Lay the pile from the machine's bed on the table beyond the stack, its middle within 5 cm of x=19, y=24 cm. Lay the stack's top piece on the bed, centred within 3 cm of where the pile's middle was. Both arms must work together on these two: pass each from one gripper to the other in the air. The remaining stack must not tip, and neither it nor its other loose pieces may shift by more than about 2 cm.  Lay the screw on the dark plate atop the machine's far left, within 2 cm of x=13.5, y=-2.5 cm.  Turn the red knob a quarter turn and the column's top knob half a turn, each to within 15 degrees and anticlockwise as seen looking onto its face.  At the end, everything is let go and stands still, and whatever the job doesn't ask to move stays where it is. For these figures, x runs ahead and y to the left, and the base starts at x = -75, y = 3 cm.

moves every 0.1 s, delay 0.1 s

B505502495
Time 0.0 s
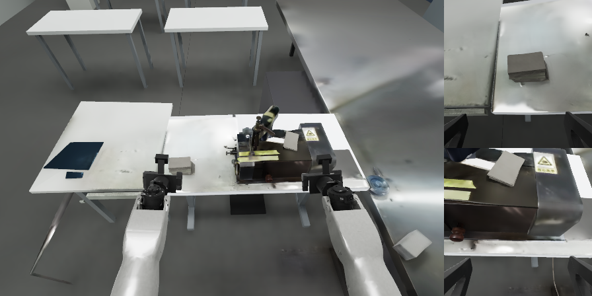C550 R584682365508561579599486500090e575652214 L440681368493560579599512500089e447652217 E500551

R502500500 B509503494
B514505492
B517507491
B519508491
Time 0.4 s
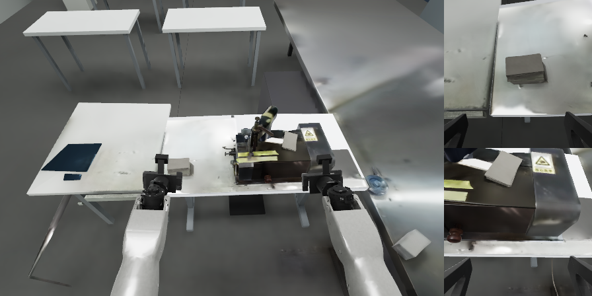C552 R588683363507561579599486501090e580652211 L443682364492560579599512501090e452653212 E500551

B519508491
B519508492
B519508492
B519508491
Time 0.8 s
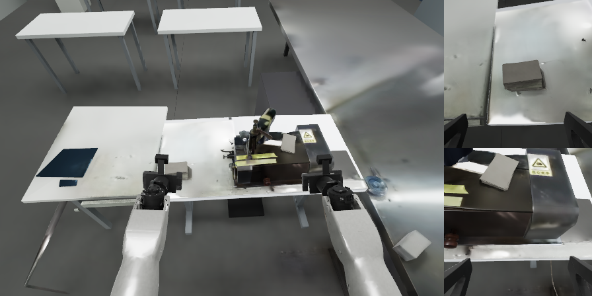C553 R589684359508561579599486501090e581654207 L444684360492560579599512501090e453654208 E500551

B519508491
B519508491
B519508491
B519508491
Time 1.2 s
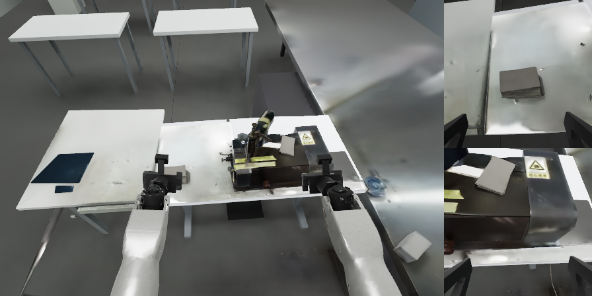C551 R587683364507561579599486502090e580652213 L442682365492560579599512501090e452652214 E500551

B519508491
B519508491
B519508491
B519508491
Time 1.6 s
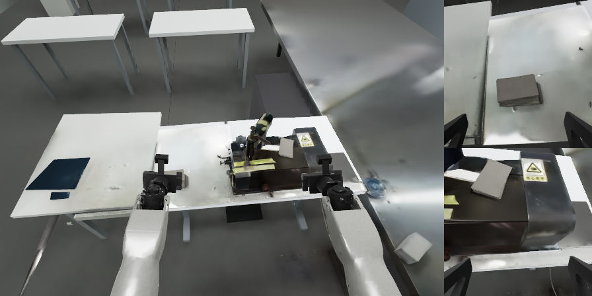C552 R586681367507561579599486501090e578650216 L441680368492560579599512501090e450650217 E500551

B519508491
B519508491
B519508491
B519508491
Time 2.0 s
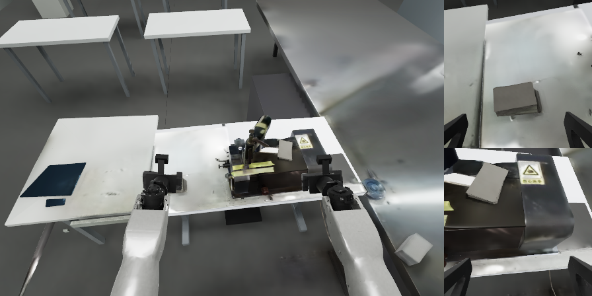C552 R590683364507561579599486501090e582652213 L445682365492560579599512501090e454652214 E500551

B519508491
B519508491
B519508491
B519508492
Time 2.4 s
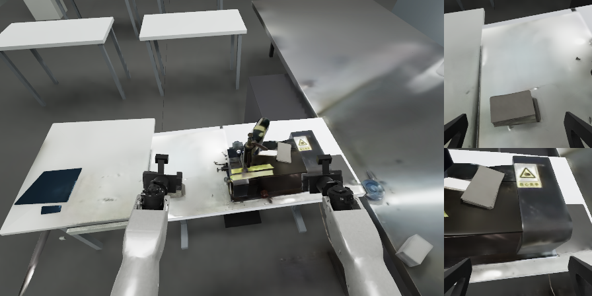C552 R586686361507561579599486501090e578655210 L441685363492560579599512501090e450656211 E500551

B519508492
B519508491
B519508491
B519508491
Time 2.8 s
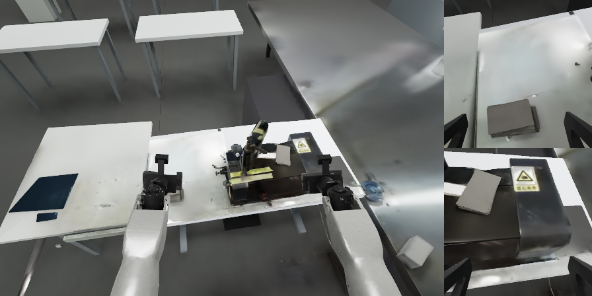C551 R587682366507561579599486502090e580652215 L443682367492560579599512501090e452652215 E500551

B519508491
B519508491
B519508491
B519508491
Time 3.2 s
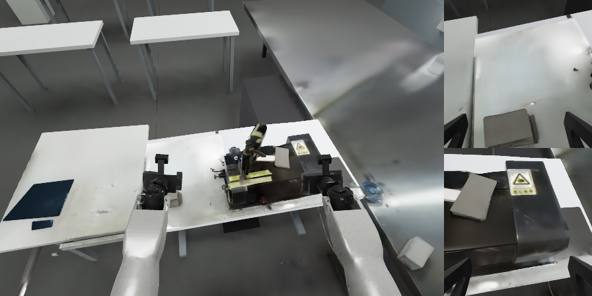C551 R590683365508561579599486501090e582653213 L445682366492560579599512501090e454653215 E500551

B519508492
B519508491
B519508491
B519508491
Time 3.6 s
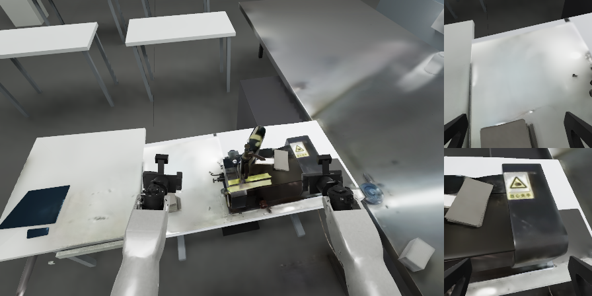C551 R589683363508561579599486501090e581653212 L444682364492560579599512501090e453653213 E500551

B519508491
B519509491
B519509491
B519509491
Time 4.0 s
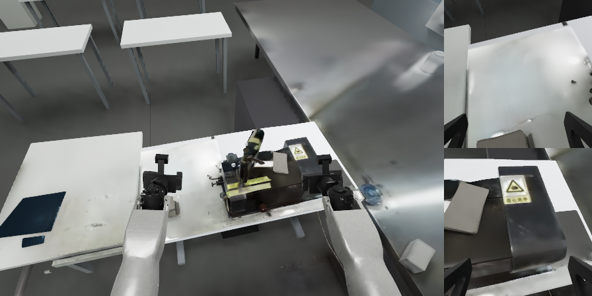C551 R588683364507561579599486502090e581652213 L443682365492560579599512501090e453652213 E500551

B519508491
B519508492
B519508492
B519508491
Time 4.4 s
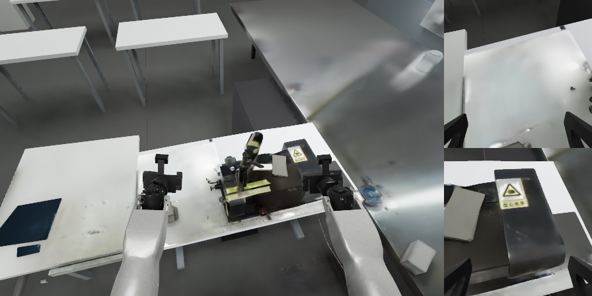C551 R588683365507561579599486502090e581653214 L443683366492560579599512501090e453653214 E500551

B519508491
B519508491
B519508491
B519508491
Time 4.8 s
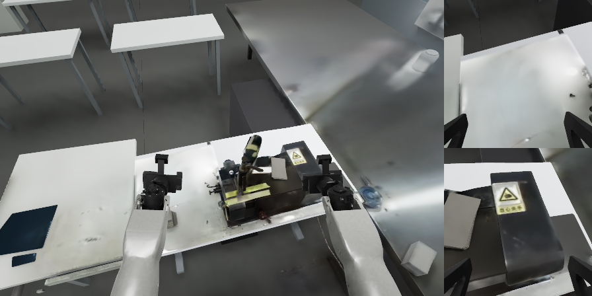C552 R586685368507561579599486501090e578654217 L441684369492560579599512501090e450655218 E500551

B519509491
B519509491
B519509491
B519508492
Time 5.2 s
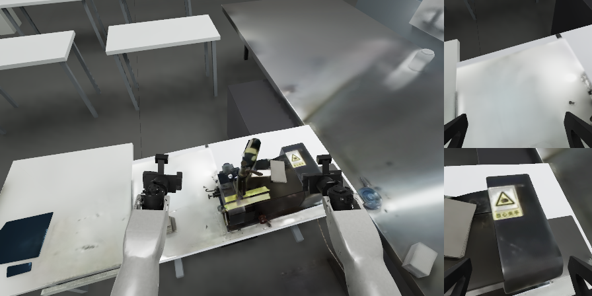C551 R590681366507561579599486502090e583650215 L445680366492560579599512502089e455651215 E500551

B519508492
B519508491
B518508491
B518508491
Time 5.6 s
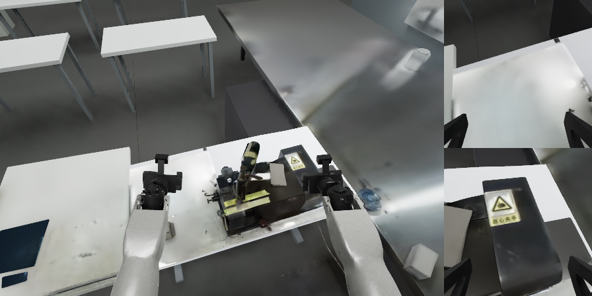C552 R589682368507561579599486501090e581651217 L444681370492560579599512501089e453652218 E500551

B518508491
B519508491
B519509491
B519509491
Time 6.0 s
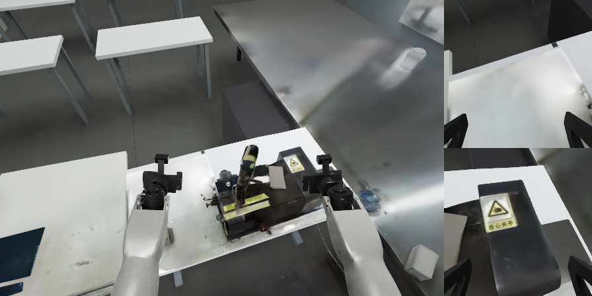C552 R591681357509561579599486500090e581651206 L447680361493560580599512499089e453651209 E500551

B519509491
B519508491
B519508491
B519508491
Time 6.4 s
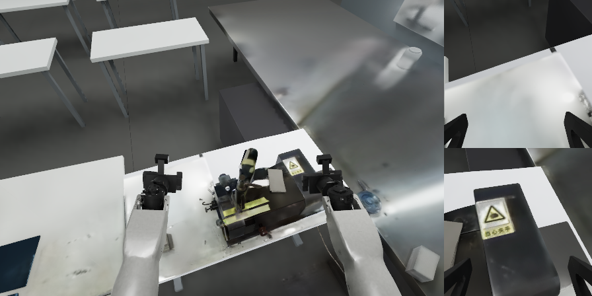C551 R587686361508561579599486501090e578655210 L442685363493560579599512500089e450655212 E500551

B519508491
B519509492
B519509492
B518509491
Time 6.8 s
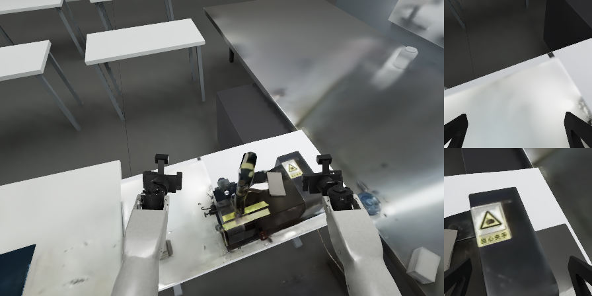C551 R584683367507561579599486502090e578653216 L440683367491560579599512502089e450653215 E500551

B518508491
B518508491
B519508491
B519508491
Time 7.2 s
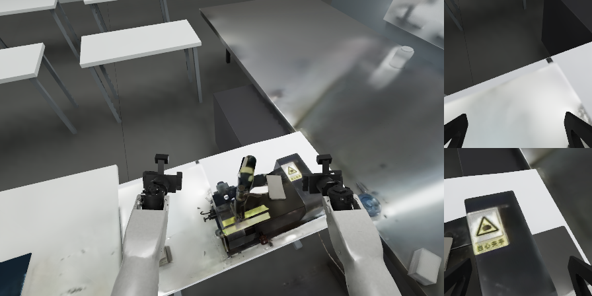C551 R586681363508561579599486501090e578651211 L442680365493560579599512500089e450651213 E500551

B519509491
B519509491
B519509491
B519509491
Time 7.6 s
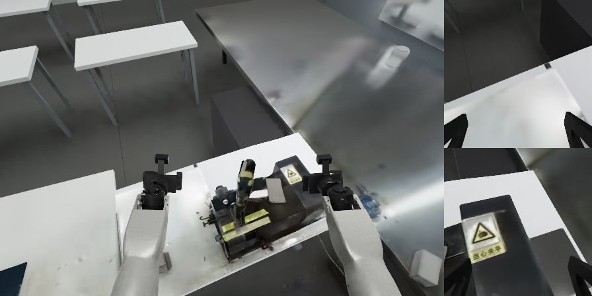C551 R589683366507561579599486502090e582652214 L445682366492560579599512501089e454652215 E500551

B519508491
B518508491
B518508491
B518508492
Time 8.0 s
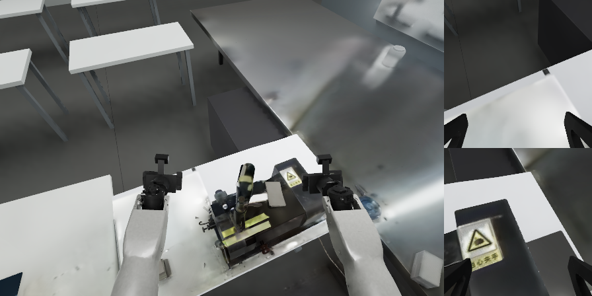C551 R587681364507561579599486501090e579650212 L442680365492560579599512501089e451651213 E500551

B519508492
B519509491
B519509491
B519508491
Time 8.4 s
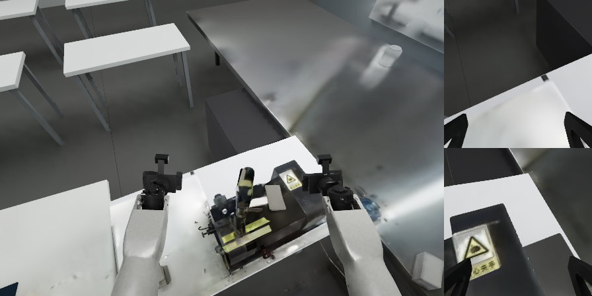C551 R586684364507561579599486501090e579653213 L442683366492560579599512501089e451654214 E500551

B514507494
B509505497
B505503499
hold
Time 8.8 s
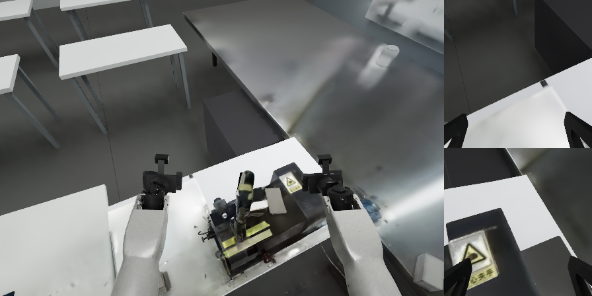C552 R591687363507561579599486502090e584657212 L447687364492560579599512501089e456657212 E500551

hold
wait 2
R490508493500500501500 L501507494500508500500
R479515485500499503500 L502515488499517500500
R473522478499499504500 L495521483498520501493
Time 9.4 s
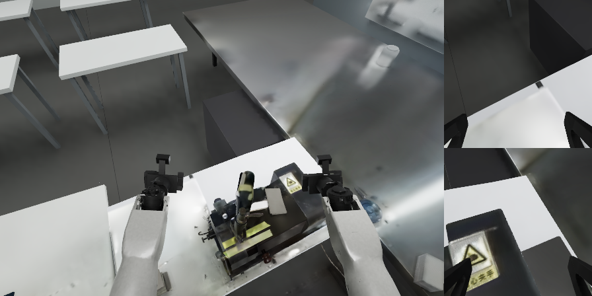C552 R590688362507561579599487501090e583657211 L450687364499560580599510493089e453657211 E500551

R470524476499498504500 L488523481498519502493
R472521478500498504500 L492521483498519502493
R473519479500499504500 L498520483498519501500
R473519479499499504500 L497520484499519501494
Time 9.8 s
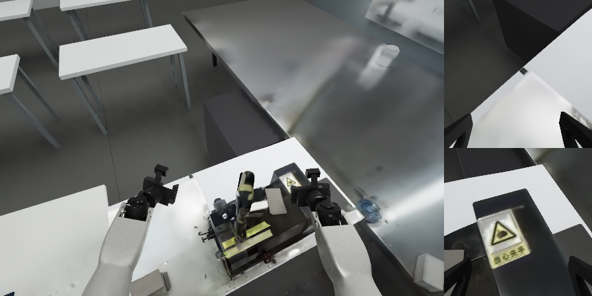C552 R580697354502561579600492503090e578657203 L448695357521561576593511465080e434653208 E500551

R471519479499499504500 L496520484499519501500
R472517480500499504500 L496521484498520501494
R474515481500499504500 L494518486499519501500
R473512483499499504500 L495518486499519501494
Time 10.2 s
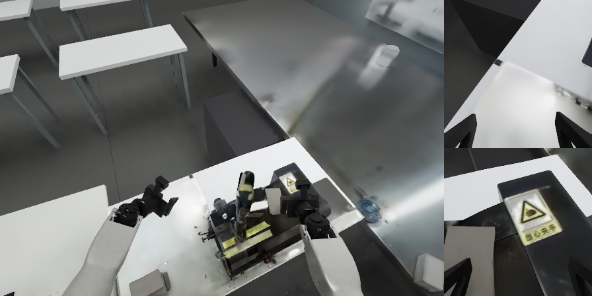C552 R568704346497561579600498505090e572656196 L450706348545563563577509437071e419647208 E500551

R473509485499499503500e497498488 L495515489499519501500
R477506489500499503500e501498491 L496515489499520501493
R483504492 L495515490500519501500
R494503494500500501500 L495516490500519501494
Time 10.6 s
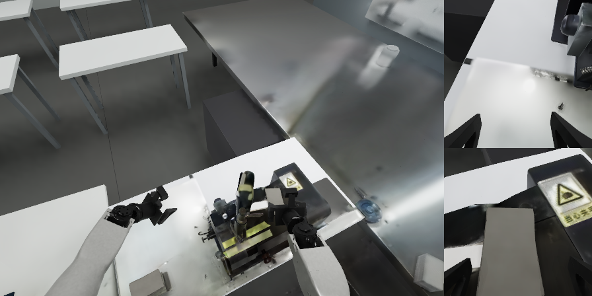C552 R558706341493562578600502507090e570655192 L451711343560563549559507419063e412644213 E500551

R494502496 L497516489499519500500
R494501497 L497516490499519500494
R495501497e507500498 L497515491500519501500
R496500498500499501500e510500499 L498516492500519501494
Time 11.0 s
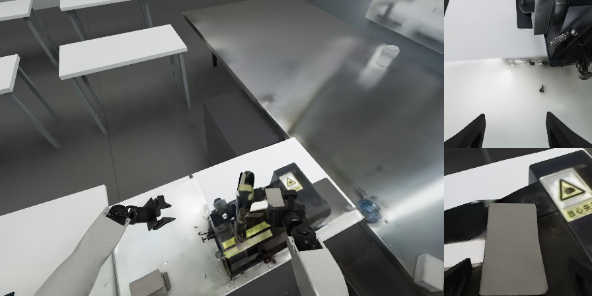C552 R557707340494562578600503506090e570655191 L451719336572564529534505406055e409641221 E500551

R498500498 L501516493500519500500
R503500500 L506519497500514500495
L513520501500508500500
L522522501500504499500
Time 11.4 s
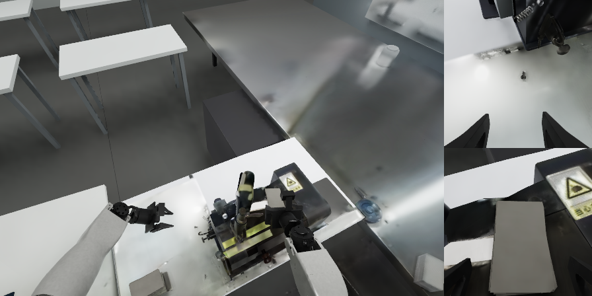C552 R555707340492562578600503507090e572655191 L451727332575565512511505401048e411641230 E500551

L524522500
L520519502
Re508500500 L515514503
Re509500500 L512509504
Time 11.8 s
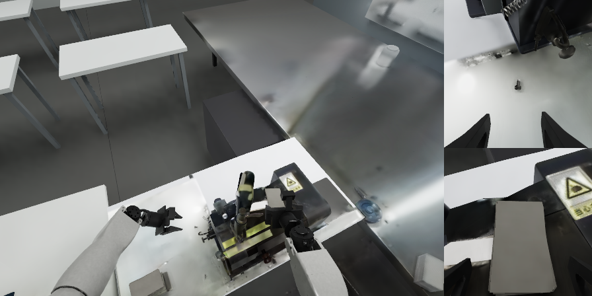C552 R555707340492562578600504507090e572655191 L459736332576564509508504400047e418644234 E500551

L510507504
L508507503
R498499500 L508506502
R498499500 L507505502
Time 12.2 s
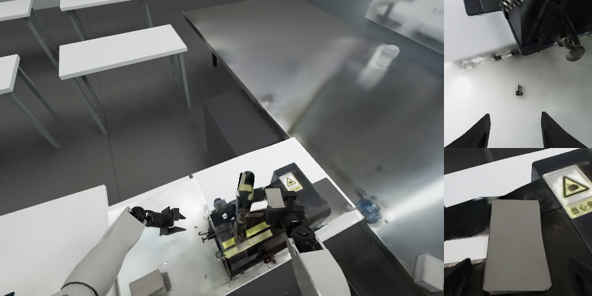C552 R556708339492562578600503507090e574655191 L462740332576564509509504400047e421645236 E500551

L507504502
L506504502
L506504502
L504502501
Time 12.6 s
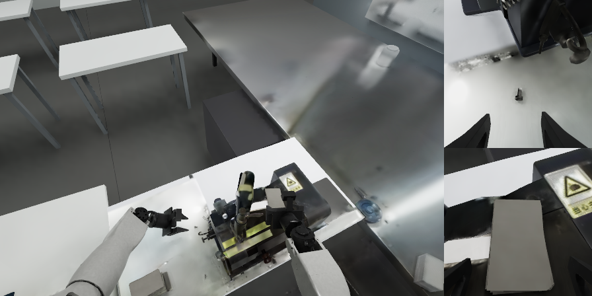C552 R556708339492562578600503507090e574655191 L464742333576564509509504400047e423646237 E500551

L503500501
L501499502
hold
L501499502
hold
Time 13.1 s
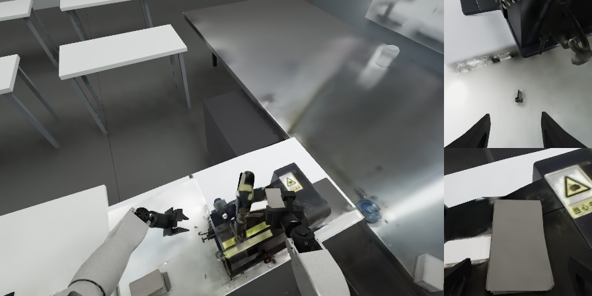C552 R556708339492562578600503507090e574655191 L464742333576564509509504400047e424646238 E500551

hold
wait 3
R499504503 L506507500
R498508506500498500500 L512512499
R499508505 L513510498
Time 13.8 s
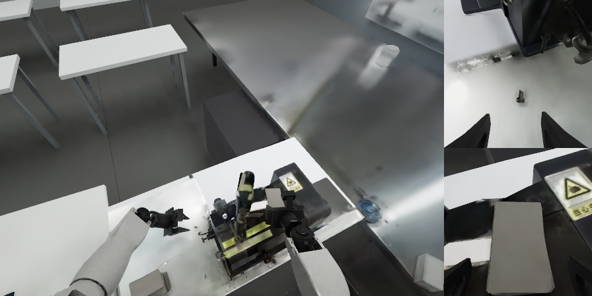C552 R555708341492561579600503508090e574655192 L466744333576564510509505400047e425646239 E500551

R500507503 L512508499
R500506502500499500500 L508508501500500500495
R499507502 L506508501
R499506502 L506506501
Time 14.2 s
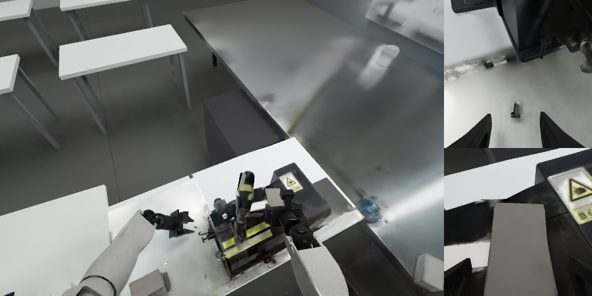C552 R555710342491561579600503509090e575656193 L470747333576564509508505400043e429647240 E500551

R500505501 L506504500
R499505500 L505503500
R499506499 L504503501
R499507499 L503504501
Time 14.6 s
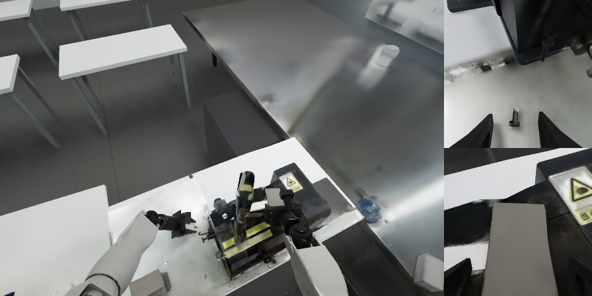C552 R555711343491561579600503509090e575656194 L472749333576564509508505400042e431647242 E500551

R499507499 L504504501
R499505499 L504504500
R499504499 L505504500
R499503499499499500495 L505504499500499501495
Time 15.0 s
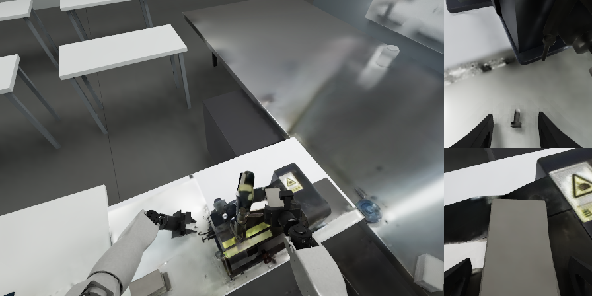C552 R555712343491561579600503509090e575656195 L472749333577563509507505400042e432647243 E500551

R499503499499499500495 L504504499500498501495
R499502499500499500490 L504504499500498501490
R500503499500499500490 L503502499500499500490
R500503499499499500490 L501502498500499500490
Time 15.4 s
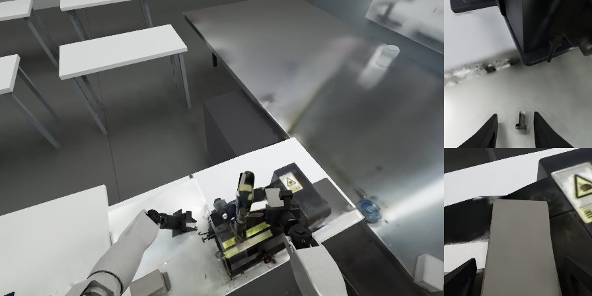C552 R555712343490561579599503510078e575656195 L472749334576564510508506401031e432647243 E500551

R500501499499500500490 L501502497499500500490
R500500500500500500490 L500502496499500500490
R500500500500500500490 L500502497499500500490
R500500500500500500490 L500502497499500500492
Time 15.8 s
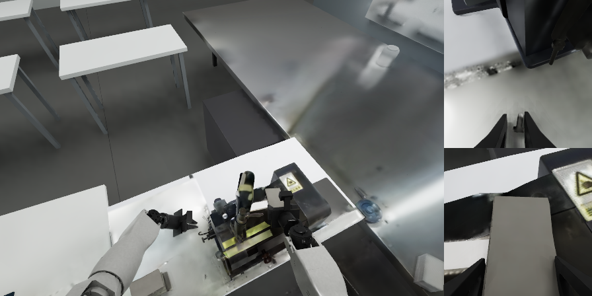C552 R555713342490562578599503510063e575656195 L473749335576564511509507401014e432647243 E500551

R500500500500500500495 L500501497499500500494
R500500500500500500495 L500501497499500500495
R500500500500500500495 L500502497499500500495
R500500500500500500505 L500502497500500500495
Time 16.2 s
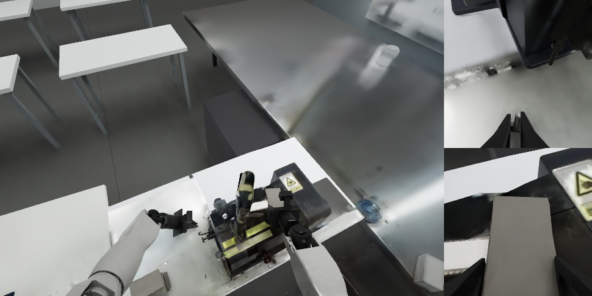C552 R555713342490562578599503510063e575656195 L473749335577564511509506401009e432647243 E500551

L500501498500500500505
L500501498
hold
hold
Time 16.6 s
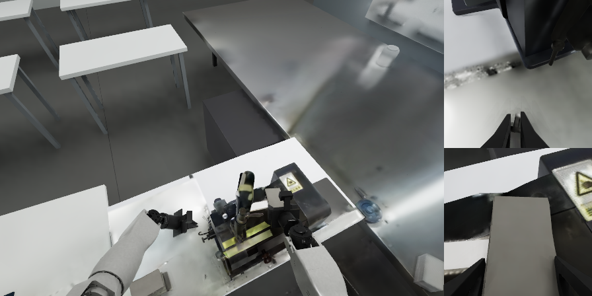C552 R555713342490562578599503510063e576656194 L473749334577563511509506401009e431648240 E500551

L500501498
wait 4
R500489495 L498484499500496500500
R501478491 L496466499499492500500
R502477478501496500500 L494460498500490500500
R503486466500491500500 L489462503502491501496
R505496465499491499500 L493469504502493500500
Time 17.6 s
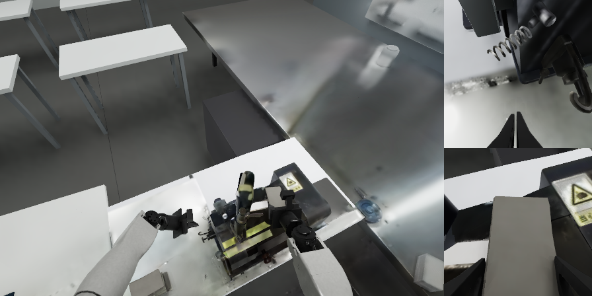C552 R554704336484560578599504516063e579654189 L472738332574565517519504402000e425648230 E500551

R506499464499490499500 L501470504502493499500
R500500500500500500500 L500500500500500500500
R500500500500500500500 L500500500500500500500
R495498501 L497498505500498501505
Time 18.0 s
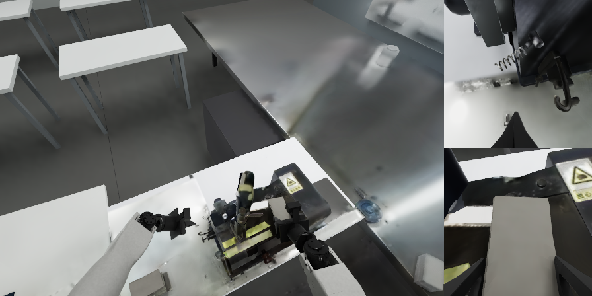C552 R557706330482562576598503521063e586652182 L472735329573565519522503403000e421647224 E500551

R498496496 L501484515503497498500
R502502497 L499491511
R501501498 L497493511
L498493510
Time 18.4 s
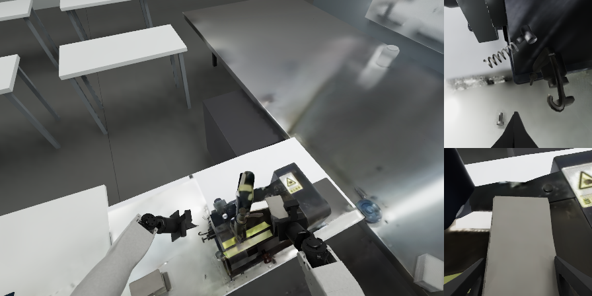C552 R555705330479562576597504523063e586653183 L473735329573565519523502403000e421647223 E500551

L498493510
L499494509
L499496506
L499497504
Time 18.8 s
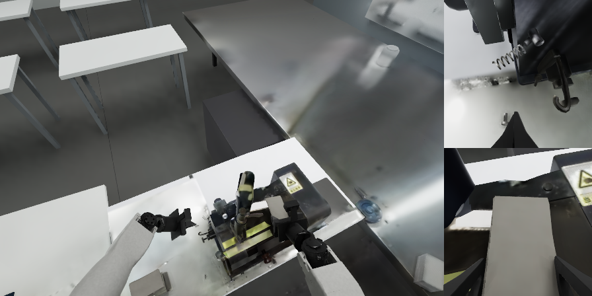C552 R555705329479562576597504523063e586652183 L473734330573565520524503403000e421647224 E500551

hold
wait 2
L490489499500500501520
L480478498500500501520
L472472498500500500534
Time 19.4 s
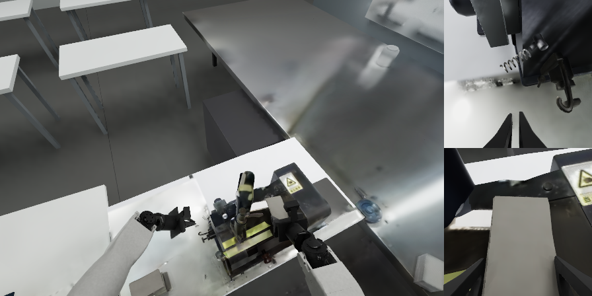C552 R555705329479562576597504523063e586652183 L470728332574564521524505403018e418646223 E500551

L470475496500500501522
L474479491499501501531
L475478490499501501522
L485487493499500500512
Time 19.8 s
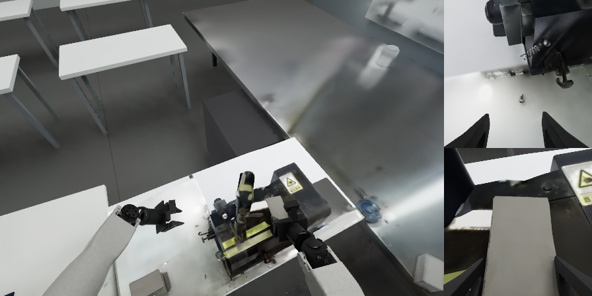C552 R555705329479562576597504523063e586652183 L459717331573564521524505403058e410642220 E500551

L493497496
L501503496
L504504495
L503504496
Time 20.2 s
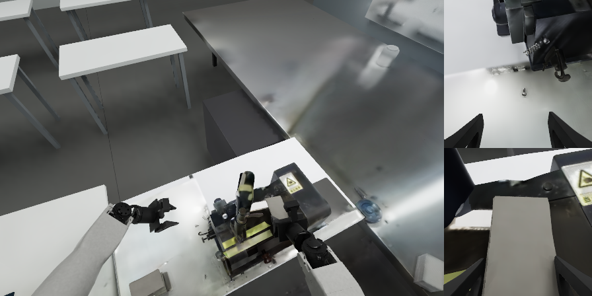C552 R555705329479562576597504523063e586652183 L457715332573565522524506403060e407641219 E500551

L502503496
L502502497
L502502497
hold
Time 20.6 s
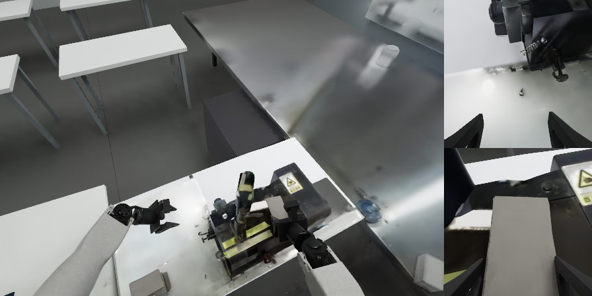C552 R555705329479562576597504523063e586652183 L457716331573565522524505403060e408641219 E500551

hold
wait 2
R501497486500495500500 L502512501501500499496
R502495470500490500500 L505524502502500498500
R504496460500488499500 L507531503501500496500
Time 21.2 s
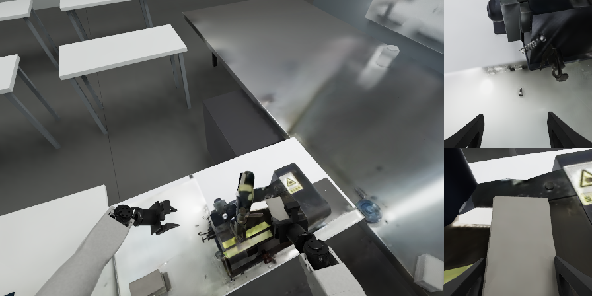C552 R555704325475561575596504529063e590651180 L457721330574564522525505403056e410642219 E500551

R504500472499492499500 L507518503
R502498474499492500500 L505514508502499498495
R500494471501490500500 L504518510503499497495
R502493463501488500500 L503527509502499497500
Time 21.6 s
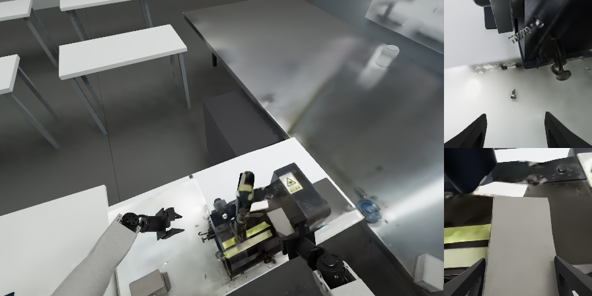C552 R556702314465560572591504541063e601645172 L459730330577560523525505403051e416645222 E500551

R503500471499492499500 L505518505
R499500473499491499500 L508510504501500499495
R492494471500488500500 L506507506502500499495
R492493467501486500500 L504508508502500499494
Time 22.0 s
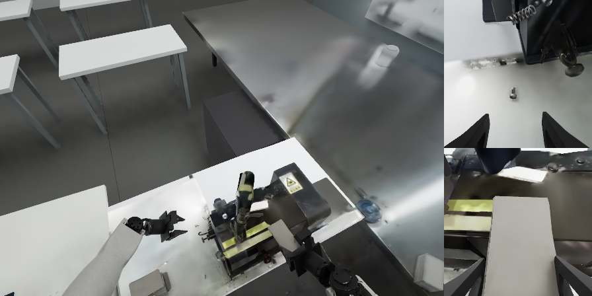C552 R556701302456561566585504553063e611639166 L462738331578558523526505403046e421647226 E500551

R486498465499486499500 L504507506
R477498467499485499500 L506505505
R476496474500486500500 L504504505
R474496481501488500500 L502502505
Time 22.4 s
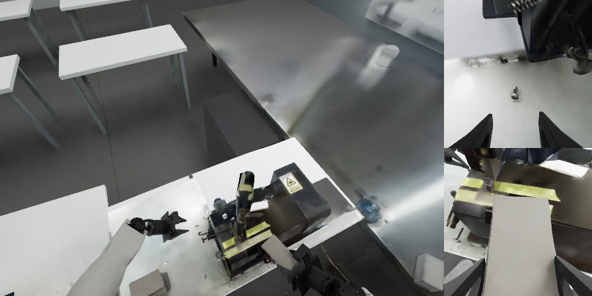C552 R550701290445562557574504567063e619634164 L464741331578557524526505403042e423648228 E500551

R470497484500488499500 L501500505
R464496484500486500500 L501500504
R477495494501491501500 L501500504
R479496498501492500500 L501499504
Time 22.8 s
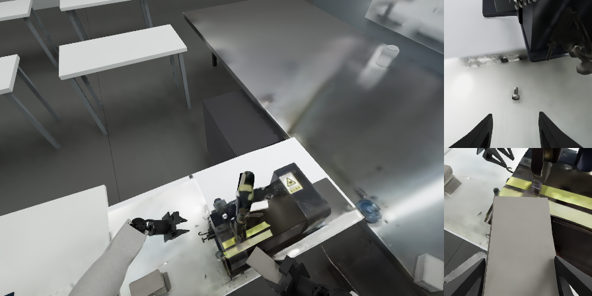C552 R538700282436562546562505578063e622633166 L464742331578558524526505404042e424648230 E500551

R471497496501490499500 L500499504
R461496493500487500500 L500499504
R475497497500491500500 L500499503
R477497502501492500500 L500498503
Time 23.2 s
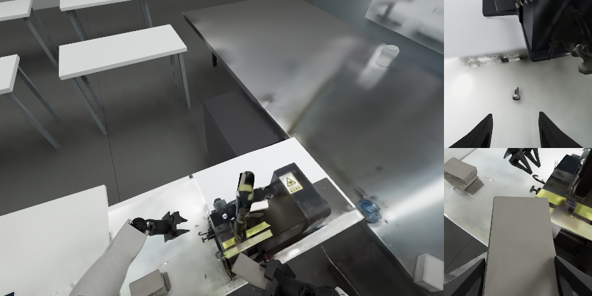C552 R526699278430561537550505586063e623636172 L464742332578558524526505404042e425648230 E500551

R471498501501490499500
R462497499500487500500
R474496503501492500500
R475496507502493500500
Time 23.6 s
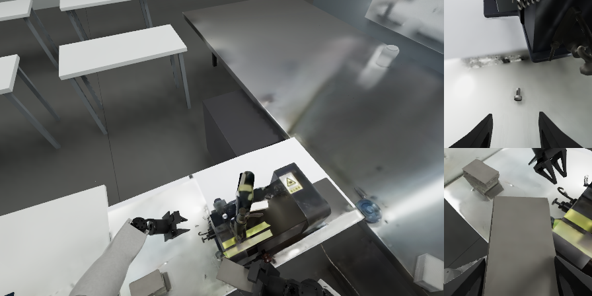C552 R514698277425561526536505593063e620640180 L464742332578557524526505404042e425648230 E500551

R469498502500490499500
R462498501500488500500
R472495507501492501500
R478496507501493500500
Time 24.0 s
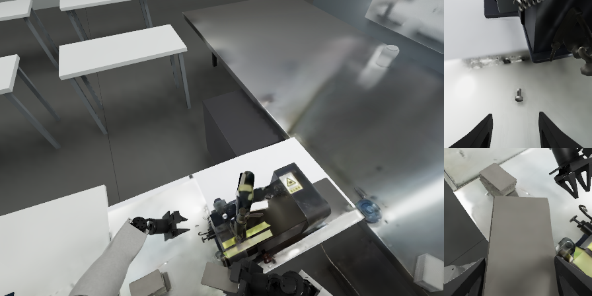C552 R503698276423561516524505597063e617644187 L464742333578557524526506404042e425648230 E500551

R480499504501493499500
R480499502500494500500
R482497503500495500500
R487498502501496500500
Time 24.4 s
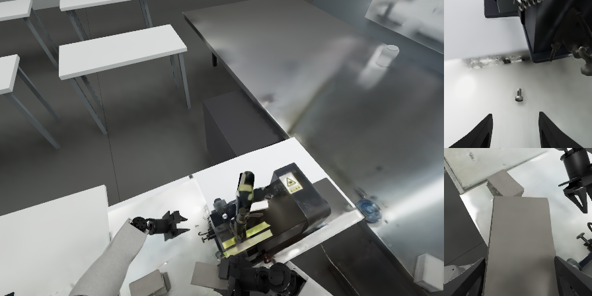C552 R496697277422561510516504599063e614647194 L464742333578557524526506404042e425648230 E500551

R489499502501497500500
R491499501500497500500
R490499500500497500500
R490499502500497500500
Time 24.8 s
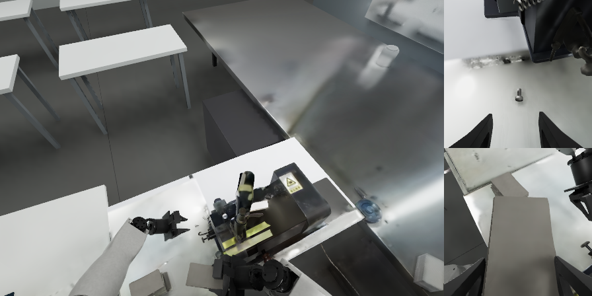C552 R492697277421561507511504599063e612649197 L464742333578557524526506404042e425648230 E500551

R491499502
R493499501500498499500
R496499501
R497500500
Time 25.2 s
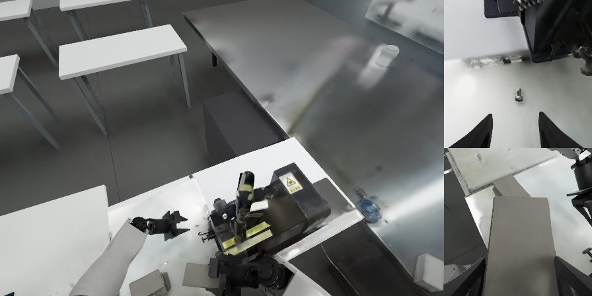C552 R490697277421561505509504599063e611650199 L464742333578557524526506404042e425648230 E500551

hold
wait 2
L506506501
L512512502
L516514503
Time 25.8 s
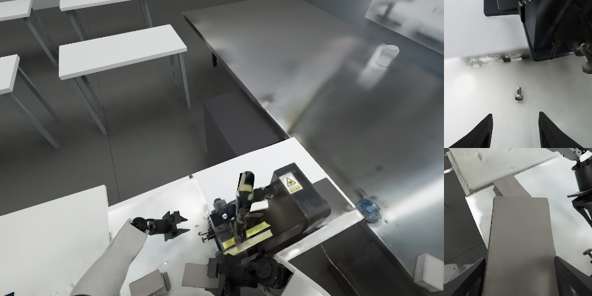C552 R490697277421562504509504600063e610650200 L465743333578558524526506404042e426648231 E500551

L516511503
L511507504500500499500
L507505503
L505505503
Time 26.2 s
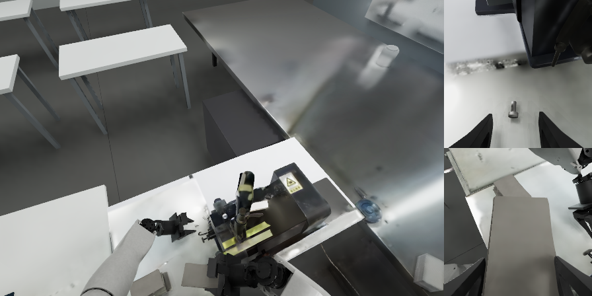C552 R490697277421562504509504600063e610650200 L471748333579557524525505403042e431649235 E500551

L505505503
L504504502
L505502502
L505503500
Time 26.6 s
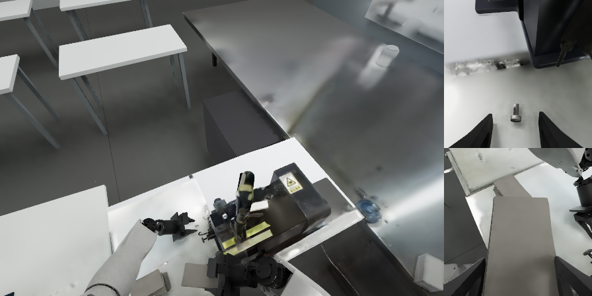C552 R490697277421562504509504600063e610650200 L471749334579557524525506403042e433649237 E500551

L505504499
L506506499
L506506500
L506506500
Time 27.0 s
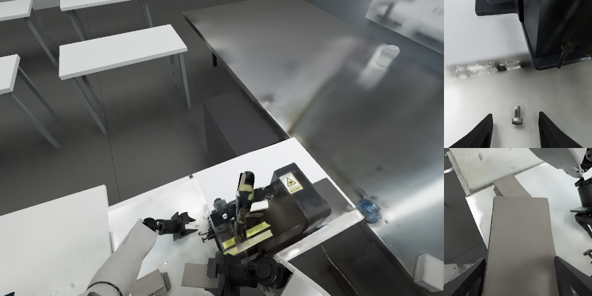C552 R490697277421562504509504600063e610650200 L472749335580556523524506403042e433649238 E500551

L506506499499498501495
L505506499499498501495
L505506500499497501490
L503505500499497501490
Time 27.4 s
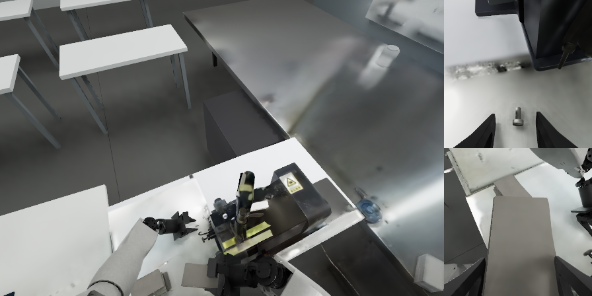C552 R490697277421562504509504600063e610650200 L472749335580556523524506403036e434649239 E500551

L503502499500499500490
L503502496499500500490
L503503496499500500490
L501503495499500500490
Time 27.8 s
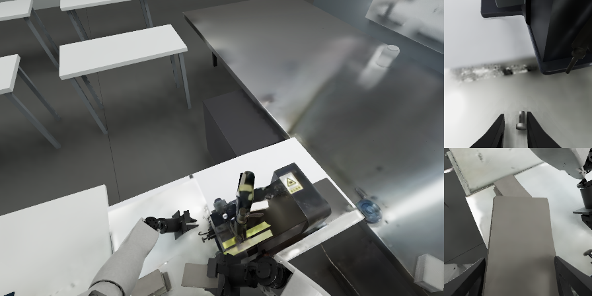C552 R490697277421562504509504600063e610650200 L473749337579556525526507404019e434649239 E500551

L501503495499500500492
L501503495499500500494
L501503495499500500495
L501503495499501501495
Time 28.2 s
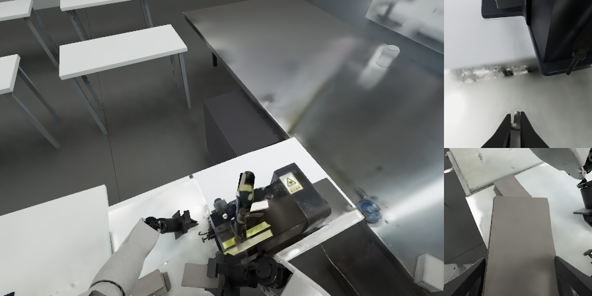C552 R490697277421562504509504600063e610650200 L473749337579556526527507404009e434649239 E500551

L500503495499501501495
L500503496499501500505
L500502497
L500502497
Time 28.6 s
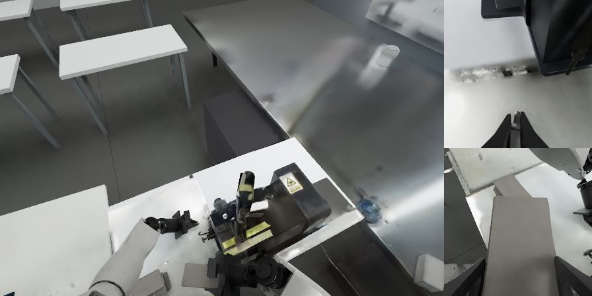C552 R490697277421562504509504600063e610650200 L473749337579555526527507404009e434649239 E500551

L500502497
L500502497
L500502498
L500502498
L500502498
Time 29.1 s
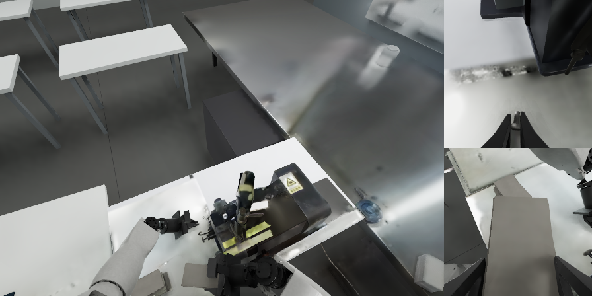C552 R490697277421562504509504600063e610650200 L473749337579555525526506404009e434649239 E500551

L500501498
L500501498
L500502498
L500502498
L500501498
L500494498500500501506
L500486498
L496468500501496499500
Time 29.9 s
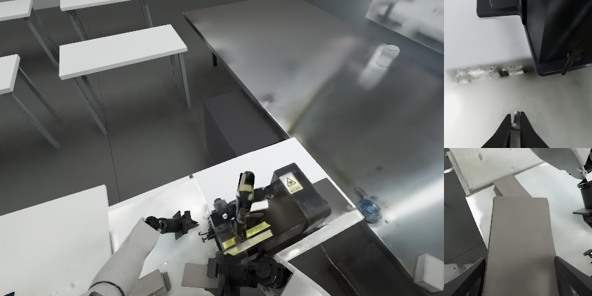C552 R490697277421562504509504600063e610650200 L475749333579558521523504403009e432649235 E500551

L490451508503491498500
L489441512504489498500
L493440511504489499500
L508439507504490498500
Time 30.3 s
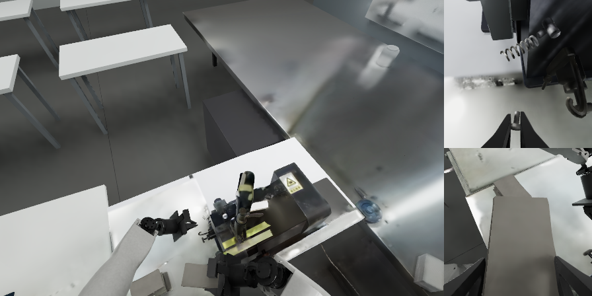C552 R490697277421562504509504600063e610650200 L473733332575560529534503406009e425649221 E500551

L519438504504491498500
L525439502504491498500
L526439503504491497500
L523453503504491497500
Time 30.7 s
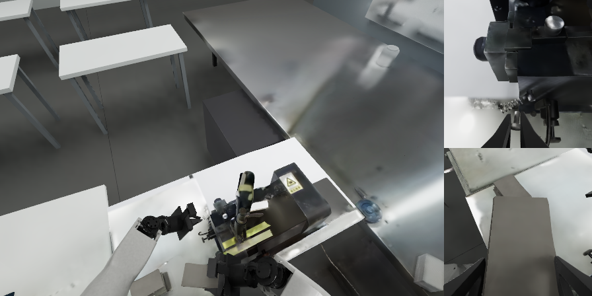C552 R490697277421562504509504600063e610650200 L483713329571560538544504410009e422649208 E500551

L520468504504492498500
L517479504503493498500
L512487505503494498500
L509491507503495498500
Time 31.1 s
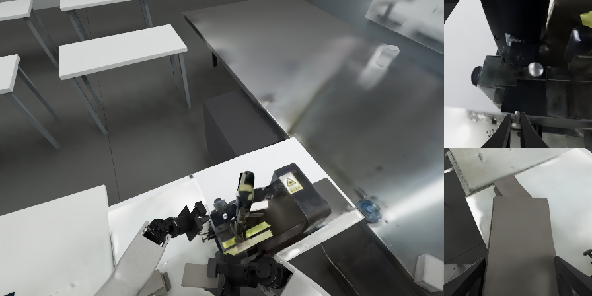C552 R490697277421562504509504600063e610650200 L489708327568559543551504414009e425649202 E500551

L507492507503496498500
L505491508503497498500
L503491509503497498500
L503491510503496498500
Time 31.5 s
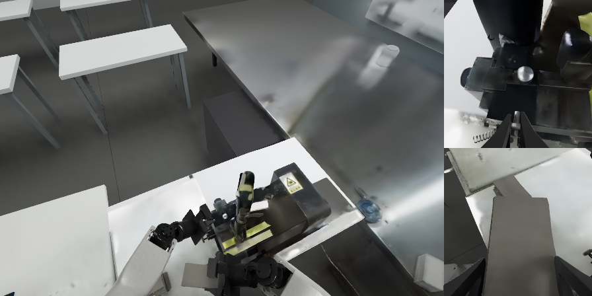C552 R490697277421562504509504600063e610650200 L493709326567559545554504416009e428650200 E500551

L503492509503496498500
L504492508503497498500
L501490509503497498500
L498489511503497498500
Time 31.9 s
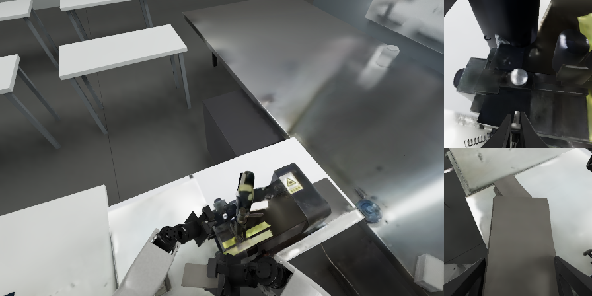C552 R490697277421562504509504600063e610650200 L495711325566559547555504417009e429651198 E500551

L496488512503498499500
L496487513504498499500
L496487514504498499500
L496487513503498498500
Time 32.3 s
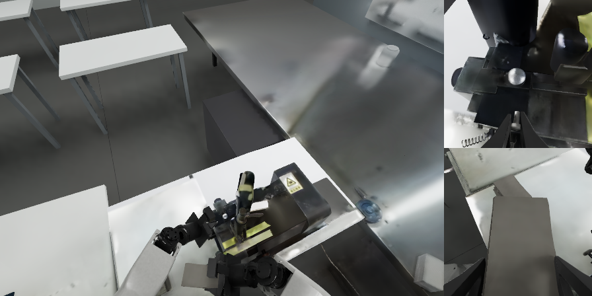C552 R490697277421562504509504600063e610650200 L495711325565559548556504417009e430651198 E500551

L497490509
L497494507
L499496505
L500497503
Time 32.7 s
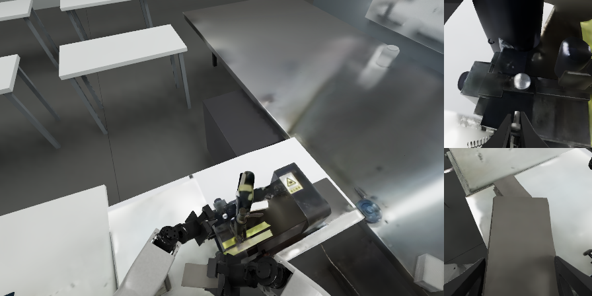C552 R490697277421562504509504600063e610650200 L495709326566558549557504418009e430651198 E500551

L499498502
hold
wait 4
L502505502
L504509505
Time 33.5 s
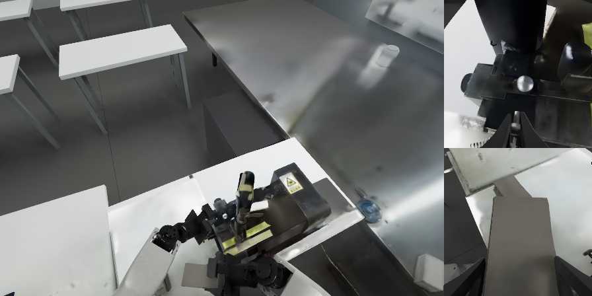C552 R490697277421562504509504600063e610650200 L495709327566557549557504418009e430651199 E500551

L505510507
L507509504
L506507501
L503507500
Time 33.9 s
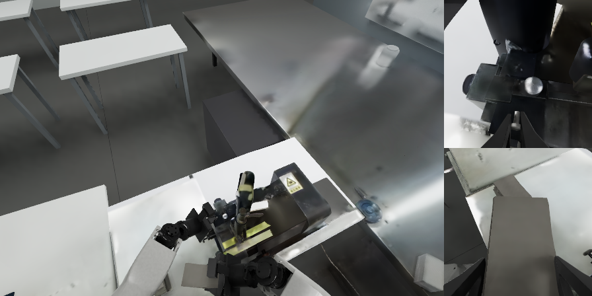C552 R490697277421562504509504600063e610650200 L495712329566557549557505418009e431652201 E500551

L502505499
L502503499
L503501499
L503502499
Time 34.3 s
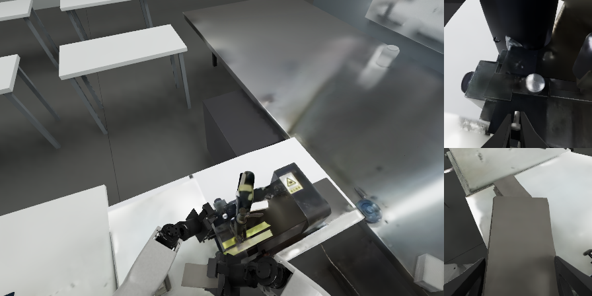C552 R490697277421562504509504600063e610650200 L495713329566557550558505418009e432652202 E500551

L503502499500501500518
L503501499500501500518
L502500499500500500512
hold
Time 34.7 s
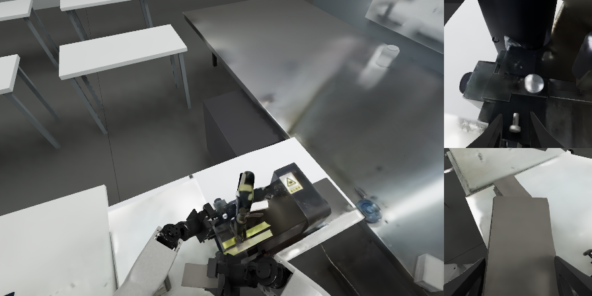C552 R490697277421562504509504600063e610650200 L495713329566557549557505418025e432652202 E500551

hold
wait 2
L492490494
L485480489
L475479484500504501500
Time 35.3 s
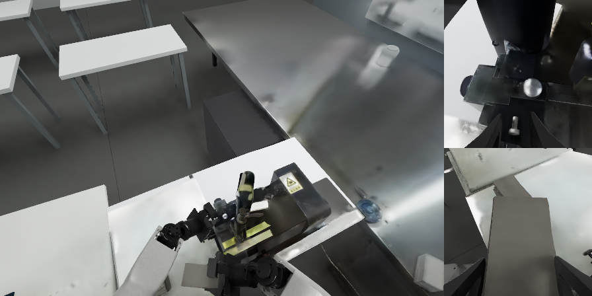C552 R490697277421562504509504600063e610650200 L495710329566556550557505418026e430651201 E500551

L466487480499507502500
L468491483499507502500
L468490484500507501500
L469489483500509501500
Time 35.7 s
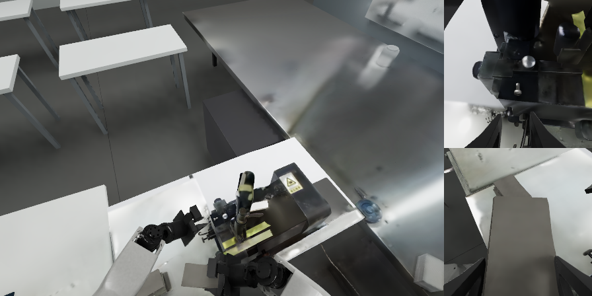C552 R490697277421562504509504600063e610650200 L484704323569558543550505413026e419646197 E500551

L468490481499509501500
L465490480499509502500
L467489479500510502500
L470491478500510501500
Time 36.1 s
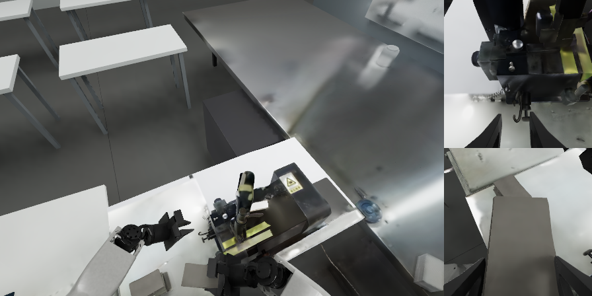C552 R490697277421562504509504600063e610650200 L473699315574558534538505408026e408640195 E500551

L472492474499509501500
L474492471499510501500
L478493470499510501500
L480495469499509502500
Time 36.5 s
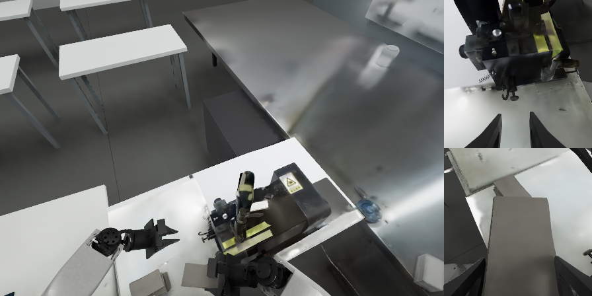C552 R490697277421562504509504600063e610650200 L463695306578559523525505403026e398631192 E500551

L482494466499509502500
L484495462498510501500
L486496461498511501500
L489497464499510501500
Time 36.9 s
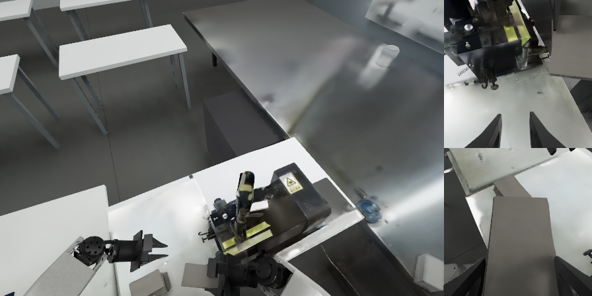C552 R490697277421562504509504600063e610650200 L457693293579560512511505401026e390623187 E500551

L491497469499509501500
L494498480499505500500
L505500490499504500500
L512501496500504500500
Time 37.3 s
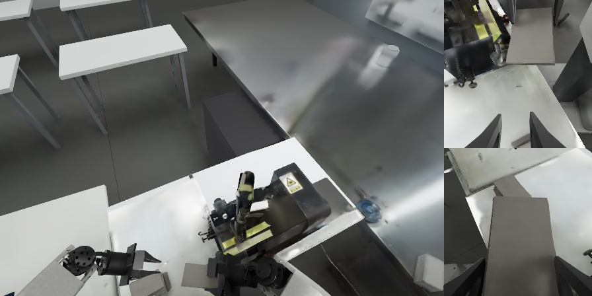C552 R490697277421562504509504600063e610650200 L454692282579561503501504400026e385617185 E500551

L515502496500505500500
L512500500501504500500
L508500501
L508500500500502500500
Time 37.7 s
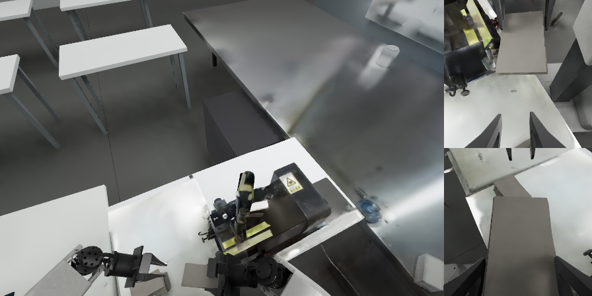C552 R490697277421562504509504600063e610650200 L458693281579561499496504400026e386618186 E500551

L508500498500503500500
L508500499
L507500501500502500500
L506500500
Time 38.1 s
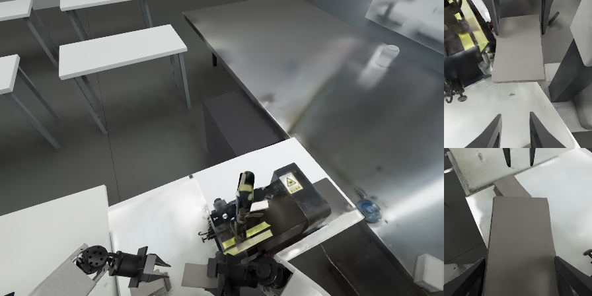C552 R490697277421562504509504600063e610650200 L462694280579561496492504400026e387619187 E500551

L503499501
hold
hold
hold
L505501500500500500540
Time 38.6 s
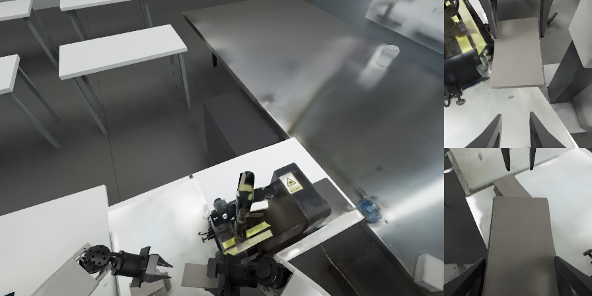C552 R490697277421562504509504600063e610650200 L463694280579561495491503400026e387620187 E500551

L511503499500500500540
L515503499500500500540
L515503498500500500531
L516503499500500500519
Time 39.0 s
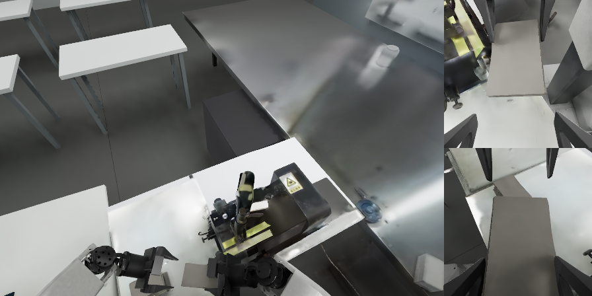C552 R490697277421562504509504600063e610650200 L467695279579562495491503400083e389622187 E500551

L519504499500500500507
L521503499
L518503499
L514502500
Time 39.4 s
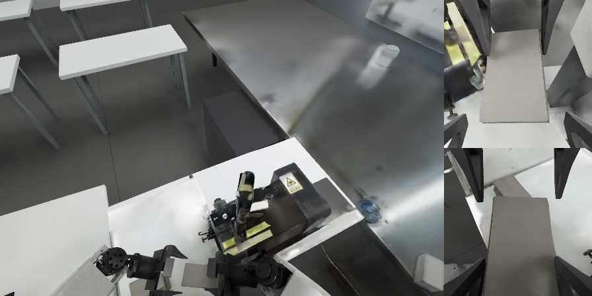C552 R490697277421562504509504600063e610650200 L473697278578562494491502400089e392625187 E500551

L511502500
L509501500
L508501500
L508501500
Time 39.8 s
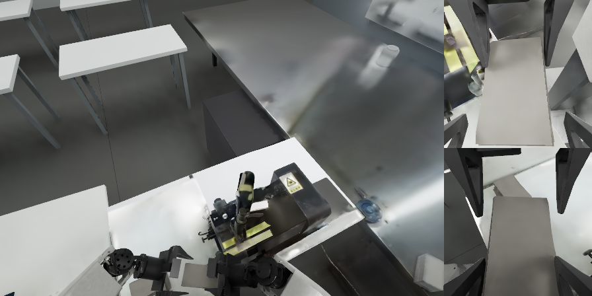C552 R490697277421562504509504600063e610650200 L477698278578562495491503400089e394627187 E500551

L509502500
L508501500
L505501500
L503500500
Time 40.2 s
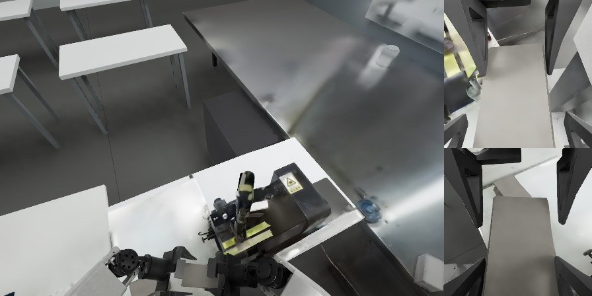C552 R490697277421562504509504600063e610650200 L480699278578562495491503400089e395628188 E500551

L501500500500500500494
L501500500500500499494
L501500500500500499488
L501500500500500500488
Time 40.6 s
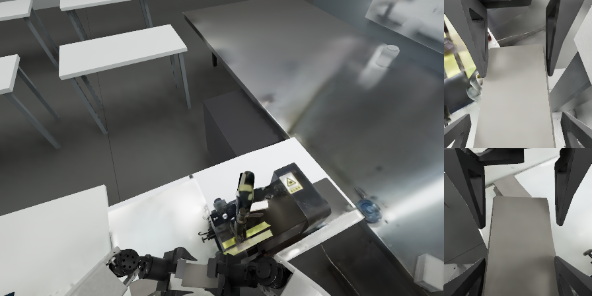C552 R490697277421562504509504600063e610650200 L480699278578562495491503400079e395628188 E500551

L501499500500500500488
L501500500500500500488
L500500500500500500488
L500500500500500500488
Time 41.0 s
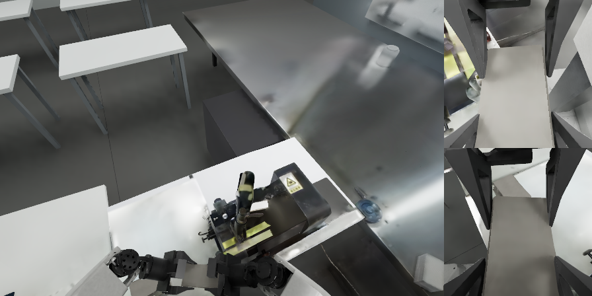C552 R490697277421562504509504600063e610650200 L480699278578562494491503400063e395628188 E500551

L500500500500500500488
L500500501501500500494
L500500500500500500494
L500499500500500500494
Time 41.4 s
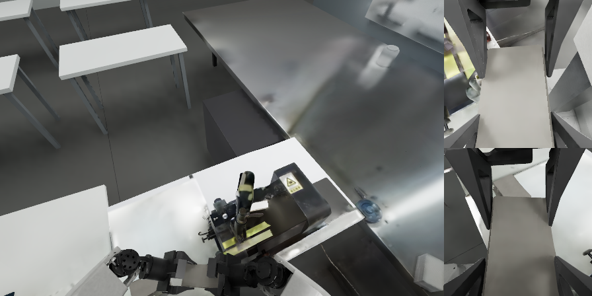C552 R490697277421562504509504600063e610650200 L480699278578562494491503400063e395628188 E500551

L500500500500500500504
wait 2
R500500500500500501526
R501500500500500500526
R501500500500500500517
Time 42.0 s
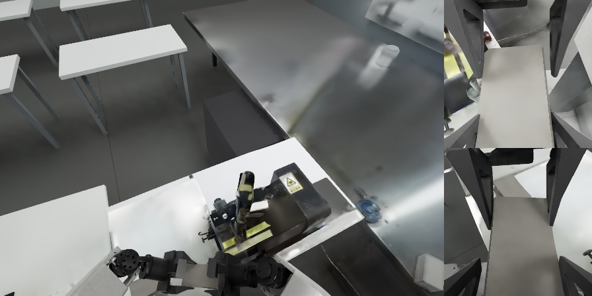C552 R490697277421562504508504600086e610650200 L480699278578562495491503400063e395628188 E500551

hold
hold
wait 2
R515500499 L488506507500497500500
R529500497 L477512515500495500500
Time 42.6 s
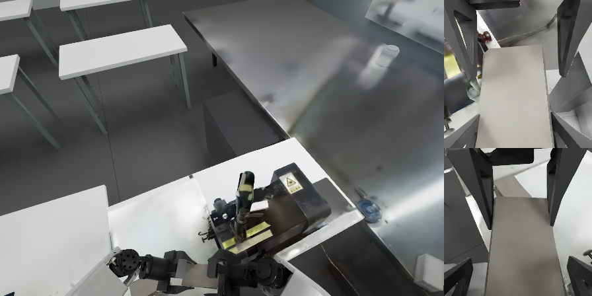C552 R490697277421561504508504600088e611649200 L480699278579562495491503400063e395628188 E500551

R540502495 L469515519500494500500
R529503495 L478510515501496500500
R524502494500501500500 L480509514501496500500
R526500497500502502500 L476511517500495500500
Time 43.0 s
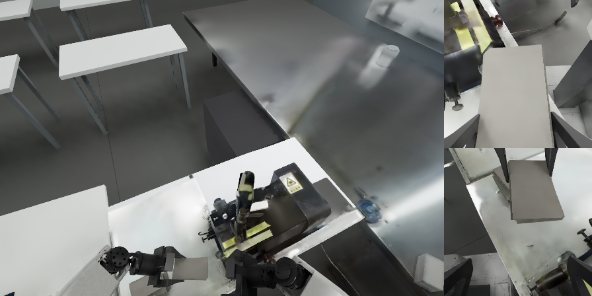C552 R502698277422562505509504600088e620645197 L470704284579562500498503400063e395629189 E500551

R531502495499503503500 L470514520500494500500
R525504497 L478509516500495500500
R519505497499505503500 L481509514500495500500
R518504499498508507500 L478511516501495499500
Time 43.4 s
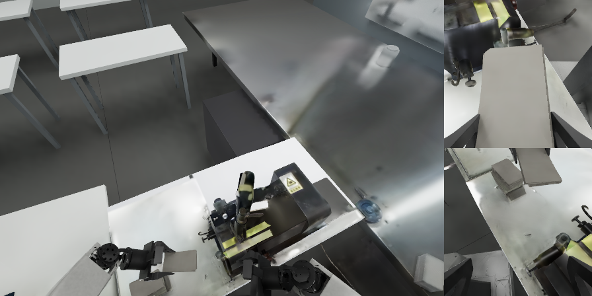C552 R512697277420559508513504599088e626641192 L460709290578562505504503400063e395629191 E500551

R523506497497509508500 L471514519500494500500
R517509495498506504500 L478509515500495500500
R516508496498507504500 L479508517501496500500
R518505500498508506500 L477511517501495499500
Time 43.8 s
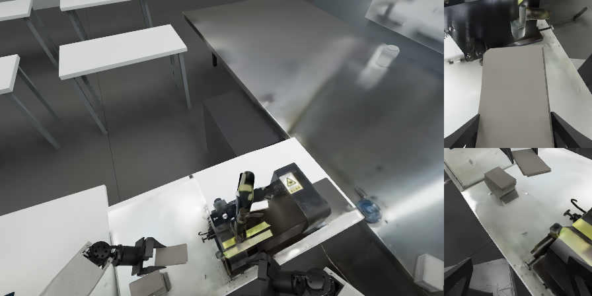C552 R519698277416552515522508597088e628638186 L451714295578562510511503401063e396630194 E500551

R523507501498510507500 L471514520500494500500
R515508497498507504500 L480509514500496500500
R515507496497507505500 L481508516501496500500
R518505499498508507500 L477510518501495499500
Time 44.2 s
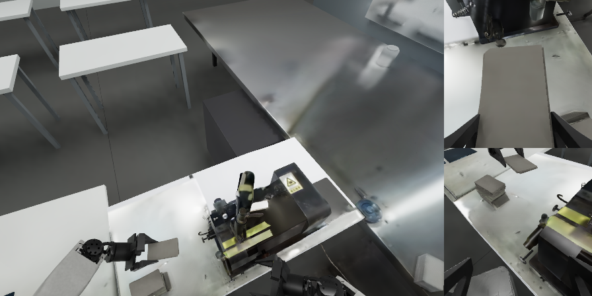C552 R525700277413544524532514594088e628636179 L442719301577562515517503402063e397632198 E500551

R524507502498510507500 L471514520500493499500
R515508498498506504500 L480509514500495500500
R514508498498507506500 L484512514501495500500
R519508501498511509500 L483519514501494500500
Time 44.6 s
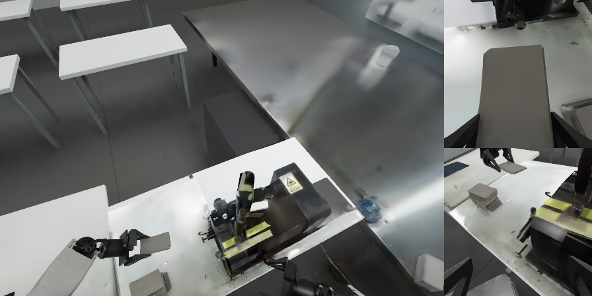C552 R532701278413536532541518589088e628634175 L432723307576562521524503403063e399635203 E500551

R519510500497511507500 L483520513500494500500
R517515497496510507500 L490525509500494499500
R517515501497512510500 L494531507500493499500
R514514501498510508500 L499527504500494500500
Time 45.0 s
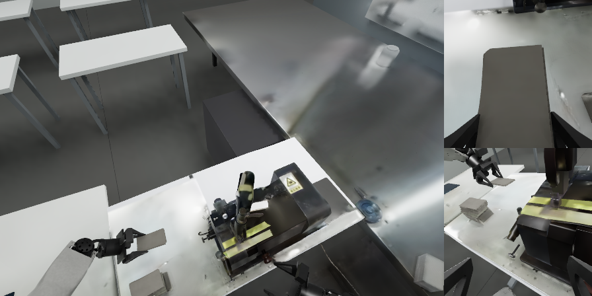C552 R539705279414528543550526582088e625634171 L426732311574562528533503406063e403638207 E500551

R512517500497510507500 L502528500500495500500
R512518501497511509500 L501532501500494499500
R510516502498510508500 L499527502500494500500
R509522501498511509500 L504518502
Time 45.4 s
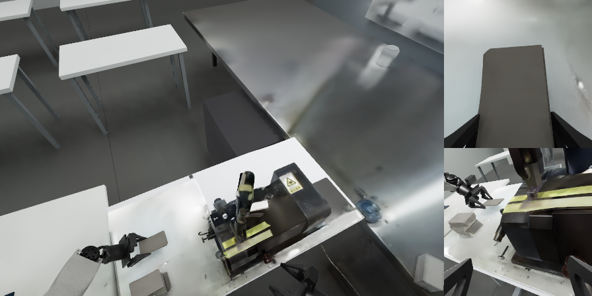C552 R546712281420520556559536572088e617637168 L425746311570562534542503409063e410642212 E500551

R510527503497514511500 L504513501
R509534505496516512500 L500508503
R505534506497515512500 L500502503
R505533509497516512500 L500501501
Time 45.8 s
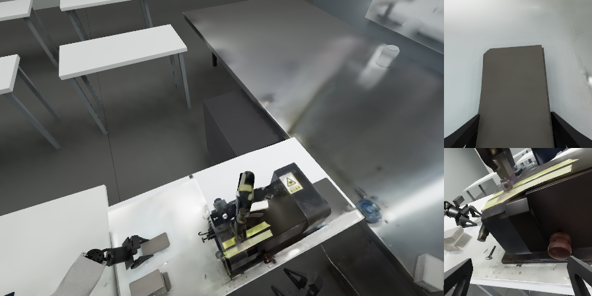C552 R549722281428511568564547560088e607641167 L426749311571562535542503409062e413644214 E500551

R505532510497516512500
R501526512497516512495 L501501500500500500517
R497521515497516512495 L501500500500500500517
R495511514499512510490 L500486500500499500511
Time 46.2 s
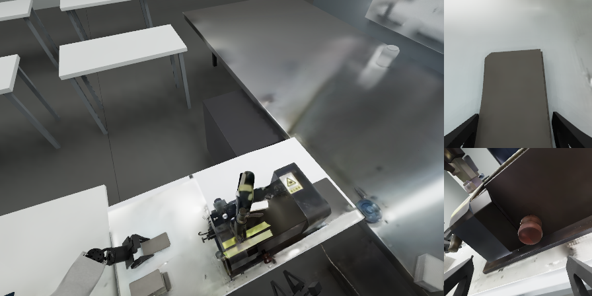C552 R552734284443505582567561542084e593647171 L426749312571562535542503409072e412644214 E500551

R493504512500507506490 L500471500
R497502509499506504490 L498462498
R502502506499504503490 L493477494
R501502504499503502490 L495478491499499501500
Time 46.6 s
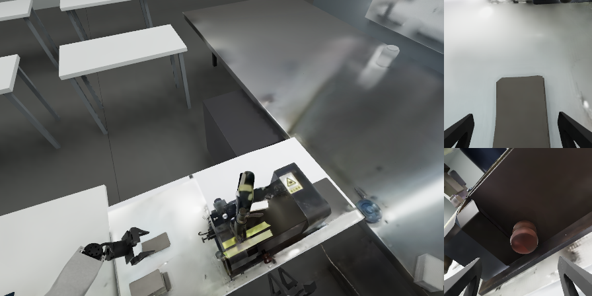C552 R550736288453501588565568534066e585650175 L427737314571561536542505410078e408641207 E500551

R499502504500503502493 L498471492
R499501505500503502500 L502466490
R499501505499503502500 L497470482500499501500
R500501505500503502500 L495472475
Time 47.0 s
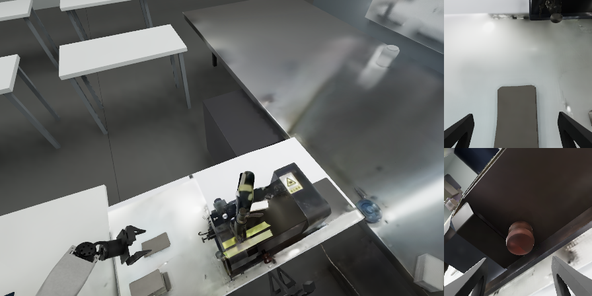C552 R549737289455500589564569532059e583650175 L428726312570561537544505410078e403637200 E500551

R501501503 L498484473
R500500503 L500494467499500500506
R501499502 L501496463499498500506
R501500502 L501495460
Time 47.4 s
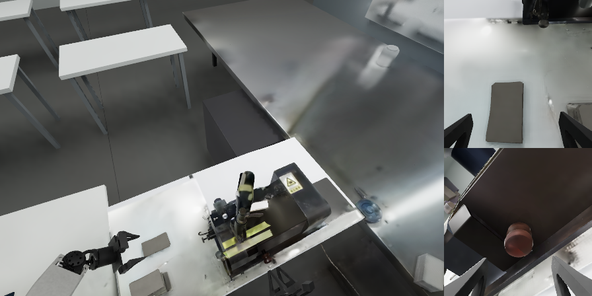C552 R549737290457500590564570531059e581651176 L427719304569561539545506411081e398631189 E500551

R501500502 L501500455499500500505
R501499502 L500499457500499500505
R501499502 L499499457
L501500469
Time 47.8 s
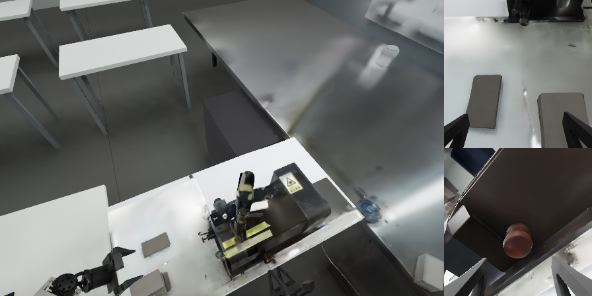C552 R549737290457500590564570531059e581651176 L428718289568561541547506412087e397625176 E500551

L500502470
L500502469500499501500
L499500471
L501513476
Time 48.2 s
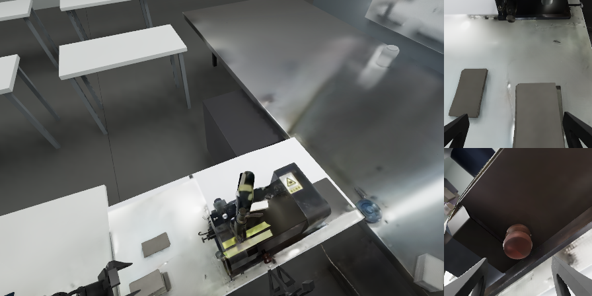C552 R549737290457500590564570531059e581651176 L428717279567561542548507413087e396621169 E500551

L501519487
L500517497
L499511503
L499509504
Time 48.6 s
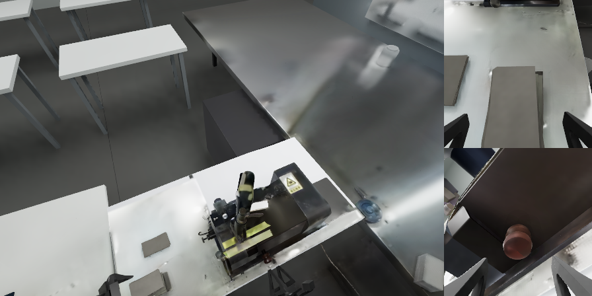C552 R549737290457500590564570531059e581651176 L428724272568562540547505412087e398621167 E500551

L499508503
L500508500
L500507500
L499507501
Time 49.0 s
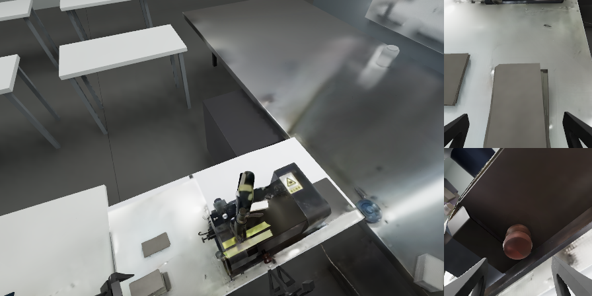C552 R549737290457500590564570531059e581651176 L428728273568562541548506412087e399623168 E500551

L500507501
L500504501
hold
hold
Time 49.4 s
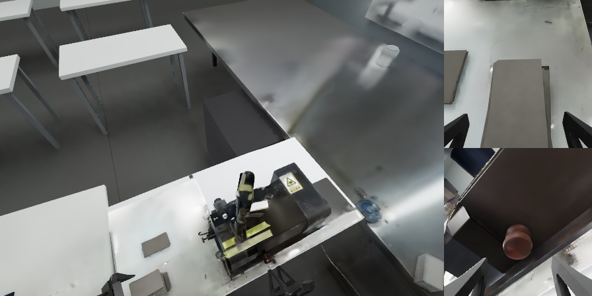C552 R549737290457500590564570531059e581651176 L428729273567562541548506412087e400624169 E500551

hold
R495500508 L500502501
R491501515 L501504501
R489500518 L502505500
R491499513 L502503500
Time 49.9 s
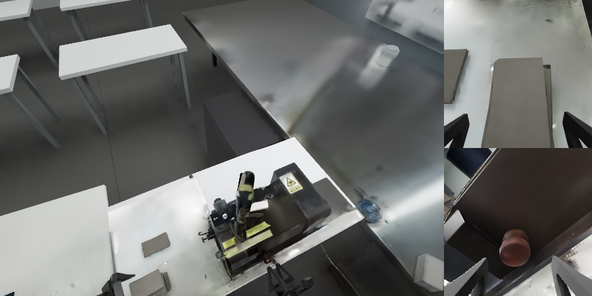C552 R548737295458499591564570530059e580652179 L428731273567561541548506412087e401625170 E500551

R493501508 L501503500
R493503505 L501502500
R493503505 L501502500
R493501506 L501502500
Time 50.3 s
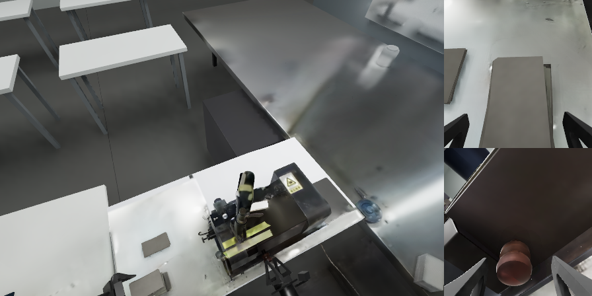C552 R546737298458499591565570530059e579653182 L428731273567561541548506412087e401626170 E500551

R495501504 L501502499
R496502501 L500503500
R496503499 L500504500
R496502498499500500492 L501504500500500500493
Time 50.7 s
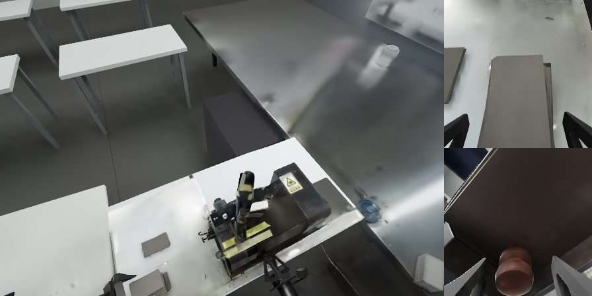C552 R546737300458499591565570530059e578653183 L428733273567562541548506412087e401626170 E500551

R496501498499500500492 L501503500500500499493
R496501498499499500485 L501502500
R498501498499499500485
R499501499509499480485 L501501499
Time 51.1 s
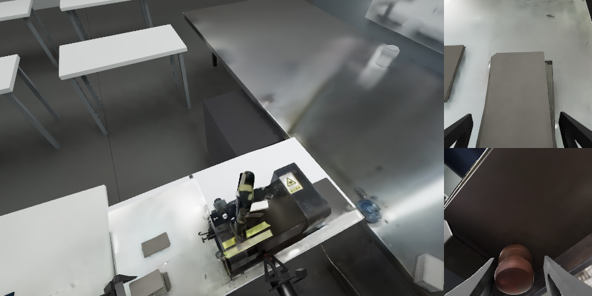C552 R545737300458499591564570530041e578653183 L428734273567561541548506412080e402627171 E500551

R501502499518501459485
R503500500522501451487
R504500500523500448492
R503500500526501442492e480500497
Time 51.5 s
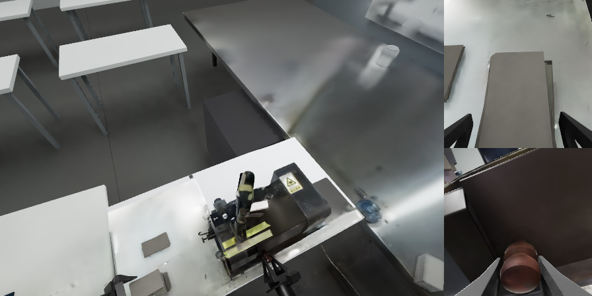C552 R544737300457499591588523542034e579653183 L428734273568561541548506412080e402627171 E500551

R501500499530500434492e476500497
R502500499535500424490e484500498
R502500499540500413490e497500500
R502499499536500423490e499500500
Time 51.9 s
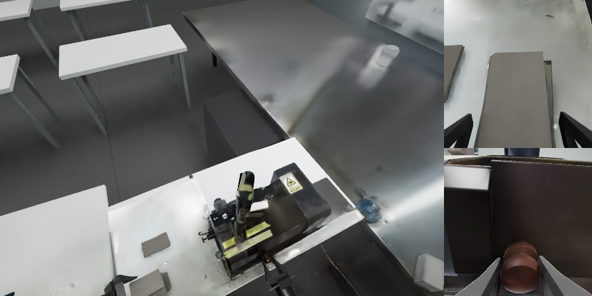C552 R544737300457500590589484542034e577653182 L428734273568561541548506412080e402627171 E500551

R502499499531500433490
R502498499527500443490
R502498499523499454490
R502498498518499465490
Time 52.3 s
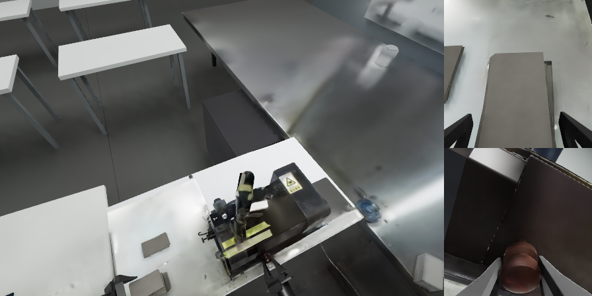C552 R543737300458501591579451537034e577653182 L428734273568561541548506412080e402627171 E500551

R502499498512498478490e496500501
R503500499505499491490e492500500
R503500500
R503500500
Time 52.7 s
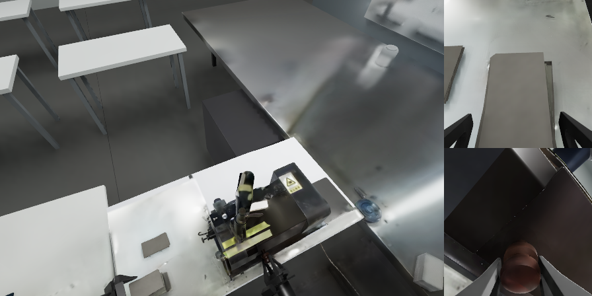C552 R543737300456500590562428530034e577653183 L428734273568561541548506412080e402627171 E500551

R503501500
R503501500
R503500500
R503501500
hold
R502500500
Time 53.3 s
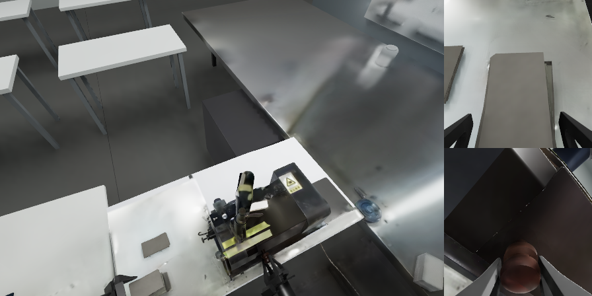C552 R543737300457500590563428530034e577653183 L428734273568561541548506412080e402627171 E500551

R502500500500500500525 L500500501500500500495
R502500500500500500525 L500500500500500500495
R499500499500499500518 L500500501500500500492
R496500498 L500499501500500500492
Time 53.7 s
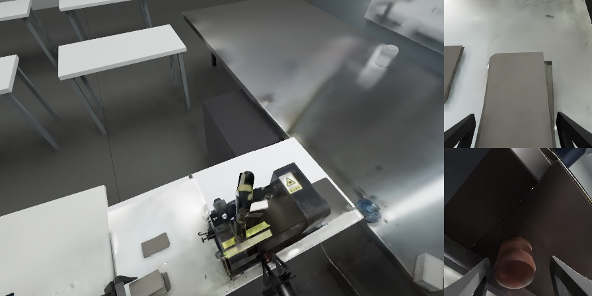C552 R545737300459500591564428528057e577653183 L428734273568561541548506412074e402627171 E500551

R496500499 L500500501500500501492
R497500499 L500500500500500501492
R498500499 L500500499500500500492
L499500499500500500492
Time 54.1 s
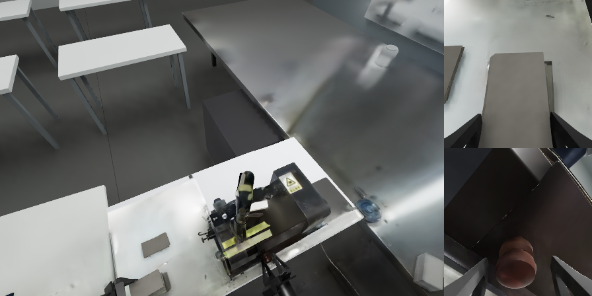C552 R545737300459500591563428529058e577653183 L428734273568561541548506412062e402627171 E500551

L500500500500500500495
L500500500500500500495
L500500500500500500506
hold
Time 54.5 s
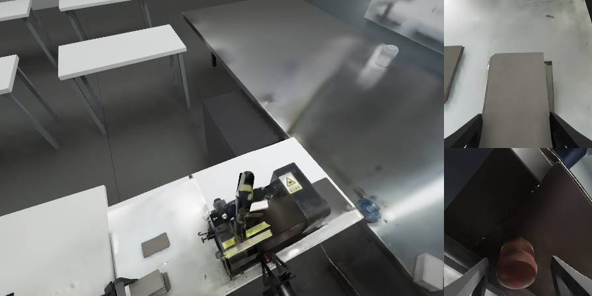C552 R545737300458500591563428529058e577653182 L428734273568561541548506412062e402627171 E500551

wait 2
R506500487 L500496500
R513500473 L500492500
R515501470 L500492500
R515495471497499499500e524489475 L498482498
R513487473496497499500e530485470 L497471499
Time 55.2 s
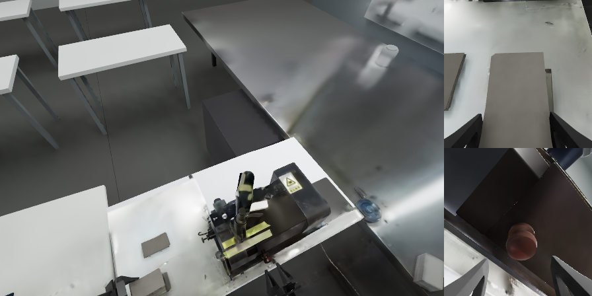C552 R548738290458501591563429531058e581650176 L430731274568560541548506412062e401626170 E500551

R509472480492493499512 L499464498
R505465484487492499512 L502466497
R501457489488492500515 L514474497499505500500
R498458491488492500509e535475472 L524480498499509500500
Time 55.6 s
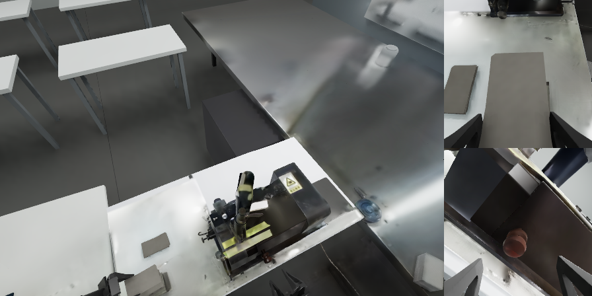C552 R549726282447517583558435550073e593642162 L431717274568561540546506412062e396619166 E500551

R500470494492494499505e530482484 L521487500500508500500
R499471496492494499509 L523486505501509500500
R494472494489493499509 L528487506500511501500
R493471495492494500505 L526488506500509501500
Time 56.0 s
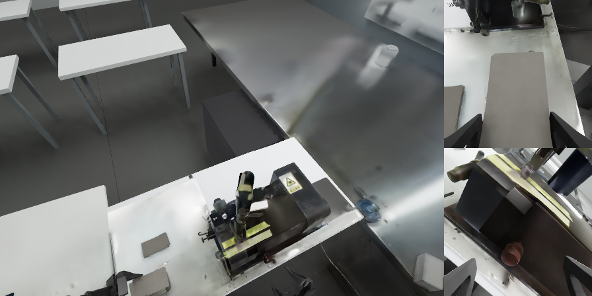C552 R548716281441528575552442563083e602636156 L439713273573561531536505407062e394617167 E500551

R491475496491493500506 L526485509502509500500
R487476496488493500505 L529486507501510500500
R488474499492494500500e523492503 L525488506500509500500
R484476499492494500500e521495507 L526485508501509500500
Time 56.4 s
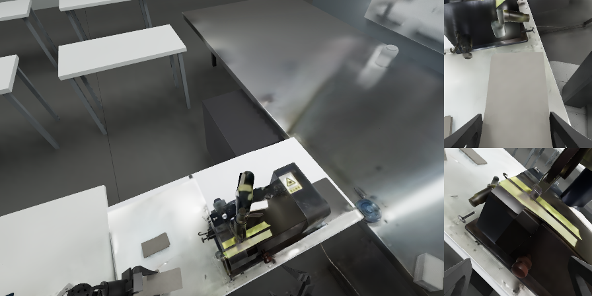C552 R543706278434538564545452575089e609632154 L451708274576561521523505403062e393619171 E500551

R479480497489492499500 L528486507501510501500
R482480502492494500500 L524488508501509501500
R478477505493494501500 L527486509501509500500
R473480502489493500500 L529485508501510500500
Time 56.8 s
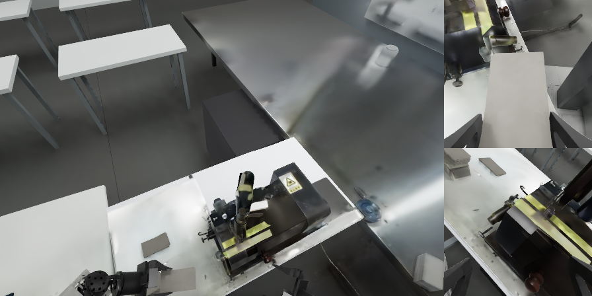C552 R536700276428548551537463585089e614631156 L462704276579561511510505401062e392621177 E500551

R476483502491494500500 L525487508501509500500
R474480506493494500500e504512522 L521488509502507500500
R471482504489492500500e502515527 L519490507501507500500
R476485504492493500500 L514492505501505500500
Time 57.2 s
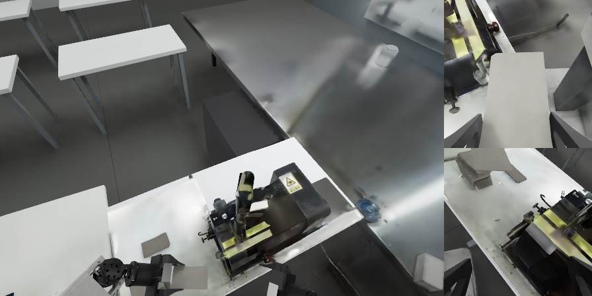C552 R523695272424557531524481595089e614636163 L472699277579561501497505400062e393624183 E500551

R476488511494495500500 L511494505501503500500
R474495506491494500500 L509496504501502500500
R471494506491494501500 L508496503500502500500
R479496510494496500500 L505497503
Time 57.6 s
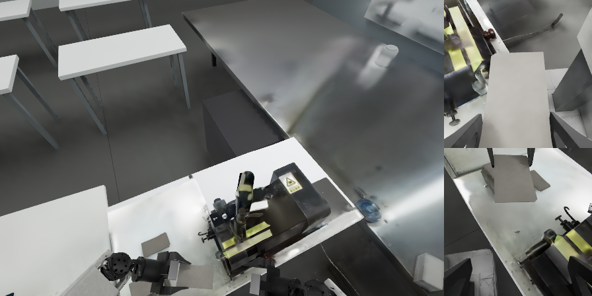C552 R513692273422560517516492598089e612641172 L476698278579561498493506400062e394626185 E500551

R484500508495497500500 L503497502501501500500
R486501506496498500500 L502498502
R487501504496498500500 L502499501
R490500503497498501500 L502499501
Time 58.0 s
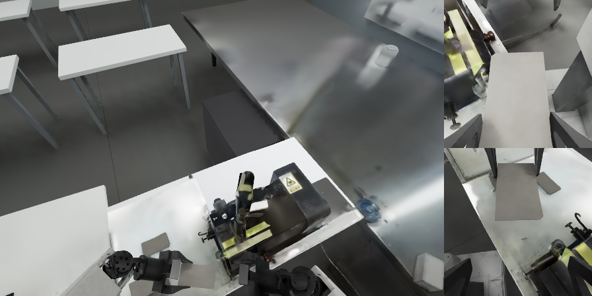C552 R509693275422561511512498599089e609645178 L477697279579561498492506400062e394627186 E500551

R492500504498499500500 L501499501500501500500
R492500504498499500500 L501499501
R491499502497498500500 L501499502
R492499504497499500500 L501499502
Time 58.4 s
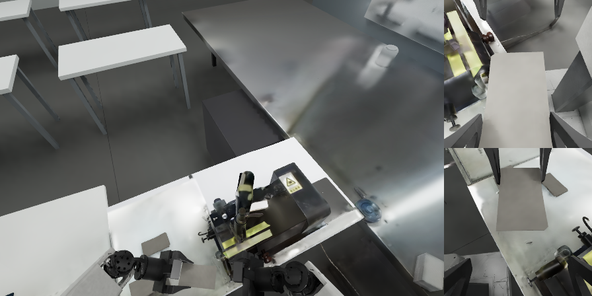C552 R506693275421562506510502600089e607647181 L478697279579561497492506401062e394627186 E500551

R495499504
R497499503
R499499501
hold
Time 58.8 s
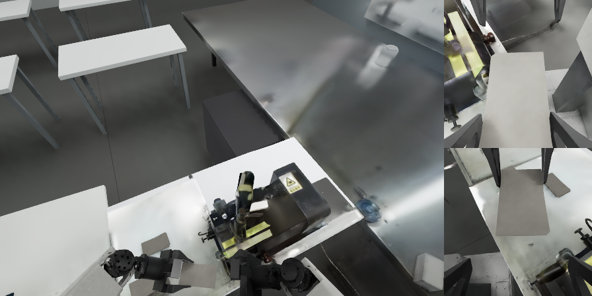C552 R504693276422562505509504600089e606648183 L478697279579561497492506401062e394627187 E500551

R499498501
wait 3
R487503502500499501500
R476506503
R478505504
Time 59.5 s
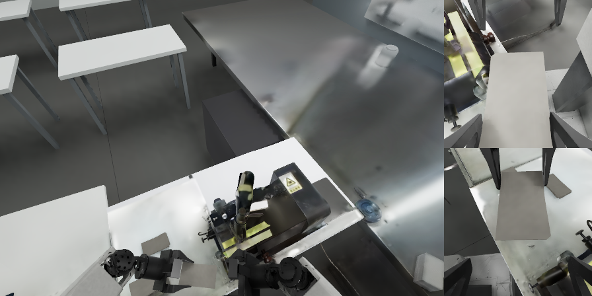C552 R501694276421561504508505600089e604648184 L478697279579561497492506401062e394627187 E500551

R483503505
R487505505
R489506505501500499500
R488503503
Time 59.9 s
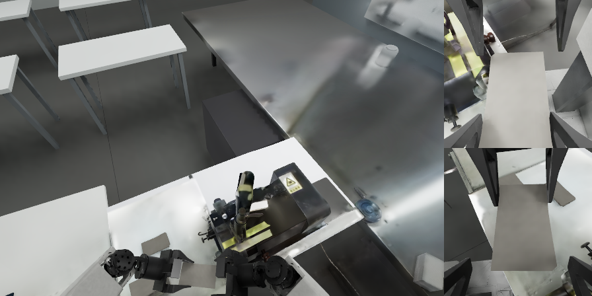C552 R493696277421561503507505600089e599651186 L478697279579561497492506401062e394627187 E500551

R491502503
R494503504
R494503503
R494503502
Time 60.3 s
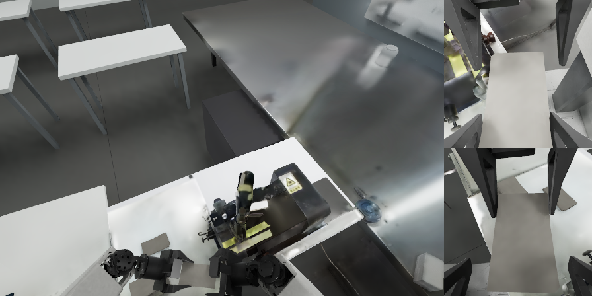C552 R490696277420561503507504600089e596652188 L478697279579561497492506401062e394627187 E500551

R493503502
R496503503
R498502502
R500501502501500499495
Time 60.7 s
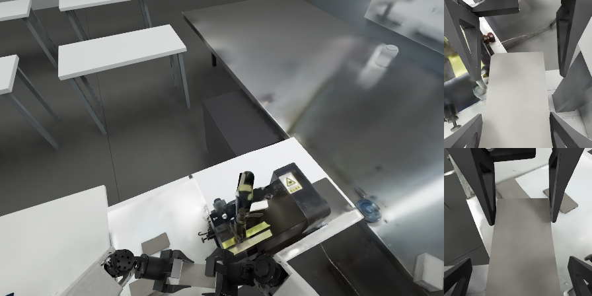C552 R488697278420560503507504600089e594652188 L478697279579561497492506401062e394627187 E500551

R501502501501500499495
R501501501500500500492
R502501501500501500492
R501501501500500499492
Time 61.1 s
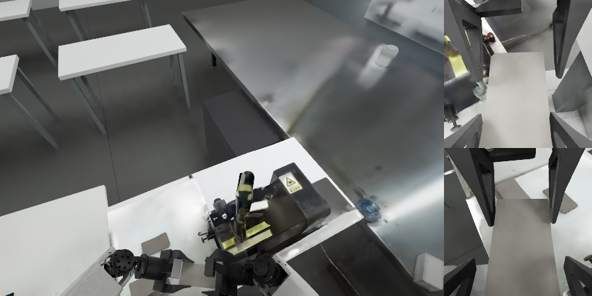C552 R488697278421561503507504600080e594653189 L478697279579561497492506401062e394627187 E500551

R500501500500500500492
R501500500500500500492
R500500500500500500492
R500500500500500500492
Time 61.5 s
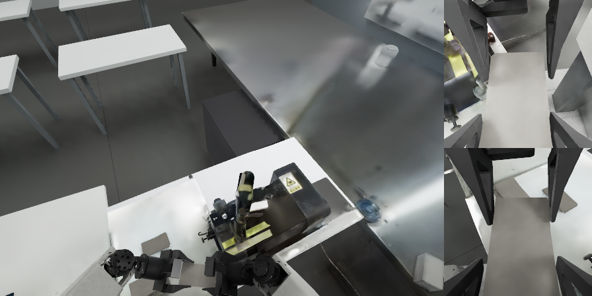C552 R488697278421561503507504600066e594653189 L478697279579561497491506401062e394627187 E500551

R500500499500500500492
R500500499500500500492
R500500500500500500495
R501500501500500500495
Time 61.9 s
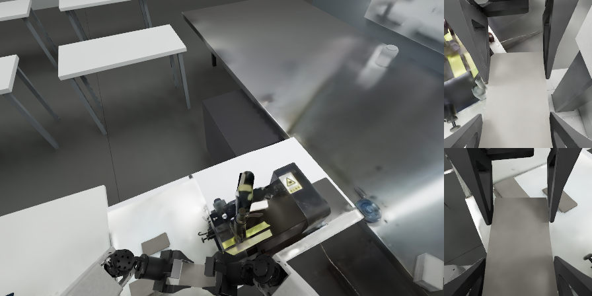C552 R488697278421561503507504600062e594653189 L478697279579561497491506401062e394627187 E500551

R500500500500500500506
hold
hold
hold
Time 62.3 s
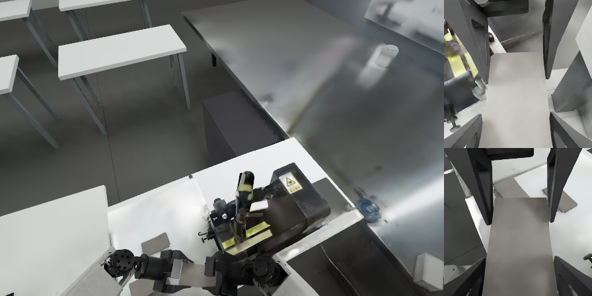C552 R488697278421561503507504600062e594653189 L478697279579561497491506401062e394627187 E500551

L500499500500500500527
L500500500500500500527
L500500500500500500517
hold
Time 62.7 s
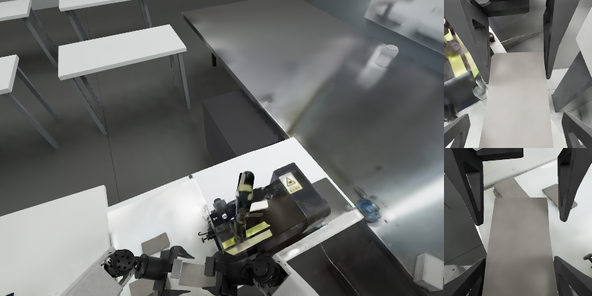C552 R488697278421561503507504600062e594653189 L478697279579561497491506401086e394627187 E500551

hold
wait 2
R515500500500504500500 L491497500
R530501500500507500500 L482494502
R540503498500509500500 L475492502
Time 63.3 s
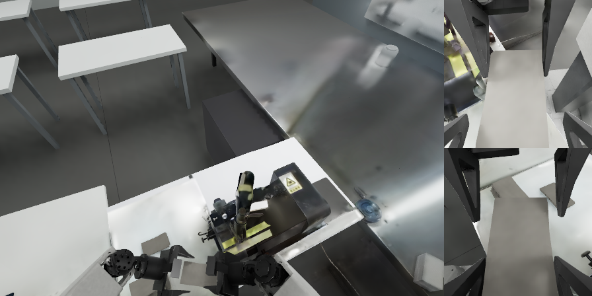C552 R493697279421561508512504599062e596651186 L476695280580560498492507401087e393626187 E500551

R528503494500506500500 L480495500
R525501494499506500500 L486498497
R529500496499507500500 L489498497
R537500499500509500500 L487497497
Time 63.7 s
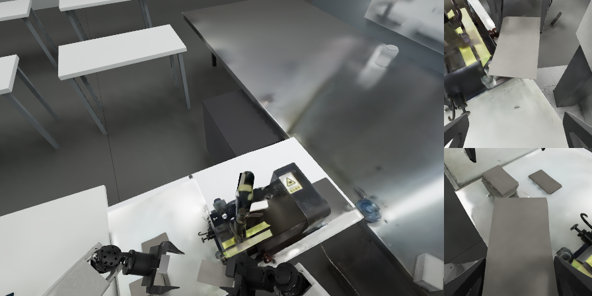C552 R503698279422561514521504598062e601648179 L470693281579561498492507401087e390623187 E500551

R528503496500506500500 L489497499
R525502495500506500500 L491498499
R529500498500507501500 L493498498
R537499501500509500500 L493499498
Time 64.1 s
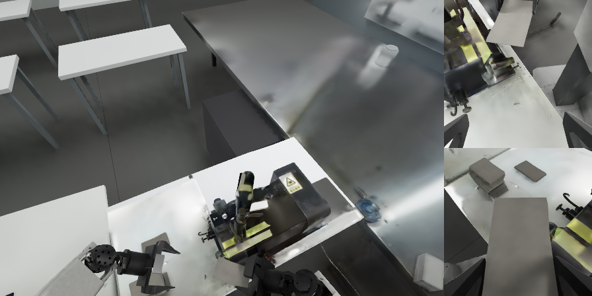C552 R517698279424561524533504594062e605644171 L467692281579561498492507401087e388621187 E500551

R527502499499506499500 L494499498
R523501499499506500500 L495499499
R528500504500507501500 L496499498
R537500508501509500500e509490489 L496499499
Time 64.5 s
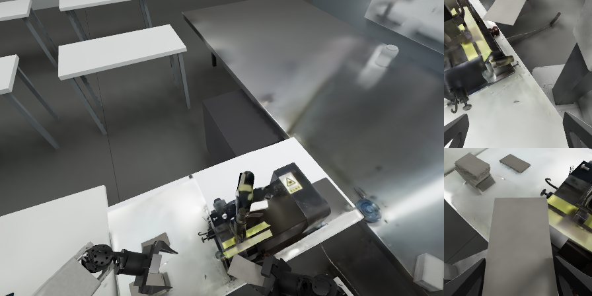C552 R527699280427561530541504591062e607641167 L465692281579561498492507401087e387620187 E500551

R525502503500506500500 L496500498
R523502504500506500500 L497500498
R528501511500508500500 L497500498
R534502514500509500500 L497500499
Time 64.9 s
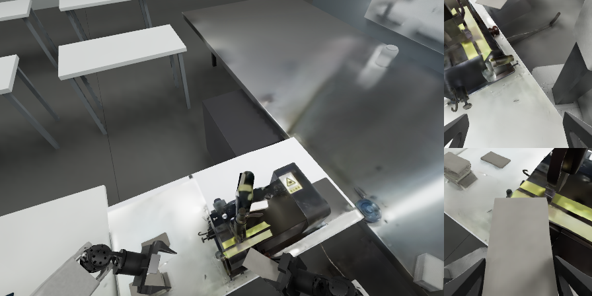C552 R539700284430561538550504587062e609638164 L464691281579561497492507401087e387620187 E500551

R523502509500506500500 L497500499
R519503511500507500500 L498500499
R521503518499509501500
R524503521499510501500 L498500499
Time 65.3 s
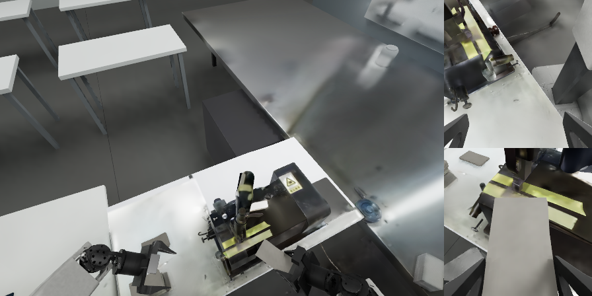C552 R549700289435561545559504581062e608638163 L464692281579561497492507401087e387619187 E500551

R520503528500510500500
R513502534501511500500
R510501533501510500500
R504501534500509501500
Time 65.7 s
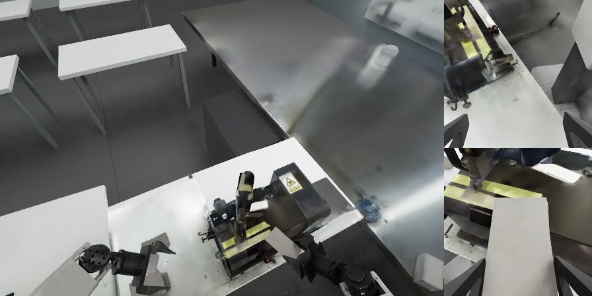C552 R557702300442562553570503572062e604642167 L464692281579561497491507401087e387619187 E500551

R504502537500510501500
R503501540501510501500
R500500540501510501500
R501502540500511500500
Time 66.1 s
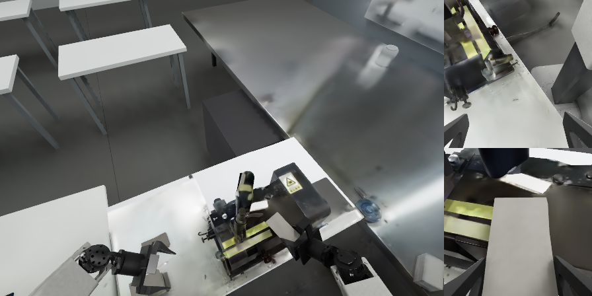C552 R559704314449562561579504562062e596648175 L464692281579561497491507401087e387619187 E500551

R501502539500510500500
R501501540501510501500
R502501540501511500500
R501502537500510500500
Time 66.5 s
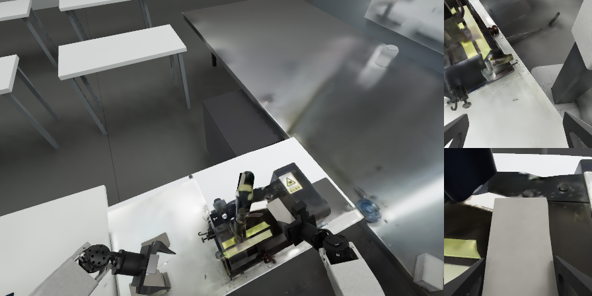C552 R560706330461562568588504547062e587653186 L464692281579561497491507401087e387619187 E500551

R496508530500506501500e487507526
R496515524
R499517514
R498513506
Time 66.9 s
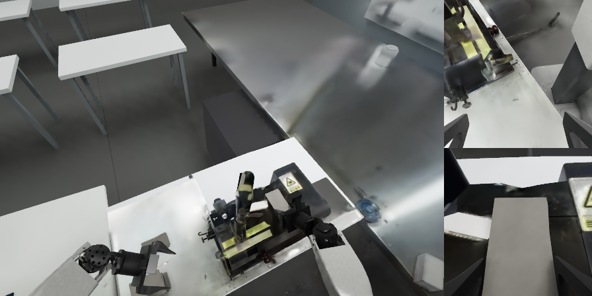C552 R559710339464562570590504542062e582655194 L464692281579561497491507401087e387619187 E500551

R498506503
R498502501
R498499502
R499499502
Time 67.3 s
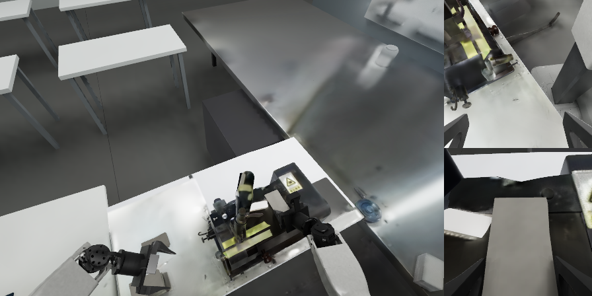C552 R559713340464562570590504542062e582656195 L464692281579561497491507401087e387619187 E500551

R499499502501500500524
R499499501501500500524
R499499501500500500515
hold
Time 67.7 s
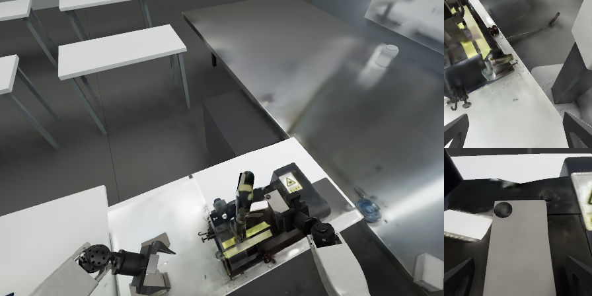C552 R559713340464561570590504542085e582656196 L464692281579561497491507401087e387619187 E500551

hold
hold
hold
R502489495
R504477490
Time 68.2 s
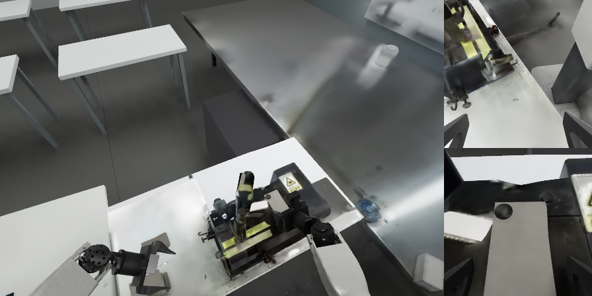C552 R559712340464562570590504542085e582656195 L464692281579561497491507401087e387619187 E500551

R502468484501500500495
R501469479500500499495
R501476480500500499493
R499475481500500499492
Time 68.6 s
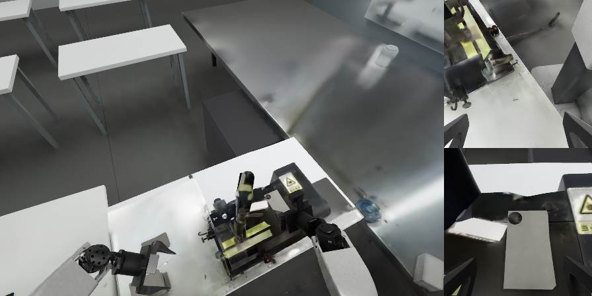C552 R558699334464561571590504543078e583654188 L464692281579561497491507401087e387619187 E500551

R499472480500500499492
R499471480500500499492
R500472479500500499492
R500473479500500499492
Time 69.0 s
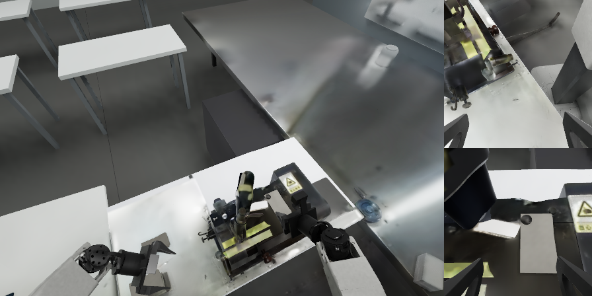C552 R556689328464561570590504543066e583652181 L464692281579561497491507401087e387619187 E500551

R500474481501500498492
R501485487500500498493
R500488489500500499492
R500487490500500499492
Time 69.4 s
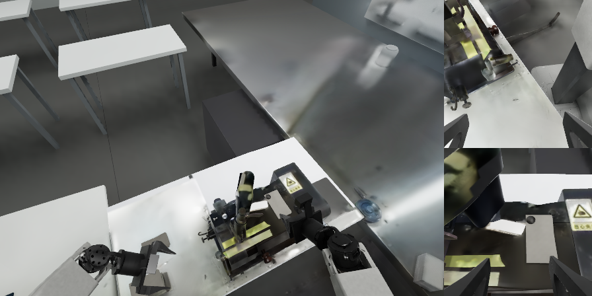C552 R555680322465561571590502543053e584650175 L464692281579561497491507401087e387619187 E500551

R500487489500500499492
R501489491500500499495
R501492493
R502494494
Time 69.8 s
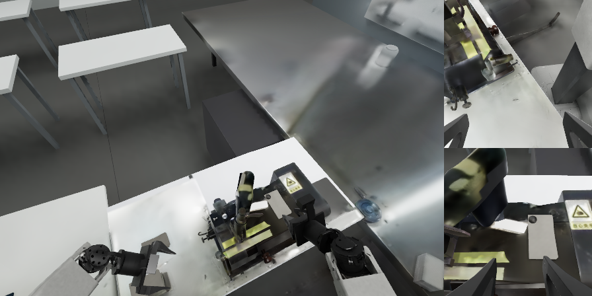C552 R555675319465561571590502543043e584649172 L464692281579561497491507401087e387619187 E500551

R502494494
R501495494
R501494494
R501495495
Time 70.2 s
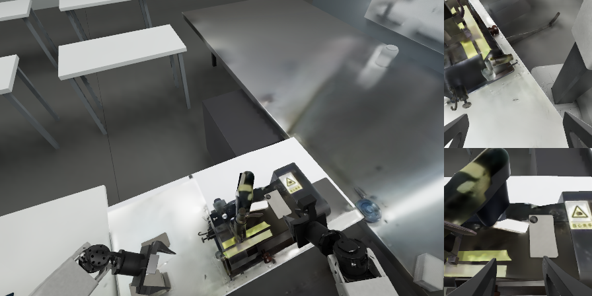C552 R555673317465561571590502543043e584648171 L464692281579561497491507401087e387619187 E500551

R502497497e495499496
R502500498e495499498
hold
R502500499
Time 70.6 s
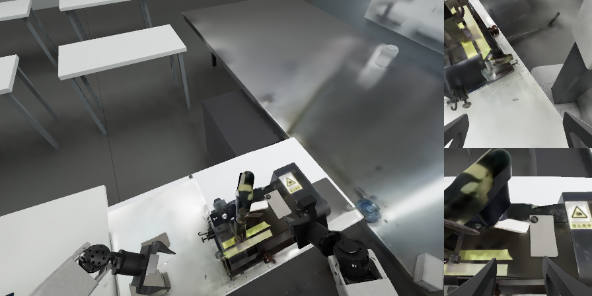C552 R554672316465561571590501543043e583648170 L464692281579561497491507401087e387619187 E500551

R502500499
R502501499
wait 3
R499498501e500500500
R495494504502500501500e503501503
R489489509503500502500e506502507
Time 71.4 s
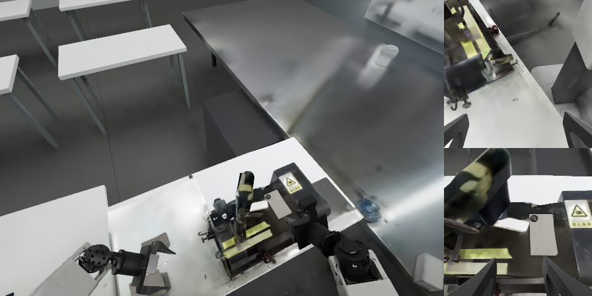C552 R555672316466561571591501542043e584648171 L464692281579561497491507401087e387619187 E500551

R483483513504499502500e511504513
R478477517506498503500e514506518
R476473519507498503500e517506522
R473472519506498504500e520506525
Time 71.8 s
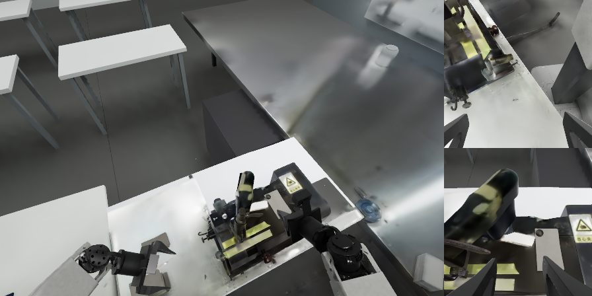C552 R548666320463557574590502543043e587649175 L464692281579561497491507401087e387619187 E500551

R469469518506498504500e522506529
R470469516506498504500e524505531
R469471512505497504500e526503532
R470474509504497503500e528502534
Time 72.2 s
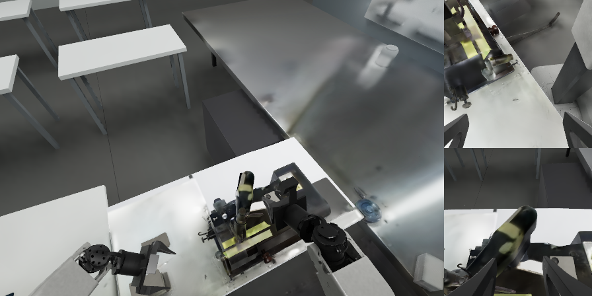C552 R535656326458549577589506545043e595651185 L464692281579561497491507401087e387619187 E500551

R471476507503497502500e529500536
R474479504501497501500e529498537
R477483500e530496537
R480488497499498499500e530494536
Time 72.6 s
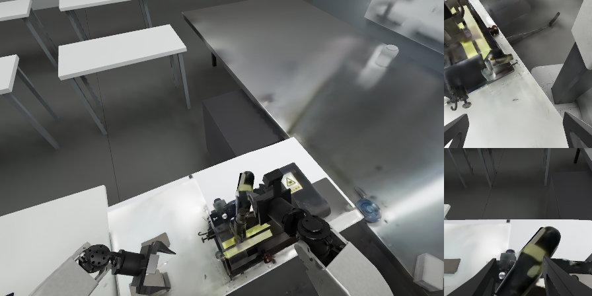C552 R522647326454546576587508548043e607651199 L464692281579561497491507401087e387619187 E500551

R483494494498498498500e530492535
R489498494497498497500e529490534
R492502492496498496500e528488532
R498505491496500494500e527487530
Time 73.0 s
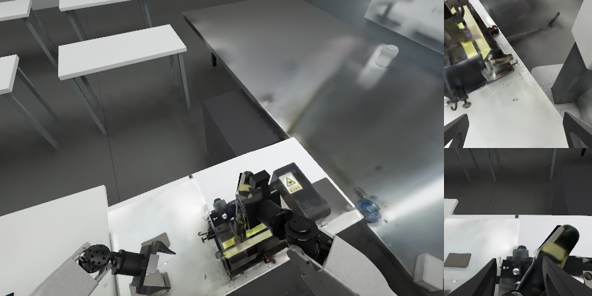C552 R516648322454552572586509549043e618647211 L464692281579561497491507401087e387619187 E500551

R500507490496500494500e525486527
R503508490496499494500e523486524
R507509492496500493500e521486522
R509509492496500493500e519487519
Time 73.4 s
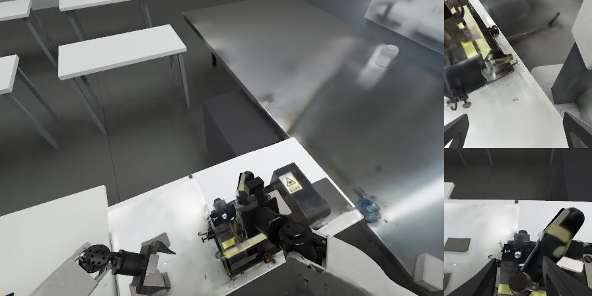C552 R516652317459561567587505549043e626643220 L464692281579561497491507401087e387619187 E500551

R508508493497500494500e516488516
R508507495498500495500e513490513
R506505496498500496500e509493509
R504502499e505496506
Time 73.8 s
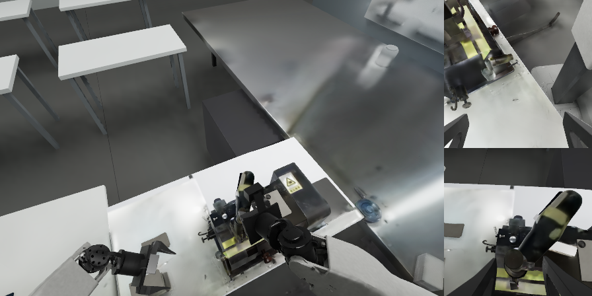C552 R519655314463566565587502549043e631639225 L464692281579561497491507401087e387619187 E500551

Re502498503
hold
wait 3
R497504502499503499500
R495508504499506499500
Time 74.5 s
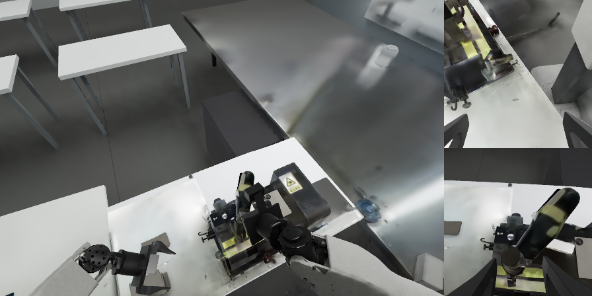C552 R520656314466567565588499547043e630639226 L464692281579561497491507401087e387619187 E500551

R490509503499505501500
R491509501498504501500
R495509501
R495508502
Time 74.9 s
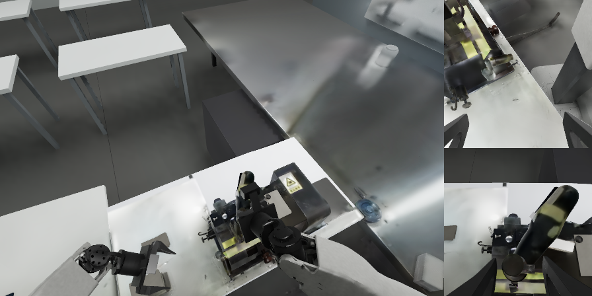C552 R517658315469568566591500542042e626642226 L464692281579561497491507401087e387619187 E500551

R496508503
R496506502
R497503501e493504495
R498501502e493504494
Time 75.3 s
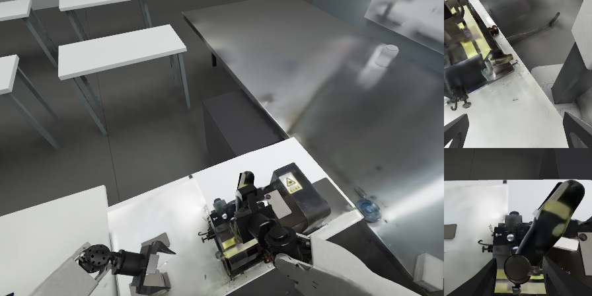C552 R516661316469569566591501542042e624643225 L464692281579561497491507401087e387619187 E500551

R499502500500500500492
R499503499500500500492
R500502500500500500485
R500502500499500500485
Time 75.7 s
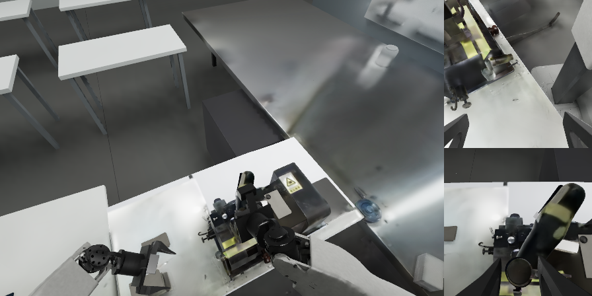C552 R516660316469568566591501542031e623644225 L464692281579561497491507401087e387619187 E500551

R500502499499500500485
R500500500500500500489
R500500500500500500492
R500501500500500500492
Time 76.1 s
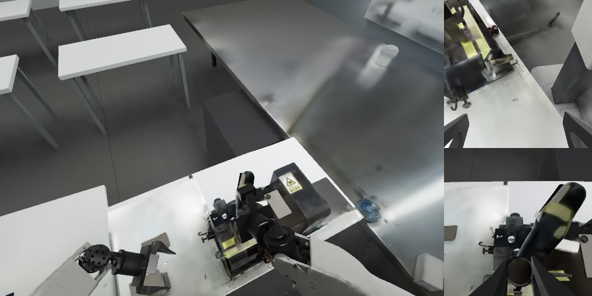C552 R516661316469568566591501542021e624644225 L464692281579561497491507401087e387619187 E500551

R500501500500492499490
R499501499499484499490
R501500501499479499490
R502500501499479498490e539464539
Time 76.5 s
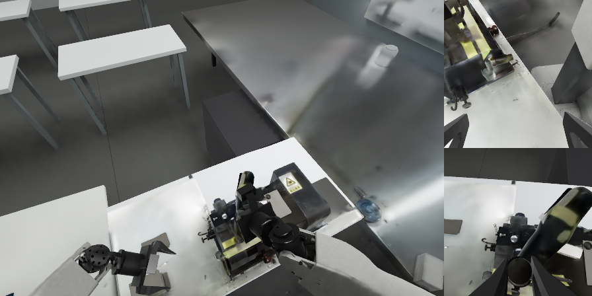C552 R515661316460569561584501554021e629640229 L464692281579561497491507401087e387619187 E500551

R502500501499480498490e536461541
R502500501499479498490e533460541
R502499501499477498490e530459539
R502499501499476498490e526459537
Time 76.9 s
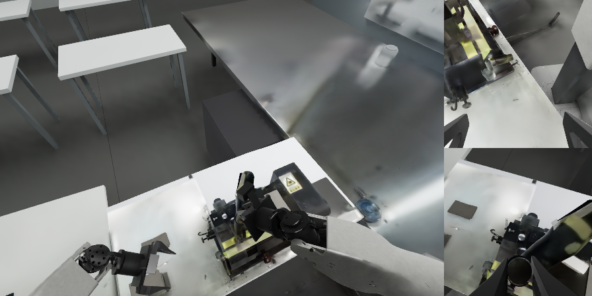C552 R515661315447570549568500573021e640628241 L464692281579561497491507401087e387619187 E500551

R502499501499475498490e521461536
R502499501499475498490e517462535
R502499501499475498490e513464534
R502499501499475498490e510467532
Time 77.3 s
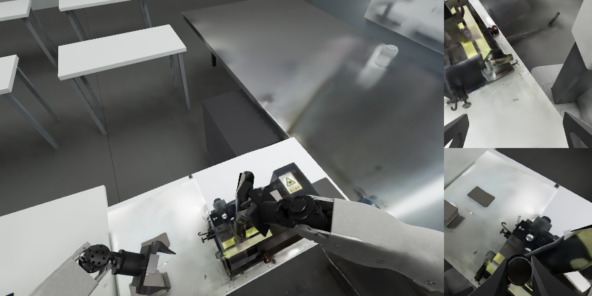C552 R515661315437571532545500589021e647616252 L464692281579561497491507401087e387619187 E500551

R502499501500474497490e506469531
R502499501500475497490e503472530
R502499501500476497490e500476528
R502499501500477497490
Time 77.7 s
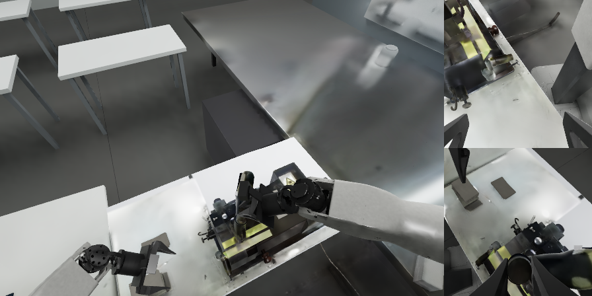C552 R515661315431572508511500599021e648606263 L464692281579561497491507401087e387619187 E500551

R502499501500479497490
R502499501500480498490
R502499500500480498490
R502499500500480498490
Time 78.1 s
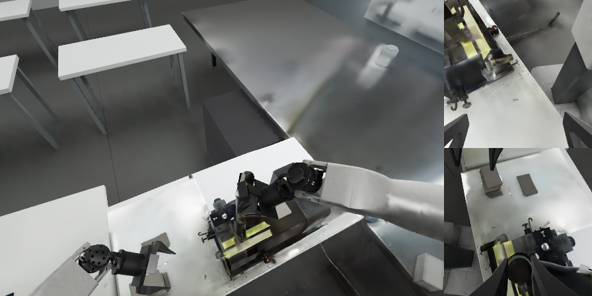C552 R515661314433573490485500599021e646601271 L464692281579561497491507401087e387619187 E500551

R502499499500480497490
R502499499500480497490
R502499499501480497490
R502500499501480498490
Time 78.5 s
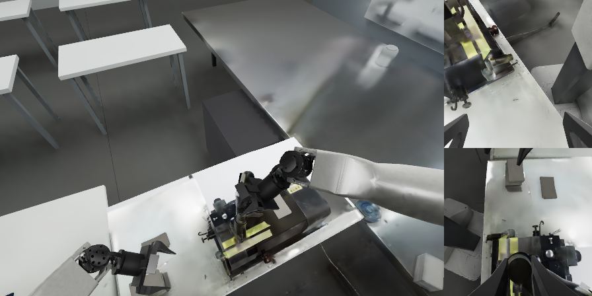C552 R515661314441575470455500589021e641597280 L463692281579561497491507401087e387619187 E500551

R502500499501480498490
R502500499501480498490
R503500499501479498490
R503500499502479498490e482503513
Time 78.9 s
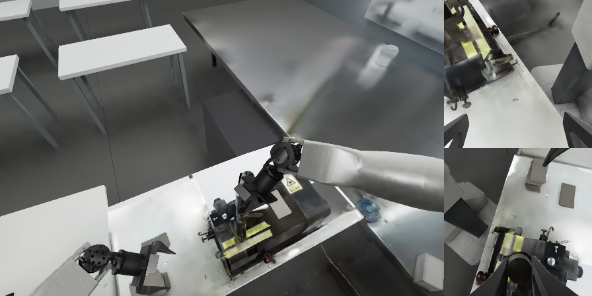C552 R515661314450575457435500576021e635596286 L464692281579561497491507401087e387619187 E500551

R503500499502479498490e481505512
R503501498501479498490
R502500499501479498490
R502500500501479498490
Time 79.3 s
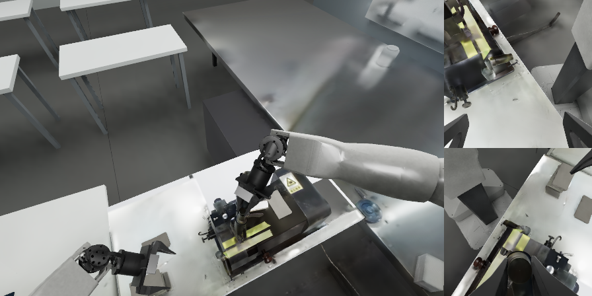C552 R516661313465577447416499554021e628597291 L464692281579561497491507401087e387619187 E500551

R502500500502479498490
R503500500502479498490
R503500500502479498490
R503500500502479499490
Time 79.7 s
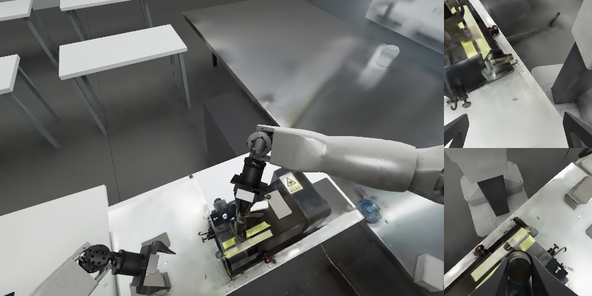C552 R516661313481578440404499528021e620595297 L464692281579561497491507401087e387619187 E500551

R503500500503479499490
R503500500503479499490
R503501501502479499490
R503500500502479499490e483486514
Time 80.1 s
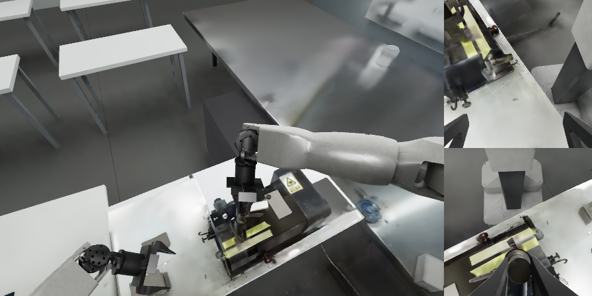C552 R517661313501580440400498496021e612593302 L464692281579561497491507401087e387619187 E500551

R503500500502479499490e483482515
R503500501503479499490
R503500501502479499490
R503500501502480499490
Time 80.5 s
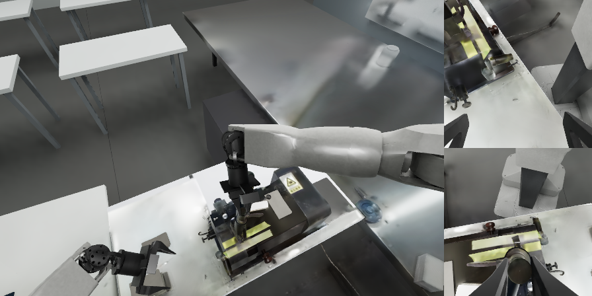C552 R517661313515581443404498472021e607589306 L464692281579561497491507401087e387619187 E500551

R503500501501488499490e490486509
R502500501501496499490e496490505
R502500501
R503500501
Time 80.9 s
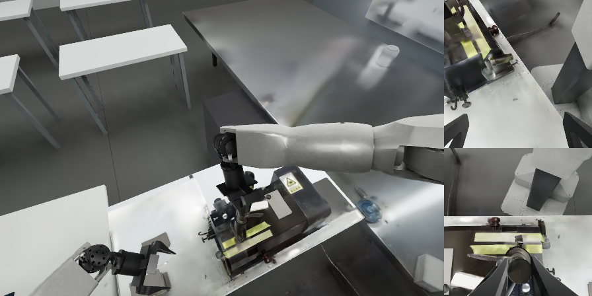C552 R517661313522581446409498459021e603586308 L464692281579561497491507401087e387619187 E500551

R503501501
R503500501
R502501500
R502501501
R502501501
R502501501
R502501501
R502501501
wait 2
R502500500500499499524
R502500500500499499524
R499500499500500500517
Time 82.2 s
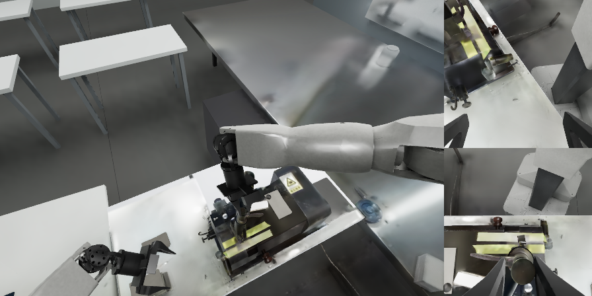C552 R519662314525582448409501458034e603586308 L464692281579561497491507401087e387619187 E500551

R493496498499501503500
R494497499
R497498499
R498499499
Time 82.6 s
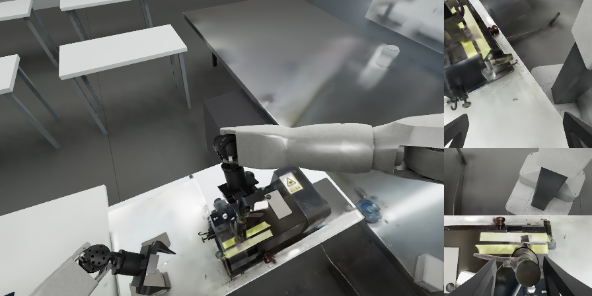C552 R519662314525582448409501458043e603586308 L464692281579561497491507401087e387619187 E500551

R500490505500505500500
R501482512500510500500
R503476517500513500500
R504475518501513500500
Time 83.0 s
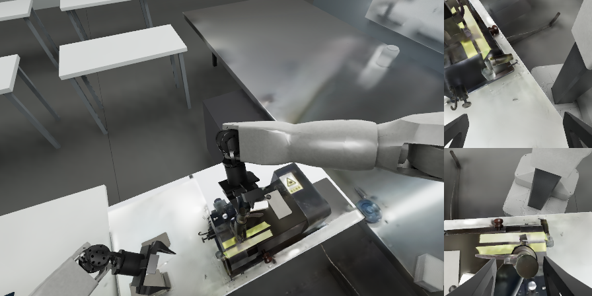C552 R518658315521581446406501465043e605584308 L464692281579561497491507401087e387619187 E500551

R503486512501508500500
R502495504
hold
hold
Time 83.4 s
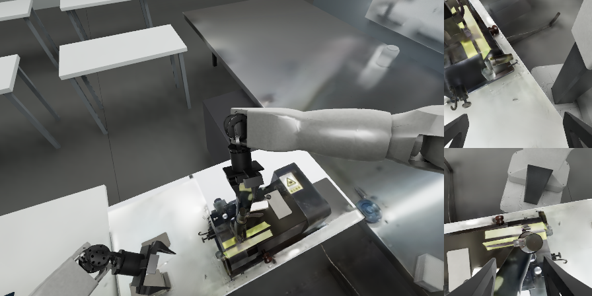C552 R519652320515582445403501474043e608581308 L464692281579561497491507401087e387619187 E500551

hold
hold
hold
hold
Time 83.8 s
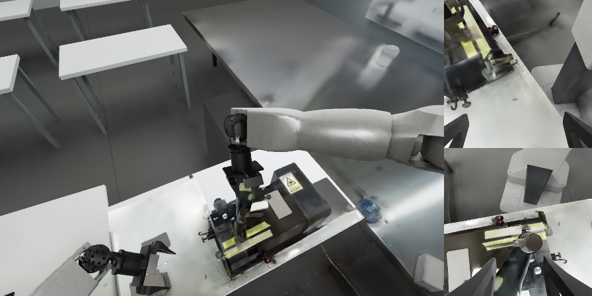C552 R519652320515582445403501475043e608581308 L464692281579561497491507401087e387619187 E500551

hold
hold
hold
hold
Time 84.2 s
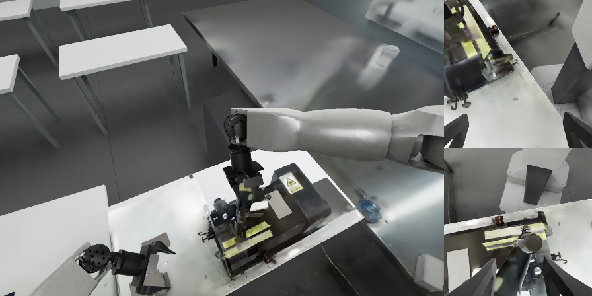C552 R519652320515582445403501475043e608581308 L464692281579561497491507401087e387619187 E500551

hold
hold
hold
hold
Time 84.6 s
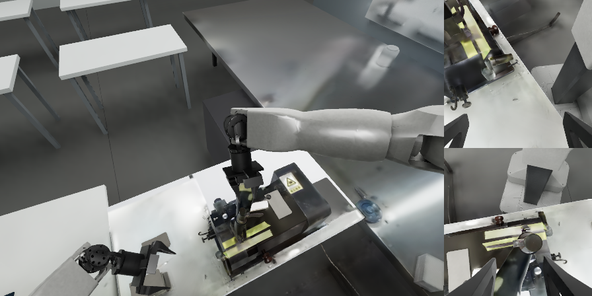C552 R519652320515582445403501475043e608581308 L464692281579561497491507401087e387619187 E500551

done
